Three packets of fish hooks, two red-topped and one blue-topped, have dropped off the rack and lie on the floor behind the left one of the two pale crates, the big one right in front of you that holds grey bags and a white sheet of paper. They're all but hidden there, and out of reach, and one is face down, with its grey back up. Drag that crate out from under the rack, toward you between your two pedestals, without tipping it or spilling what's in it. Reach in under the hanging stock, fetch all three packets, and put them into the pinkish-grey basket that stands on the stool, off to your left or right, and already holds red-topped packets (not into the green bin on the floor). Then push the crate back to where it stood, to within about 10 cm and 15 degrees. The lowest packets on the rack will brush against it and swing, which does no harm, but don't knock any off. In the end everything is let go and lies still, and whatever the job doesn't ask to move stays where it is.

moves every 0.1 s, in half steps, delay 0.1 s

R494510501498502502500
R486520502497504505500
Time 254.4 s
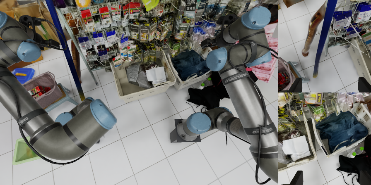C563 R603646391502588547600499498087 L377645389500588547600499501088

R466548506490512510500
R453568508486518515500
R433598512481526519500
R425610511479530522500
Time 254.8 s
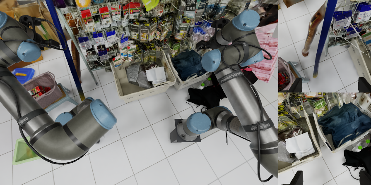C563 R597655392499591541599505489087 L377645389500588547600499501088

R415622513475532521494
R417622510474534517494
R415624511476536512493
R416624508478538512500
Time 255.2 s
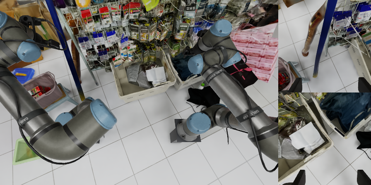C563 R582677394495596528594514468081 L377645389500588547600499501088

R414624507479538510500
R416622504479538508500
R415622500481538505495
R417622500480540503495
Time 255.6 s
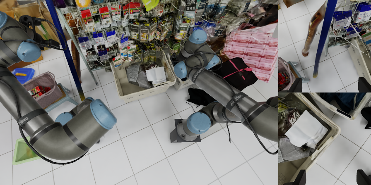C563 R567699395495599516582513445080 L377645389500588547600499501088

R416624496484540501493
R414624496484542501500
R415624492488542500500
R415624492487542498500
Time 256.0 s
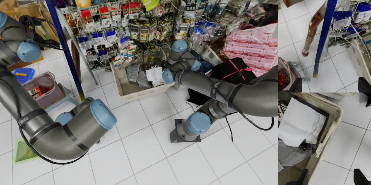C563 R552721394497600507565507425073 L377645389500588547600499501088

R417622490489542498500
R417622490491542497500
R427606490494538499495
R436592491495532497495
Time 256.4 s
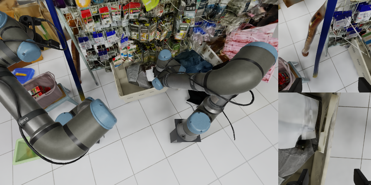C563 R537743393499600501543502410072 L377645389500588547600499501088

R458562493498522498494
R469542495500514498500
R487518498500506500500
R494508499
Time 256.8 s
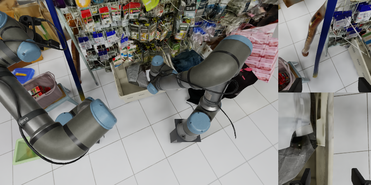C563 R530753392500600500531500405066 L377645389500588547600499501088

hold
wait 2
R498512502
R496524503
R493554505
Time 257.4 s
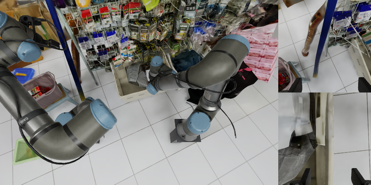C563 R529755392500600500530500405066 L377645389500588547600499501088

R491574506
R492582503
R494574501
R498566498
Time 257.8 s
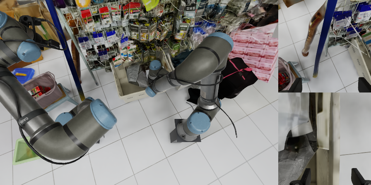C563 R528766393500600500530500405066 L377645389500588547600499501088

R498566498
R500554498
R500544498
R500520498500502500462
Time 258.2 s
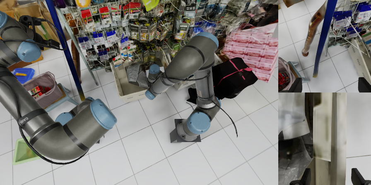C563 R527778393500600500530500405066 L377645389500588547600499501088

R498508500500502500462
R498498500500500500460
R498498500500498500460
R500498498500498500467
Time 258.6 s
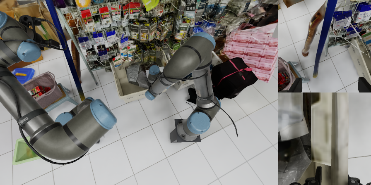C563 R527780393500600500529500404030 L377645389500588547600499501088

R500498500500500500473
R500498500500500500473
R498500500500500500473
hold
R500492500
R500484500
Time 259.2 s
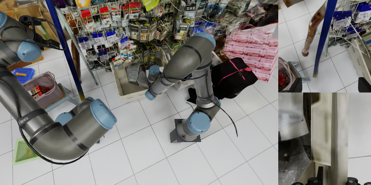C563 R527779393500600500530500405027 L377645389500588547600499501088

R502476486
R505476471
R506484438
R507492420
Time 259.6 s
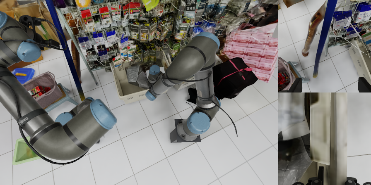C563 R528776389500600500530500405025 L377645389500588547600499501088

R482498406500506500490
R458498410500512500490
R432498414500516500490
R429498417500516500490
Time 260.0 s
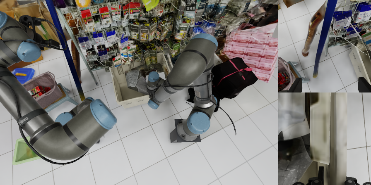C563 R524775374500600500525500403025 L377645389500588547600499501088

R423498420500516502490
R424498422500516502490
R422498422500516500490
R422498422500516500490
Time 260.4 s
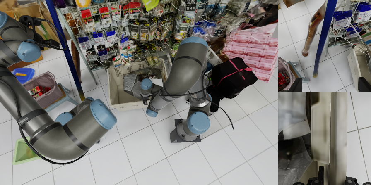C563 R510775359500600500515500401025 L377645389500588547600499501088

R422498422500516500490
R424498422500516500490
R432498414500514500490
R442498409500512500490
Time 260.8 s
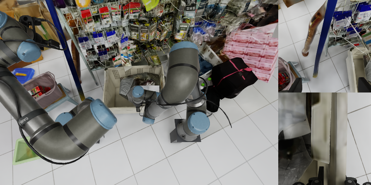C563 R497774345500600500505500400025 L377645389500588547600499501088

R463498401500508500490
R477498400
R493498410
R495498426
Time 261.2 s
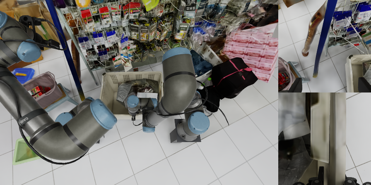C563 R490774328501600500501500400025 L377645389500588547600499501088

R498498452
R498498466
R500498486
R499498492
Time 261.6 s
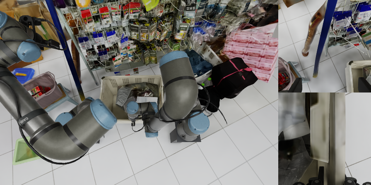C563 R490774319501600500501500400025 L377645389500588547600499501088

hold
hold
hold
hold
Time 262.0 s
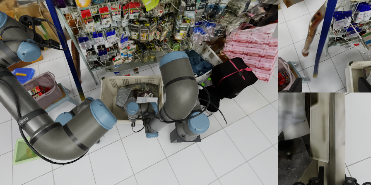C563 R490774319501600500500500400025 L377645389500588547600499501088

hold
hold
R499500492
R500500486
R500500465
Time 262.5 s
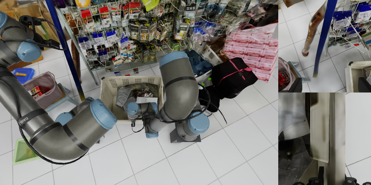C563 R490774318500600500501500400025 L377645389500588547600499501088

R502500453
R502500429
R502500416
R501500402
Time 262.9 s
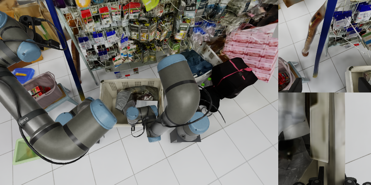C563 R490774308500600500501500400025 L377645389500588547600499501088

R501498400
R502498396
R502498396
R502500396
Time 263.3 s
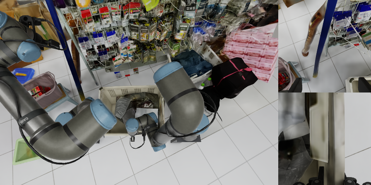C563 R490773290500600500501500400024 L377645389500588547600499501088

R501500398
R501500398
R501500398
R501500398
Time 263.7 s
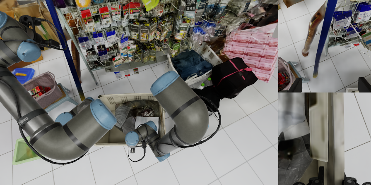C563 R490773271500600500501500400024 L377645389500588547600499501088

R501500398
R503502398
R503502398
R501502400
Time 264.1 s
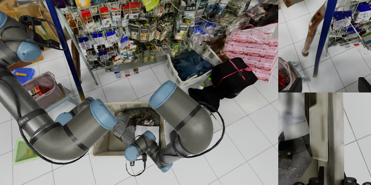C563 R490773253500600500501500400024 L377645389500588547600499501088

R500500405
R501500421
R501502435
R501502457
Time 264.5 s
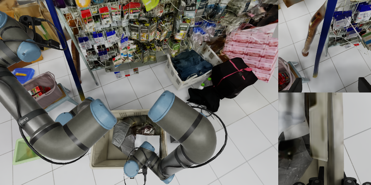C563 R490772236500600499501499400024 L377645389500588547600499501088

R501502469
R500502488
R501504496
hold
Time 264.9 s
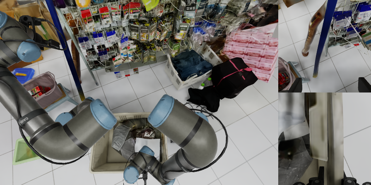C563 R490772231500600500501500400024 L377645389500588547600499501088

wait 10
L502512500498498498500
L504524501497494496500
L509560503492488491500
L511586504490482490500
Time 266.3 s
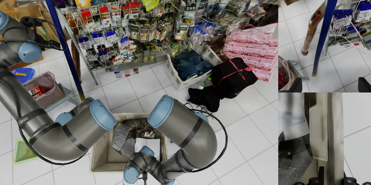C563 R490772231500600500501500400024 L378648389500589546600498503088

L519620505485478486500
L525636506484476489500
L533648504481482493500
L536648506482486499500
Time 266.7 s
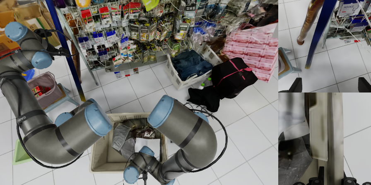C563 R490773231500600500501500400024 L381669390501592539598492517088

L539648505481492505500
L540648507481494507500
L540648509482498511500
L539648512484500513500
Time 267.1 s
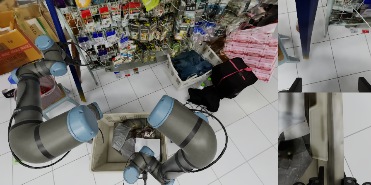C563 R490773231500600500501500400024 L388695392497596528597497523088

L537648514486498515500
L535648514486498515500
L532648519488494514500
L528648522490494512500
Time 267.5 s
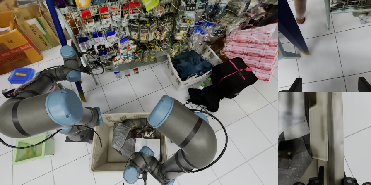C563 R490773231500600500501500400024 L394722395488597519597508524088

L527646526494492511500
L525646528498490511500
L528646532502490512500
L528648532504490513500
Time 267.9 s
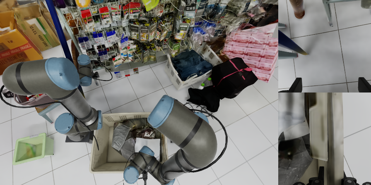C563 R490773231500600500501500400024 L399748400480597515595515529088

L531644537508492513500
L532642543513492514500
L535638553518494511500
L540636558522496512500
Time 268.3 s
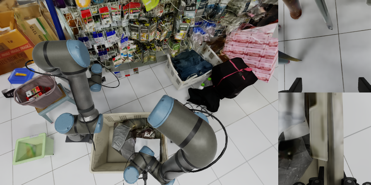C563 R490773231500600500501500400024 L405774407471594520591521535088

L542630568526496508500
L545626571526496508500
L546620579527496503500
L551616583529498503500
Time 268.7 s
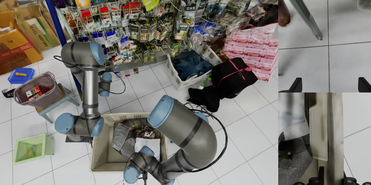C563 R490773231500600500501500400024 L412797420465588534589520540088

L554610590533498500500
L556606592533500500500
L563596597533502500500
L568592598533504500500
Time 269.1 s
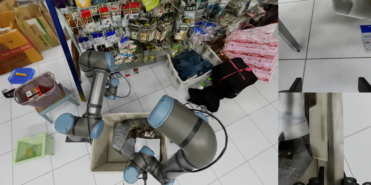C563 R490773231500600500501500400024 L422816436465579550589512544088

L574584601533506502500
L576580601533506502500
L572566589529506503500
L566556576527506503500
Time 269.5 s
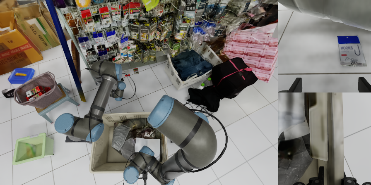C563 R490773231500600500501500400024 L435831455466566567590504543088

L545538549519504503500
L532526531513502502500
L512512512
L507506505
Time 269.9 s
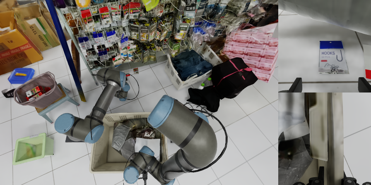C563 R490773231500600500501500400024 L443837464466558574591500541088

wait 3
L497506507
L494510515
L488520535
L482528550
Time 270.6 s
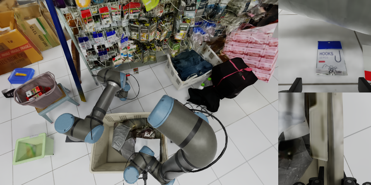C563 R490773231500600500501500400024 L443838466466557575591500541088

L480532558
L481532556
L487528541
L489526528
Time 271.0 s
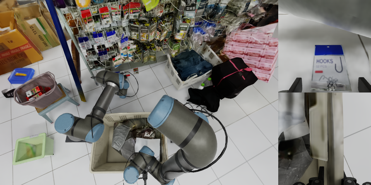C563 R490773231500600500501500400024 L440843476466557575591500541088

L492522514
L495518509
L498510502
L498504502
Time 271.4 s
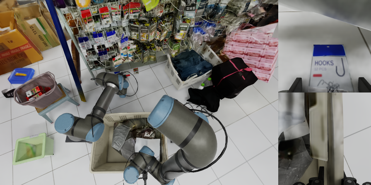C563 R490773231500600500501500400024 L439847479466557575591500541088

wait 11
L500504498
L500506498
L500508498
L500508498
L499508496
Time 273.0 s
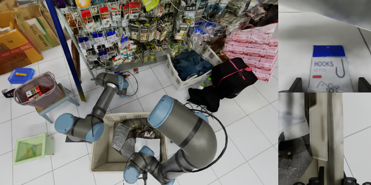C563 R490773231500600500501500400024 L438847479466557575591500541088

L500500500
L500500500
L499498496
L499488496
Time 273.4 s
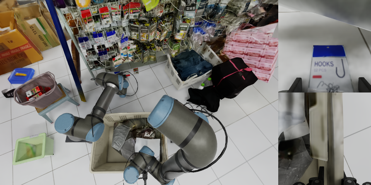C563 R490773231500600500501500400024 L438847479466557575591500541088

L500488500
L500488502
L501494504
L501496504
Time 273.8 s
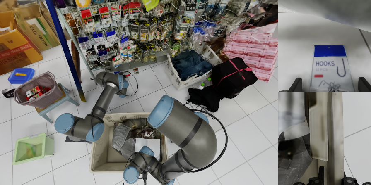C563 R490773231500600500501500400024 L438846478466558574591500541088

L501496504
L501496504
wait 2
L502500502
L502502502
L503504504
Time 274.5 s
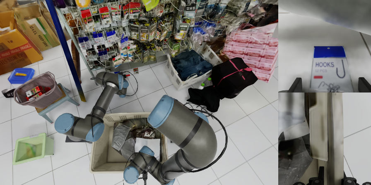C563 R490773231500600500501500400024 L438846479466557575591500541088

L502508500
L502508498
L501506496
L502504498
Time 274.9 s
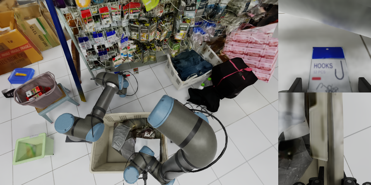C563 R490773231500600500501500400024 L439846480466557575591500541088

L502504498
L502504498
hold
hold
hold
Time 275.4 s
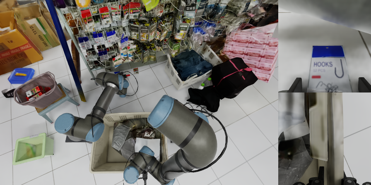C563 R490773231500600500501500400024 L439846479466558575591500541088

hold
L500500500502500500460
L500498500502500500460
L500498500502500500460
L500500498500500500460
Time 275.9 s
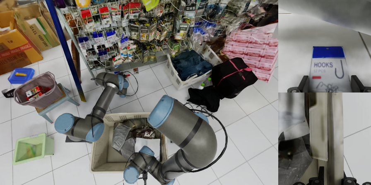C563 R490773231500600500501500400024 L439846479466557575591500541069

L500500500500500500460
L500500500500500500460
L502498498500500500460
L502496498
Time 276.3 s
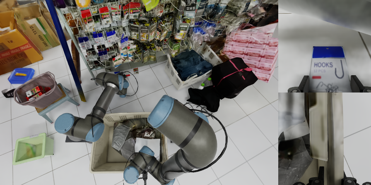C563 R490773231500600500501500400024 L439846479466557575591500541068

L505490491
L506484489
L507478485
L507476485
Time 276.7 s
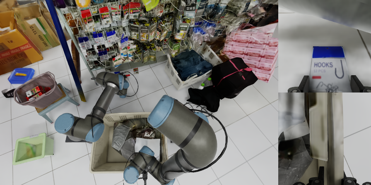C563 R490773231500600500501500400024 L440845477466557575591500541068

L507482491
L504488497
L501494504
L501494504
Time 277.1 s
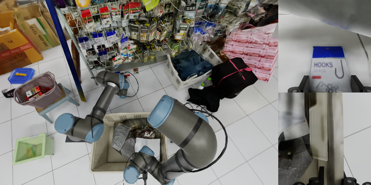C563 R490773231500600500501500400024 L440843475466557575591500541068

L501494504
L501494504
L500496502
hold
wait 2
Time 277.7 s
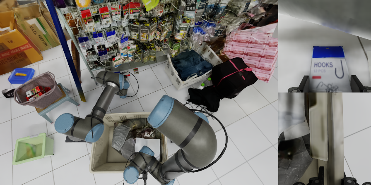C563 R490773231500600500501500400024 L440843476466557575591500541068

hold
L505492491
L509486480
L512474449496500501490
L510468427494498499490
L488458395483496497490
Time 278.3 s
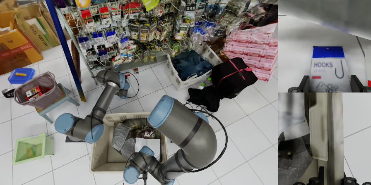C563 R490773231500600500501500400024 L442840470466557574591500541068

L465456378475492494490
L445444369466490492490
L442436374466486492490
L440420385468484491490
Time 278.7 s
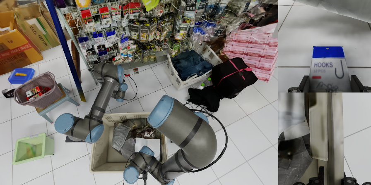C563 R490773231500600500501500400024 L436831449465570563589504546068

L438414389468482491490
L438402399470482491490
L437398403472480491490
L438392409476480492490
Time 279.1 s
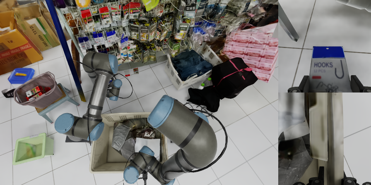C563 R490773231500600500501500400024 L425815429463582544584509554068

L438392409477478494490
L440390413479478494490
L439388415481476495490
L437386417485474494490
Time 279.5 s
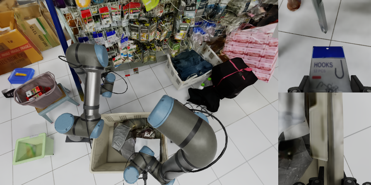C563 R490773231500600500501500400024 L414795413462589526576514563068

L437384419487474496490
L436384422491472497490
L436384422494472499490
L432384424498470502490
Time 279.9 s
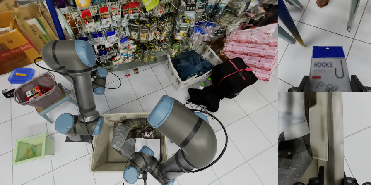C563 R490773231500600500501500400024 L403774398461591513565517574068

L431384427501470504490
L425384432507468507490
L424382436510466510490
L416382447515464516490
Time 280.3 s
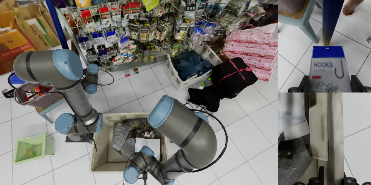C563 R490773231500600500501500400024 L390753386456590507549517585068

L410384459518464519490
L396392473520460521490
L389396482520458521490
L375412491516452520490
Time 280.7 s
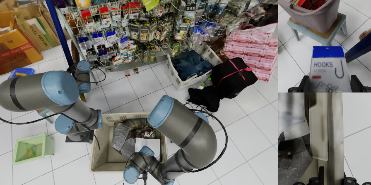C563 R490773231500600500501500400024 L373732379445583505526512596068

L367424492513448518490
L355454496508446513490
L351472497505446507490
L347498498503448504490
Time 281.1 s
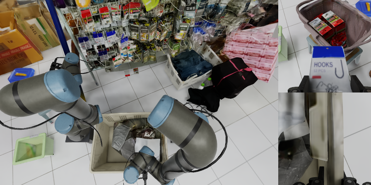C563 R490773231500600500501500400024 L349719378437577492493505600068

L348506500502448502490
L350522499500452502490
L350528501500454502490
L352538501501458504490
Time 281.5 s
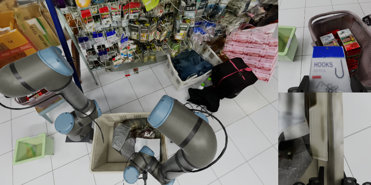C563 R490773231500600500501500400024 L321720378441576474463503593068

L352538501501460504490
L370538500499468504490
L386534499499472504490
L425526499499482504490
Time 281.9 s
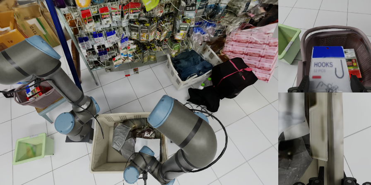C563 R490773231500600500501500400024 L296727378446575461442501582068

L447518499500488502490
L479510497
L490506500
L500504500
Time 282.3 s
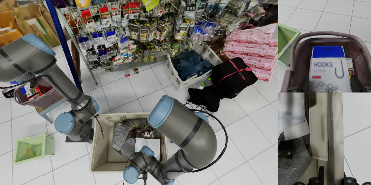C563 R490773231500600500501500400024 L287729378448574457437500577068

L502504500
L500504500
L502504500
L500504500
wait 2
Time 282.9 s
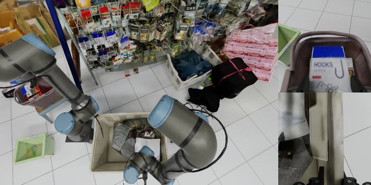C563 R490773231500600500501500400024 L287729378448574457437500577068

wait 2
L498512500
L496524499500502500490
L489554498500506500490
L487576494500510500490
L482592491500508500490
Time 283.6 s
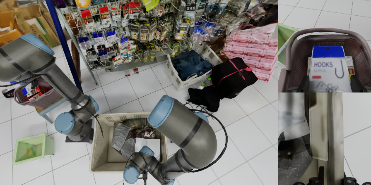C563 R490773231500600500501500400024 L286735378447574459438500579068

L482592487
L486576490
L493558493
L499538496
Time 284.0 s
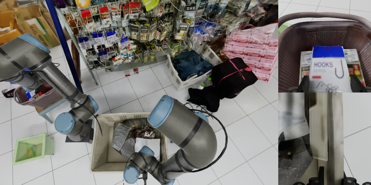C563 R490773231500600500501500400024 L283750377446574460440500580068

L499530496
L502516498500500500514
L500506500
L500500500500500500520
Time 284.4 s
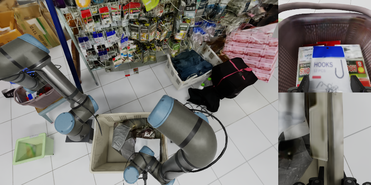C563 R490773231500600500501500400024 L283755377446574460440500580071

L500498500500500500514
L500498500500500500506
hold
hold
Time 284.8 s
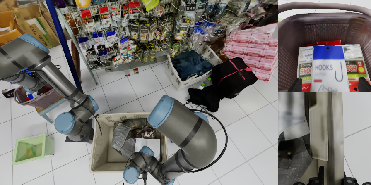C563 R490773231500600500501500400024 L283755376446574460440500580088

hold
L502486502
L507476505
L516444511
L523422516
L555408515500510498500
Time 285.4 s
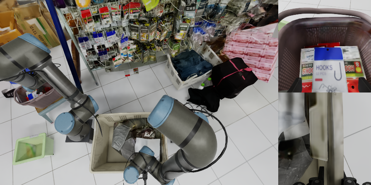C563 R490773231500600500501500400024 L285749378446574460440500580088

L585414510500520498500
L622434501501530496500
L635448497503534495500
L645466491503538493500
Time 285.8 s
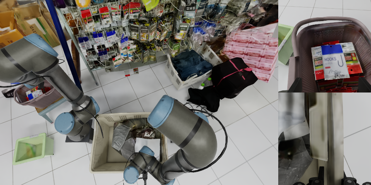C563 R490773231500600500501500400024 L301735379443575467451501587088

L646472489501540496500
L648488487497542494500
L648502487495544493500
L646526485488548490500
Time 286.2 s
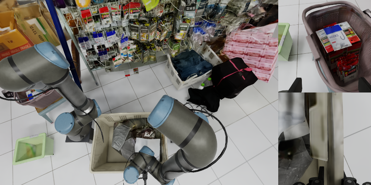C563 R490773231500600500501500400024 L327730377439577482474502597088

L642542486486550488500
L637562493481552485500
L632574500479552483500
L624586515477552484500
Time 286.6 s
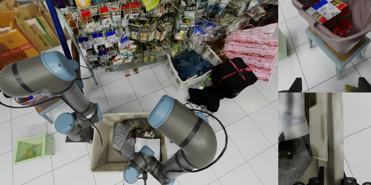C563 R490773231500600500501500400024 L350736375441580493502510599088

L620592524477552484500
L610596538477552486500
L605598547478550490500
L599600556481548493500
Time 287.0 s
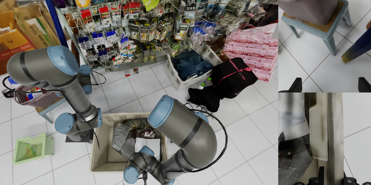C563 R490773231500600500501500400024 L374755380449586500539523589088

L596602561483546495500
L590602566487544498500
L591602568492542501500
L589602568497540507500
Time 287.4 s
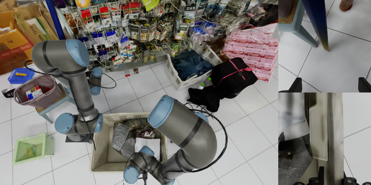C563 R490773231500600500501500400024 L391772392452587506563530572088

L589602568501540508500
L587600570506538509500
L587600572508536509500
L588598574512532508500
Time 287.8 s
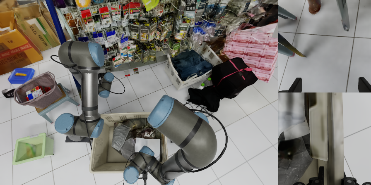C563 R490773231500600500501500400024 L407790405451585519577532555088

L588596576516530509500
L589592580521528506500
L589588582525526506500
L588582588527524502500
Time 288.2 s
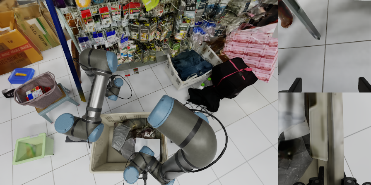C563 R490773231500600500501500400024 L423807420452579538585530544088

L589578592526522500500
L588572599526520498500
L588568600526520496500
L587562603525518492500
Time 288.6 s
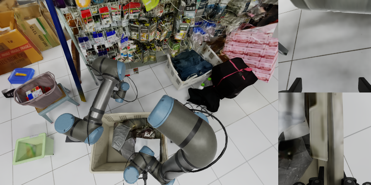C563 R490773231500600500501500400024 L439820437459571557590523536088

L589560604525518490500
L589556606524518488500
L587556607524520486500
L575548595520520484500
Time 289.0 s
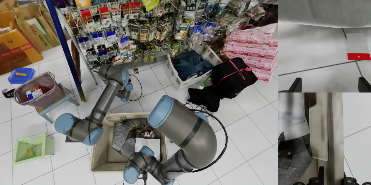C563 R490773231500600500501500400024 L455830457471563572595511528088

L567542582516518485500
L544528555510512490500
L529520538507508493500
L508512513
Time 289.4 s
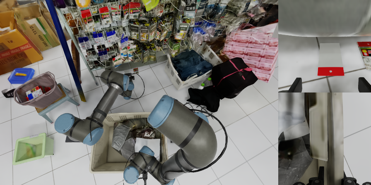C563 R490773231500600500501500400024 L467836471484558580598501519088

L503506504
L497504496
L497504496
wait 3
L497508509
L496514521
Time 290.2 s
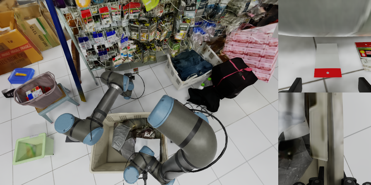C563 R490773231500600500501500400024 L467837473485557581598500518088

L490528546
L486538559
L487538557
L493534540
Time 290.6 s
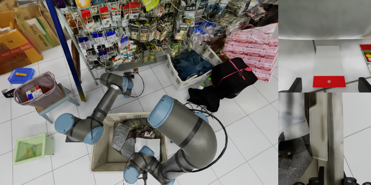C563 R490773231500600500501500400024 L465842481485557581598500518088

L496526523
L496522515
L499512506
L500506502
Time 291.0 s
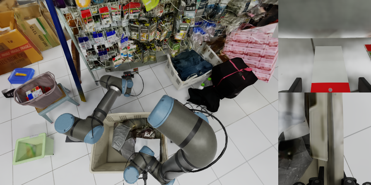C563 R490773231500600500501500400024 L464846485485557581598500518088

hold
hold
L502500500500500500460
L502500500500500500460
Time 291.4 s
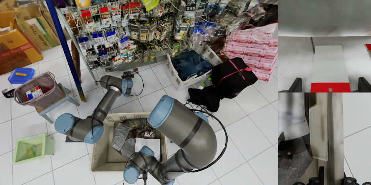C563 R490773231500600500501500400024 L464847485485557581598500518087

L500498500500500500460
L504504497498502500460
L501500494498502500460
L502500498498502500460
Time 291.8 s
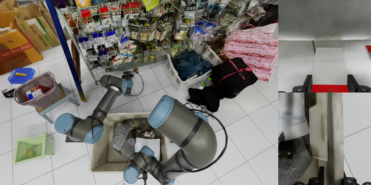C563 R490773231500600500501500400024 L464846485485557581598500518059

L499498492498500500460
L500496498
L501490492
L504486487
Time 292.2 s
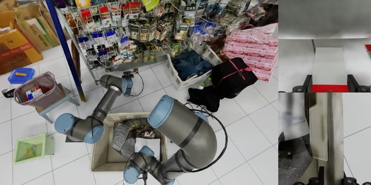C563 R490773231500600500501500400024 L464846484485557581598500518059

L505478483
L507476483
L504482489
L503490495
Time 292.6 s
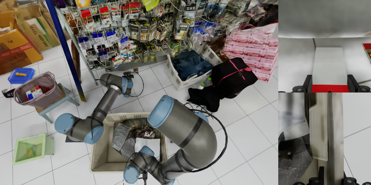C563 R490773231500600500501500400024 L465843481485558580598500518059

L500494502
L500494502
L501494504
L501494504
L500496502
hold
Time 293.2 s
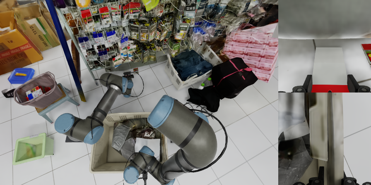C563 R490773231500600500501500400024 L465842481485557581598500518059

hold
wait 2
L502494489
L504488479
L503474447498498500490
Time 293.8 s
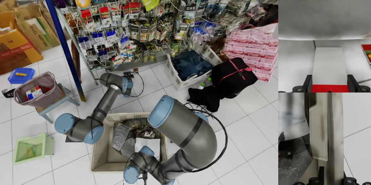C563 R490773231500600500501500400024 L465842480485557581598500518059

L499466423494496501490
L473460391485490507490
L453460378477486510490
L433454369471484511490
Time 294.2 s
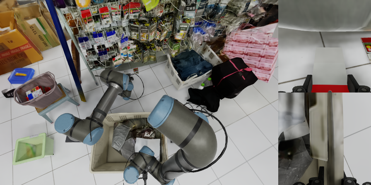C563 R490773231500600500501500400024 L462836465481562576598504522059

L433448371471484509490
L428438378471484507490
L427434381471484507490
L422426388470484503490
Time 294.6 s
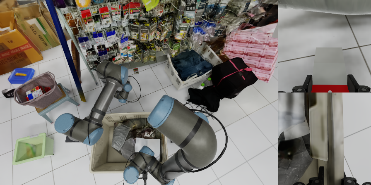C563 R490773231500600500501500400024 L450826442470573562594514530056

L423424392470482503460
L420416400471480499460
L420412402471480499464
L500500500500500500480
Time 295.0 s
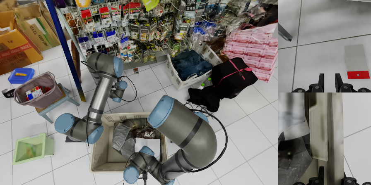C563 R490773231500600500501500400024 L436812423463582543590521537014

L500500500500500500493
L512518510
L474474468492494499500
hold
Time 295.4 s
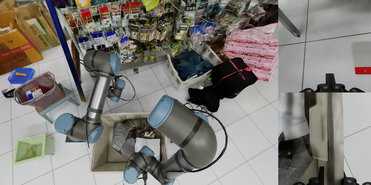C563 R490773231500600500501500400024 L433810420462583541590522538001

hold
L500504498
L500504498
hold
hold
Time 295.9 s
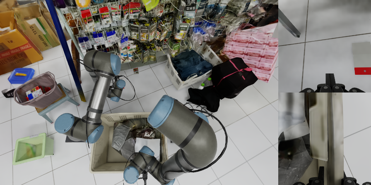C563 R490773231500600500501500400024 L434810420462583541590522538001

hold
L507510503504500499540
L514520508508502499540
L532548521520504497540
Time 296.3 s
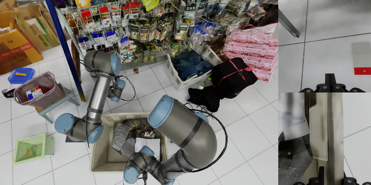C563 R490773231500600500501500400024 L434811421463583542590521538009

L546568529530504495540
L559590537539504493540
L561596538541504493540
L558596541540506495532
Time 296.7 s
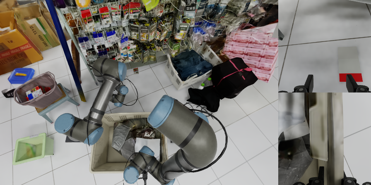C563 R490773231500600500501500400024 L443823426467574558591511539062

L550594542536506496519
L524578545522504496506
L500568549512502498500
L485548543
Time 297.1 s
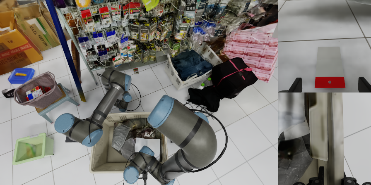C563 R490773231500600500501500400024 L450839434471562572593500537088

L485542533
L491526518
L494518511
L497510505
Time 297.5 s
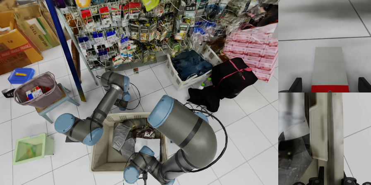C563 R490773231500600500501500400024 L448845440471561573593500537088

L498508502
L498506500
hold
hold
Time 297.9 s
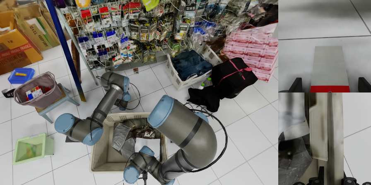C563 R490773231500600500501500400024 L448847440471561573593500537088

hold
hold
L500500500500500500460
L500498500500500500460
L500498500500500500460
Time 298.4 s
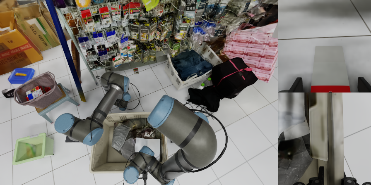C563 R490773231500600500501500400024 L448847440471561573593500537078

L500500498498500500460
L502498498498500500460
L502496500500500500460
L501494496500500500460
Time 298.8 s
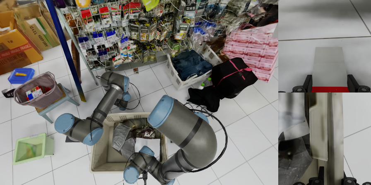C563 R490773231500600500501500400024 L448846440470562573593500537059

L502492500
L505490493
L507482491
L509478484
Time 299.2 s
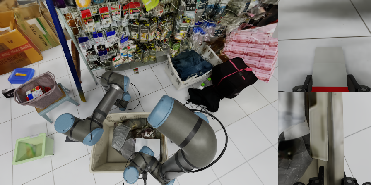C563 R490773231500600500501500400024 L448845439470562573593500537059

L511476482
L508484488
L505492495
L500496502
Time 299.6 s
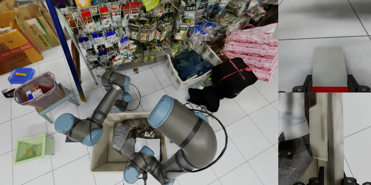C563 R490773231500600500501500400024 L449842436470562573593500537059

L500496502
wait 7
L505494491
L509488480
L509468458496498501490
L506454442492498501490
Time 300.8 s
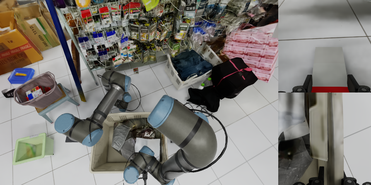C563 R490773231500600500501500400024 L450840434470562573593500538059

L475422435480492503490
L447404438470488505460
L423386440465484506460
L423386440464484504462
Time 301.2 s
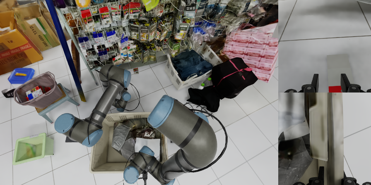C563 R490773231500600500501500400024 L445826423465570562590508542030

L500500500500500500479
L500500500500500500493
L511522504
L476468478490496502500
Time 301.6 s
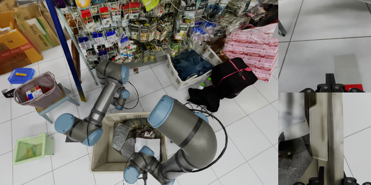C563 R490773231500600500501500400024 L441821420463573557589511544001

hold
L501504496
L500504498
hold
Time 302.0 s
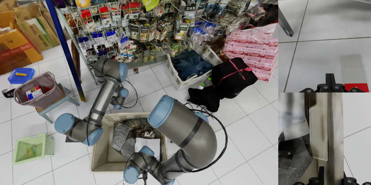C563 R490773231500600500501500400024 L439818419462574555589512544001

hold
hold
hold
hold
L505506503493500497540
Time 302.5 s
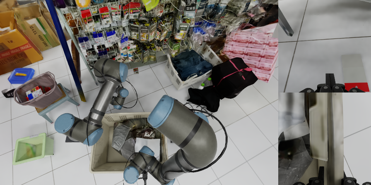C563 R490773231500600500501500400024 L439819419462574555589512544001

L510514509488498492540
L520532523477498482540
L530546533467498473540
L538560542457498465540
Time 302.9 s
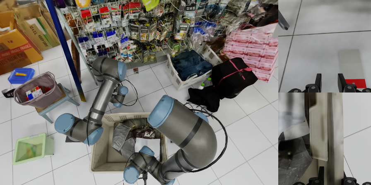C563 R490773231500600500501500400024 L441823421467582547589511544036

L542564544453496461532
L536564547455496465519
L530560546460496468506
L511552541472498478500
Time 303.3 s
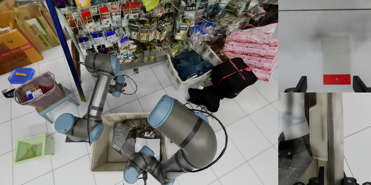C563 R490773231500600500501500400024 L448835428487597521590503544075

L498548535481498485500
L487542533489500494500
L485542533491500495500
L488534524493500497500
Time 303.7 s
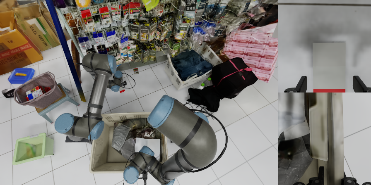C563 R490773231500600500501500400024 L448843435495599510590500544075

L491528518
L493520509
L495518507
L498510502
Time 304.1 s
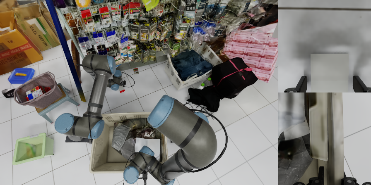C563 R490773231500600500501500400024 L446848438496600508590500544075

L500504502
hold
hold
L500500498500500500491
L500500498500500500491
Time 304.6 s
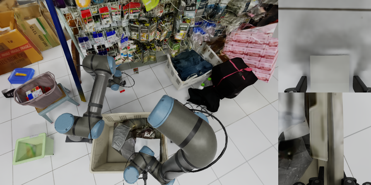C563 R490773231500600500501500400024 L446849439496600508590500544075

L500500498500500500491
L500500500
L500500500
hold
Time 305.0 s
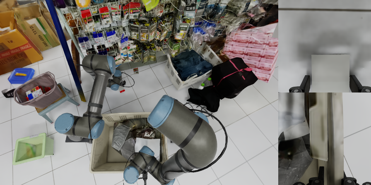C563 R490773231500600500501500400024 L446848439496600508590500545066

L499498494
hold
hold
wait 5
L500498500500500500460
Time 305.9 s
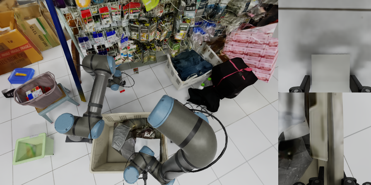C563 R490773231500600500501500400024 L446848438496600508590500545066

L500498500500500500460
L500498500500500500460
L500500500500500500460
L500498500500500500460
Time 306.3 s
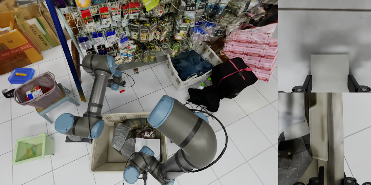C563 R490773231500600500501500400024 L446848438496600508590500545059

L500496498500500500460
L503494491
L506492487
L510492486
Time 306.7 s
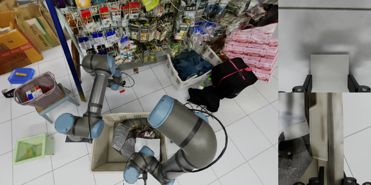C563 R490773231500600500501500400024 L446847437496600507590500544059

L510492486
L507494491
L503496495
hold
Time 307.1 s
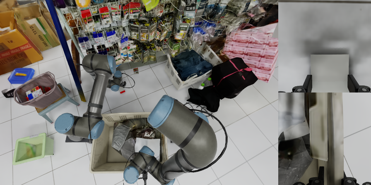C563 R490773231500600500501500400024 L448846435496600507590500544059

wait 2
L497500496
L494500491
L487498474500496500490
L481496463500494500490
L474496446500490500490
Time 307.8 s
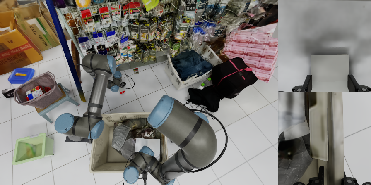C563 R490773231500600500501500400024 L447846432496600508589500545059

L471498440500492500490
L472498442500492502490
L475498449500494502490
L484498466
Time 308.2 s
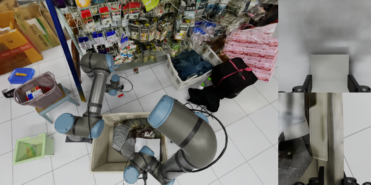C563 R490773231500600500501500400024 L442845422495600507587500550059

L488498476500496500490
L494498491
L497500494
L500500500
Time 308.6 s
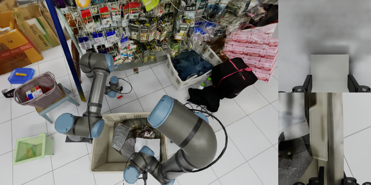C563 R490773231500600500501500400024 L440845418495600507586500552059

hold
L493492495498498498490
L486482490496494499490
L469456475491488497490
L457438463489482498490
L440410447485476496490
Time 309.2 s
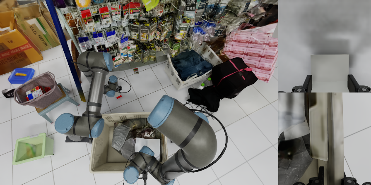C563 R490773231500600500501500400024 L437840415496600504583501556059

L433396440485470496490
L428384437485468496490
L428384435487466498490
L429384439490468502490
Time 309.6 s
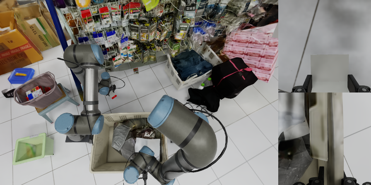C563 R490773231500600500501500400024 L426824406498600495574505568059

L429382439493468505490
L431380443495470509490
L431378443498472511490
L430376447500472512490
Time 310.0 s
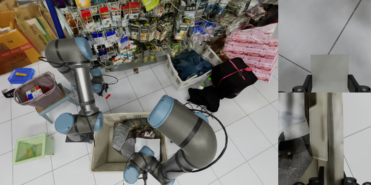C563 R490773231500600500501500400024 L412800393496599489557511582059

L428376449502474514490
L425378454505472515490
L421380455505474517490
L414382460507472517490
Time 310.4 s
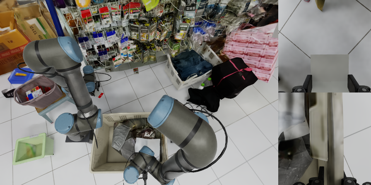C563 R490773231500600500501500400024 L399778384489599490541514590059

L411382465507472519490
L405386470507472517490
L404388474507472517490
L397392477509470515490
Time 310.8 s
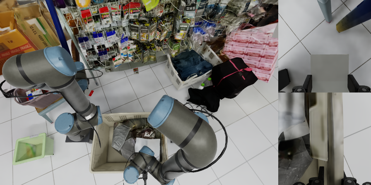C563 R490773231500600500501500400024 L383757378480598492523513596059

L395392481508468513490
L388398487510466510490
L385402493510464509490
L376416497509462503490
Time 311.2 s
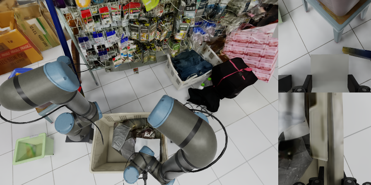C563 R490773231500600500501500400024 L364738375474596492503509600059

L368424500508462499490
L360444502507462493490
L358456502507462493490
L354480501506462487490
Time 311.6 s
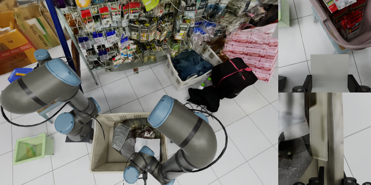C563 R490773231500600500501500400024 L340725375477597491479504598059

L354492499506462487490
L352512499507466483490
L354520499507468485490
L354534499509472482490
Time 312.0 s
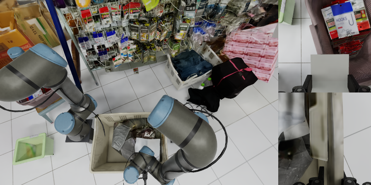C563 R490773231500600500501500400024 L314724375487599491458503591059

L356536498511474484490
L374538499512478486490
L392534498510482490490
L429526498507488493490
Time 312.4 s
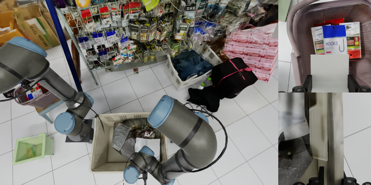C563 R490773231500600500501500400024 L289730375497600497444501583059

L449518499505492495490
L480508499
L490504500
hold
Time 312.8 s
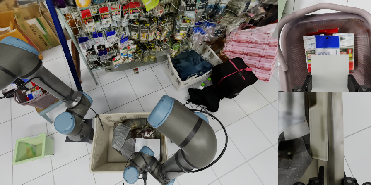C563 R490773231500600500501500400024 L281732375500600500441500580059

hold
L497514496
L493526495498500502490
L486556488498498502490
L483578483497496505490
L480594479497496505490
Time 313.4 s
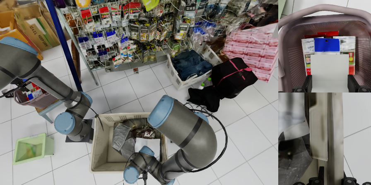C563 R490773231500600500501500400024 L279738374499600499440500580059

L480594479495496505490
L485578484
L492562489
L497542494
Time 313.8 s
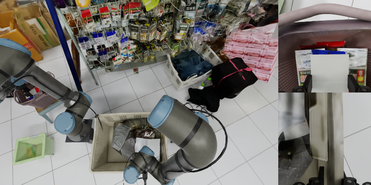C563 R490773231500600500501500400024 L276753371496600497438500579059

L499534496
L502518498500500500514
L502508500500500500509
L502500500500500500529
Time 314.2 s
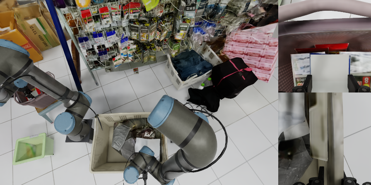C563 R490773231500600500501500400024 L275758370496600497438500579062

L500498500500500500523
L500500500500500500518
L500500500500500500505
hold
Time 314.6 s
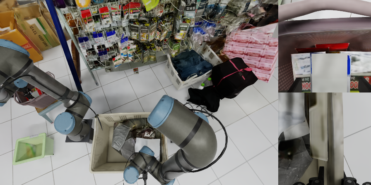C563 R490773231500600500501500400024 L275758370496600497438500579088

hold
L503488504
L507476505
L516440511
L521416517
L558404520495510505500
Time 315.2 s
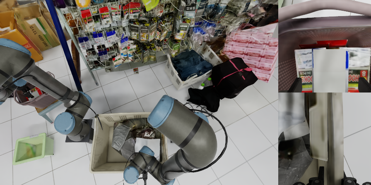C563 R490773231500600500501500400024 L277752371496600497438500579088

L589412519491518510500
L626430515488528514500
L636442511489532516500
L645458507489536516500
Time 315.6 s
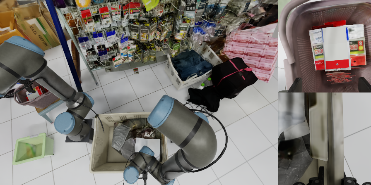C563 R490773231500600500501500400024 L294737375490599493448501585088

L647464505489538518500
L649476503491540516500
L651484503491542516500
L650502499490544514500
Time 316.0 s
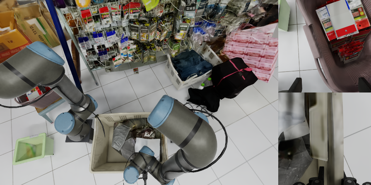C563 R490773231500600500501500400024 L320731376477597490469503595088

L650516499488546512500
L648538497487548508500
L644550498485548505500
L638566501484550503500
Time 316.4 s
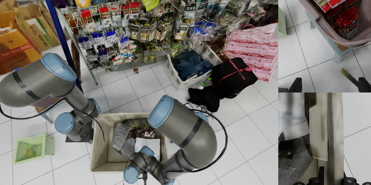C563 R490773231500600500501500400024 L344733376468594491494507600088

L635572505482552501500
L630580514482552501500
L627584521482552499500
L621590530484552499500
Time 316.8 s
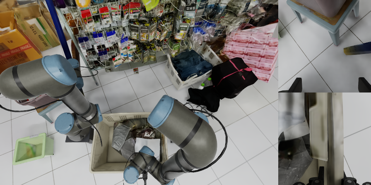C563 R490773231500600500501500400024 L371748377464593492529519594088

L618592535484552499500
L612596540486550500500
L611598542486548502500
L607600546490546504500
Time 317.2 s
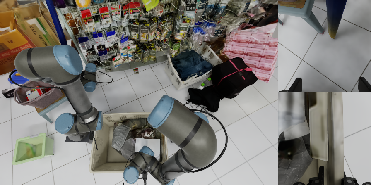C563 R490773231500600500501500400024 L392764384462593495557527578088

L606600551491544506500
L603600553495544507500
L601602556497542509500
L600600560504540510500
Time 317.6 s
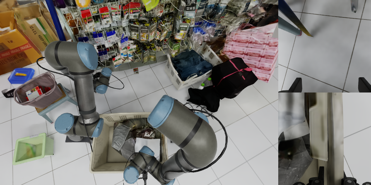C563 R490773231500600500501500400024 L411782393459591502575533558088

L598600564506538509500
L597594571512536508500
L598590576514534508500
L598582585517530505500
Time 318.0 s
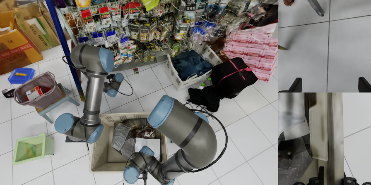C563 R490773231500600500501500400024 L429799406456588517585534541088

L598580589517528503500
L596574595518524501500
L594570599520522499500
L591562604522518496500
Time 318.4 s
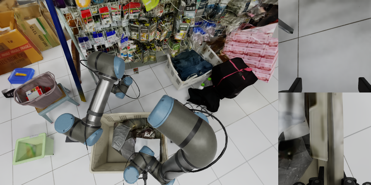C563 R490773231500600500501500400024 L447813423459584534590532530088

L591560606524516496500
L592556608525514494500
L592554610527514493500
L590552612527514491500
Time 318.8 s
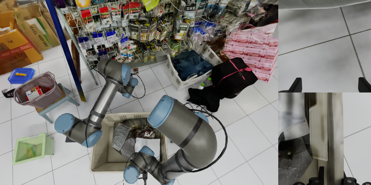C563 R490773231500600500501500400024 L464823443466579551594524525088

L592550612529514489500
L590548612530514487500
L592546612534514484500
L582538600530512485500
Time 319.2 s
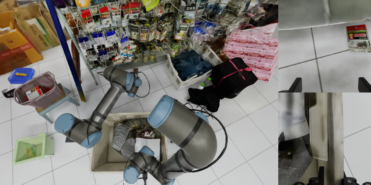C563 R490773231500600500501500400024 L480831464477570567597513520088

L573532585528512485500
L548522557518508489500
L533518539513506492500
L513510514506502497500
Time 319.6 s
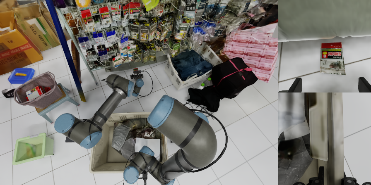C563 R490773231500600500501500400024 L492836478487560579599501515088

L505506505
L497504496
L500504498
L500504498
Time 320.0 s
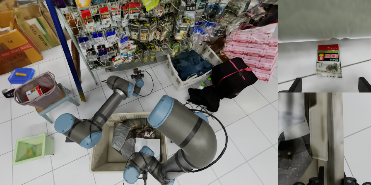C563 R490773231500600500501500400024 L494836480488558580599500515088

hold
hold
hold
L498508511
L496514525
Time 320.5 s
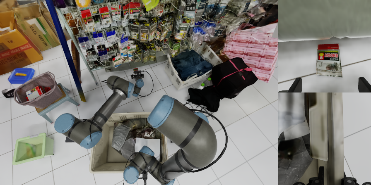C563 R490773231500600500501500400024 L494837480488558580599500515088

L493526552
L489534569500502500500
L489536567
L490534550
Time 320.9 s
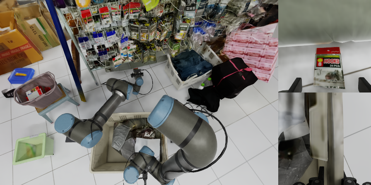C563 R490773231500600500501500400024 L493841489488558580599500514088

L495526529
L497524517
L499514506
L499506504
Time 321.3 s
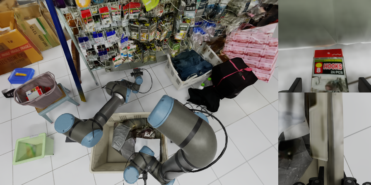C563 R490773231500600500501500400024 L492846494489558580599500514088

hold
hold
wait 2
L500498500500500498460
L500498500500500498460
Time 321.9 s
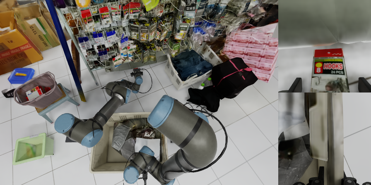C563 R490773231500600500501500400024 L492847494489558580599500514087

L500498500500500500460
L500502500498500500460
L499504496498500500460
L499504496498500500460
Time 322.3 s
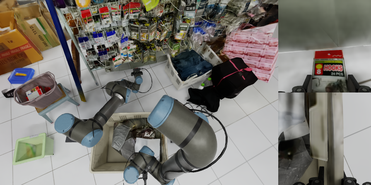C563 R490773231500600500501500400024 L492846495489558581599500514060

L500498488496500501460
L503494479494500499490
L506492452487500498490
L511490435486500498490
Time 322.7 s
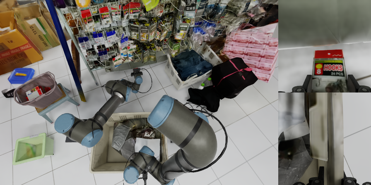C563 R490773231500600500501500400024 L491846492489561579599500514060

L512490405489498498490
L514492390
L513494374
L515494374500498500490
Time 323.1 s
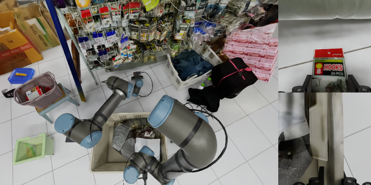C563 R490773231500600500501500400024 L493845475489565575599500515060

L514494372
L515496374500496500490
L511496387
L511496401
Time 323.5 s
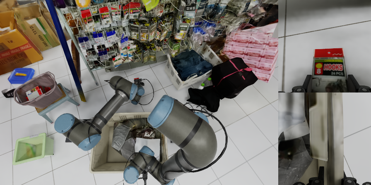C563 R490773231500600500501500400024 L495846452487566574599501516060

L507494434502498500490
L507494456
L503494483500498500516
L503496493500500498516
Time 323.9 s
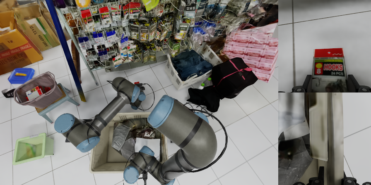C563 R490773231500600500501500400024 L496846440486565574598501518060

L502496502493500497516
L500494502489500496509
L500492502473500495500
L501490506462500492500
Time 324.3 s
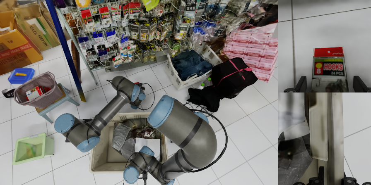C563 R490773231500600500501500400024 L496846439487570571598500517075

L501488508448500491500
L501490508439498488500
L499492506439498488500
L499496506443498489500
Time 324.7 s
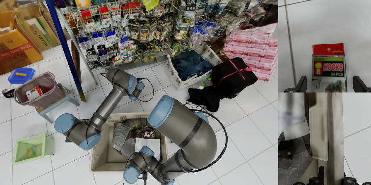C563 R490773231500600500501500400024 L496845440492590544598501518075

L499500508452500490500
L501502508454500492500
L501506506468500493500
L503508506481500495500
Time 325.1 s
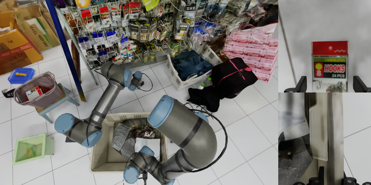C563 R490773231500600500501500400024 L496846440497599514598501518075

L501510504
L500514500
L498508498
hold
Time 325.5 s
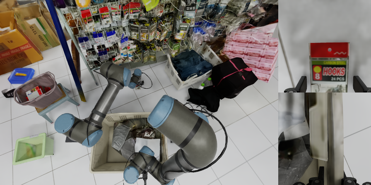C563 R490773231500600500501500400024 L496848441499600508598500518075

hold
hold
L500498500502500500460
L500498500502500500460
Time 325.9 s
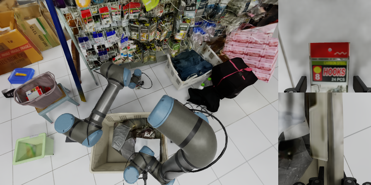C563 R490773231500600500501500400024 L496848441499600508598500518075

L500496500500500500460
L500500498498500500460
L502498498498500500460
L500498500500500500460
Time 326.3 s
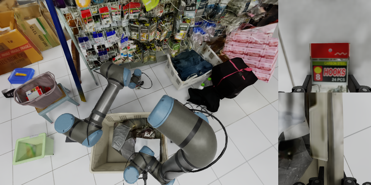C563 R490773231500600500501500400024 L496848441499600508598500518060

L500496500
L502494500
L503490491
L505486483
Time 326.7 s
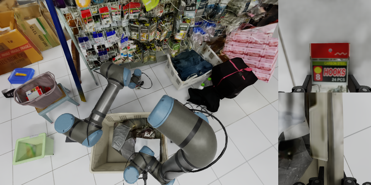C563 R490773231500600500501500400024 L496848440498600508598500518060

L506486475
L508486476
L506490485
L505494495
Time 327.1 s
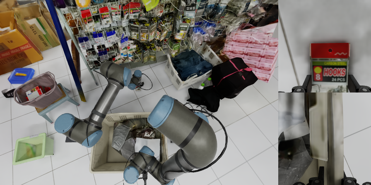C563 R490773231500600500501500400024 L497846436498600508598500518060

L502496502
L503496504
L503498504
L503498504
L500498502
hold
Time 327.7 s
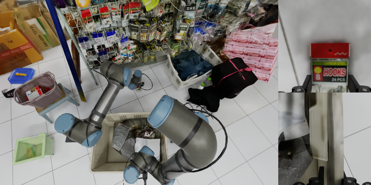C563 R490773231500600500501500400024 L497846436499600508598500518060

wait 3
L491498497
L483498493500496500490
L456498481500490500490
L436498472500486500490
L408496461500482500490
L397494457500480500490
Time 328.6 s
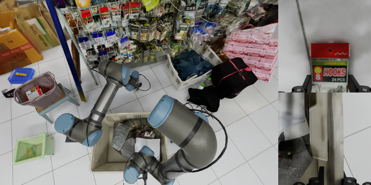C563 R490773231500600500501500400024 L489845432498600508597500524060

L388494452500476502490
L390494452500476502490
L401494456500478500490
L412494462500482500490
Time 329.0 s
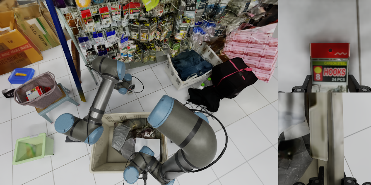C563 R490773231500600500501500400024 L470844424496600508593501537060

L441496476500488500490
L460498482500492500490
L485500493
L493500495
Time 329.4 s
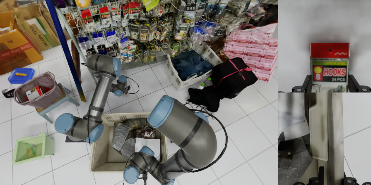C563 R490773231500600500501500400024 L459843419496600508590500544060

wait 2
L493492495500498502490
L486482490498498502490
L465454476497494509490
L451436466496490511490
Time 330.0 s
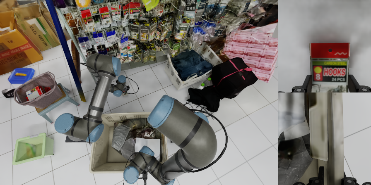C563 R490773231500600500501500400024 L457841418495600507589501545060

L431408451494486515490
L422396446495484517490
L415386442497482519490
L415386442499482518490
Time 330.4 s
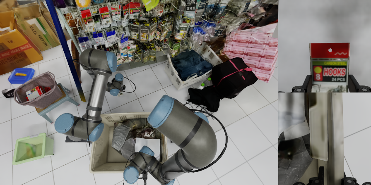C563 R490773231500600500501500400024 L445825409485599503585511552060

L413386442498480514490
L413386442498480514490
L411388444498476513490
L411388444498476511490
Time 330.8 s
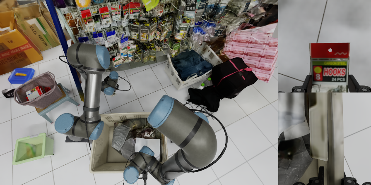C563 R490773231500600500501500400024 L430805399475597500576519562060

L406388449499470506490
L406388451499468506490
L403390454501464504490
L401390456500462502490
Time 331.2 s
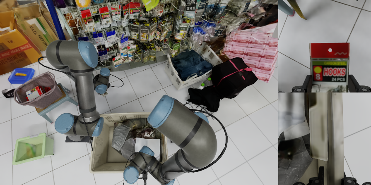C563 R490773231500600500501500400024 L413784389471596494562523575060

L398392459502458502490
L396394461502456502490
L394396463507456503490
L392396464509456503490
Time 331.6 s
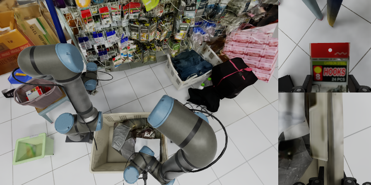C563 R490773231500600500501500400024 L395765382472595488540523589060

L391398466511454506490
L389400468511454506490
L386404473514454508490
L382406476514454508490
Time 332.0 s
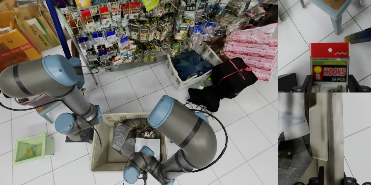C563 R490773231500600500501500400024 L375746376473595487513517598060

L376412485513452506490
L370418490513454504490
L362434497512456500490
L358444502512456498490
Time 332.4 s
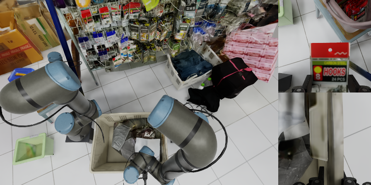C563 R490773231500600500501500400024 L355732373473595487487510599060

L353466507511458492490
L351480509510460488490
L349502510511466484490
L350510512511468482490
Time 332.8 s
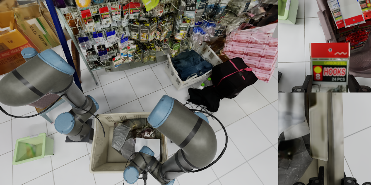C563 R490773231500600500501500400024 L329725374480597488462504592060

L352524511513472482490
L352530513513474482490
L370532512513478483490
L386530511514482485490
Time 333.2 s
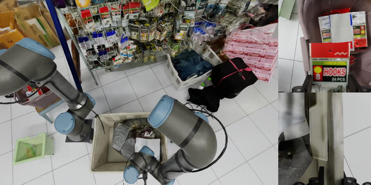C563 R490773231500600500501500400024 L299728377494600494444502583060

L424522507510488490490
L448516503507494495490
L480508501
L490504500
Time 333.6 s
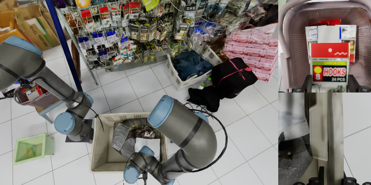C563 R490773231500600500501500400024 L286731378500600500438500579060

hold
hold
L498514498
L493526495498500500490
L486556490496500503490
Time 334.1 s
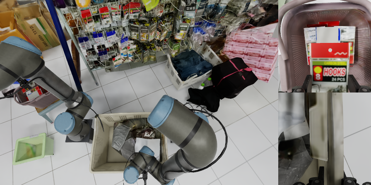C563 R490773231500600500501500400024 L285733378500600500438500579060

L483580485495500505490
L481596481495500505490
L481596481
L485578486498500502490
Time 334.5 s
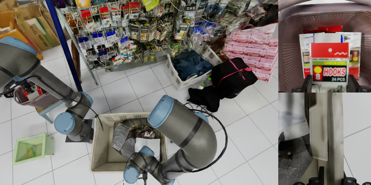C563 R490773231500600500501500400024 L282744376497600498438500579060

L492560491
L499540496
L499534496
L502520498498500500514
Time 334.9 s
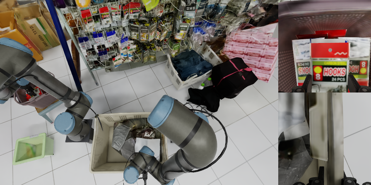C563 R490773231500600500501500400024 L280756374496600497438499579060

L502508498498500500508
L502500500498500500528
L502500500500500498522
L502500500500500498517
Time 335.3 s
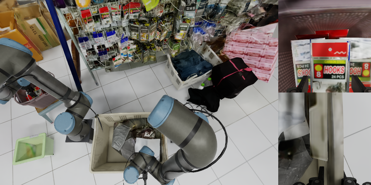C563 R490773231500600500501500400024 L280758374496600496438500579077

hold
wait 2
R499500508 L502490502
R499500516 L505478503
R500498536 L512448510
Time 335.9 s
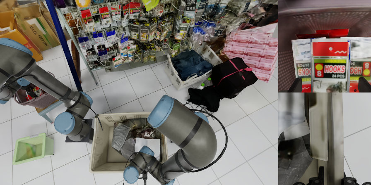C563 R490773232500600500501500400024 L280757374496600496438501579088

R501498553 L517426515
R501498577 L524396522
R499500591 L528382524
R500500604 L526384522
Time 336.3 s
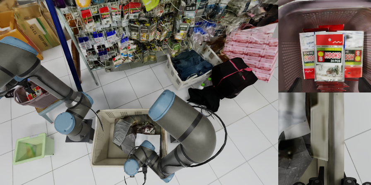C563 R490772239500600500501500400024 L283746376497600496438501579088

R500500606 L523400518
R500498608 L515434514
R501498609 L512454510
R498498608 L505480505
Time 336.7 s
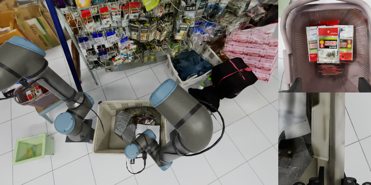C563 R490772260500600500501500400024 L288727380496600496438501579088

R498500608 L502490502
R500500608
R501500609
R501500609
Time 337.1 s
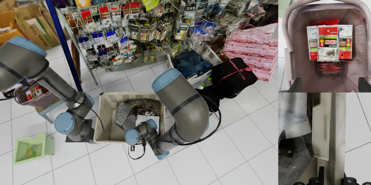C563 R490772279500600500501500400024 L288725380496600496438501579088

R500498608
R500498608
R500498608
R500500608
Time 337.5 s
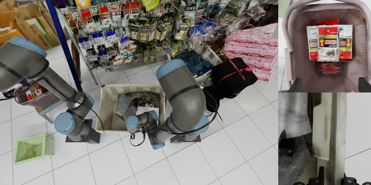C563 R490772299500600500501500400024 L288725380496600496438501579088

R502500607
R508500608
R512500607502498500490
R522502606502496500490
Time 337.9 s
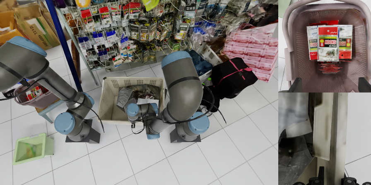C563 R490772318500600500501500400024 L288725380496600496438501579088

R528502603500494500490
R540500601500492500490
R543500598500490500490
R554500592500486500490
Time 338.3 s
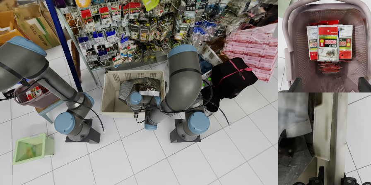C563 R496772336500600500505500400024 L288725380496600496438501579088

R558500591500486500490
R567500584500484500490
R569498582500486500490
R574498579500484500490
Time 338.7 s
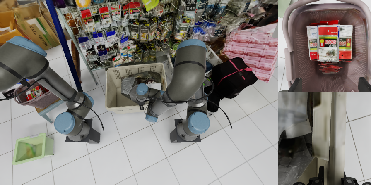C563 R506772352500600500514500401024 L288725380496600496438501579088

R574498579500484500490
R574498577502484500490
R569498573502484500490
R560498563500486500490
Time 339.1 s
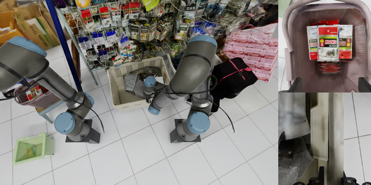C563 R520772366500600500524500403024 L288725380496600496438501579088

R550500552500488500490
R532500535500494500490
R522500525500496500490
R508500513
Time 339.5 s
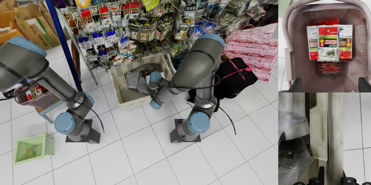C563 R528771374500600500530500405024 L288725380496600496438501579088

R503500506
hold
hold
hold
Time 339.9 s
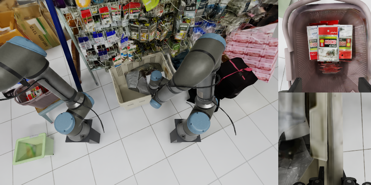C563 R529771375500600500530500405024 L288725380496600496438501579088

R497500509
R497500517
R494500538
R493500552
R490502563
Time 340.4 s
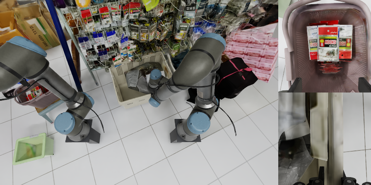C563 R528771379500600499530500405024 L288725380496600496438501579088

R492502560
R495510541
R498516525
R501520508
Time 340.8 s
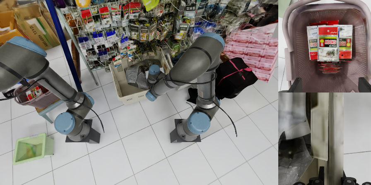C563 R526772388500600500530500405024 L288725380496600496438501579088

R501518504
R500510502
R500506500
hold
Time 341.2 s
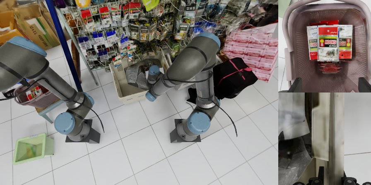C563 R526775389500600500530500405025 L288725380496600496438501579088

hold
R502500500500500500514
R502498500500500500511
R502498500500500500540
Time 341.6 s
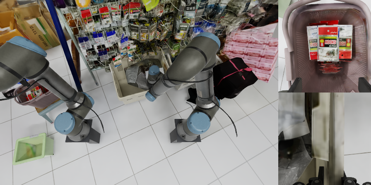C563 R526775389500600500530500405028 L288725380496600496438501579088

R500498502500500500536
R500486500500500500534
R500472500500500500522
R500436500500500500520
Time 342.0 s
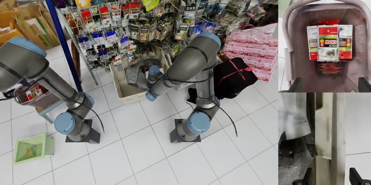C563 R526774389500600500530500405066 L288725380496600496438501579088

R502412498500500500511
R504378485502500500516
R509366468502500500506
R513372455500500500506
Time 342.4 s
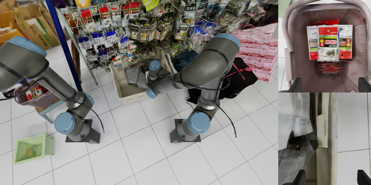C563 R527757387500600500530500405084 L288725380496600496438501579088

R515392455
R510428466
R506450475
R502480487
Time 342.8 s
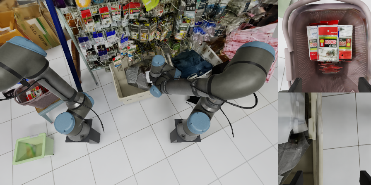C563 R529740381500600500530500405087 L288725380496600496438501579088

R501492494
hold
hold
hold
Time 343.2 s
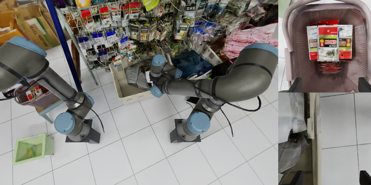C563 R529737379500600500530500405087 L288725380496600496438501579088

hold
hold
hold
hold
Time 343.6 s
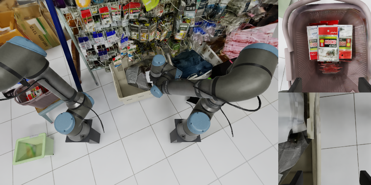C563 R529738379500600500530500405087 L288725380496600496438501579088

hold
hold
hold
hold
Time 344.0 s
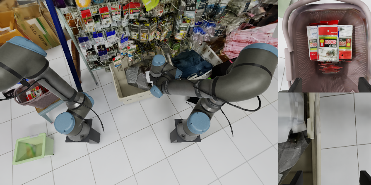C563 R529738379500600500530500405087 L288725380496600496438501579088

hold
hold
hold
hold
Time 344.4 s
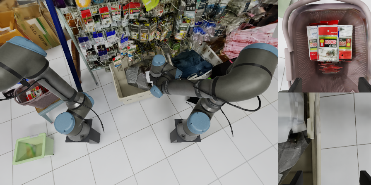C563 R529738379500600500530500405087 L288725380496600496438501579088

done
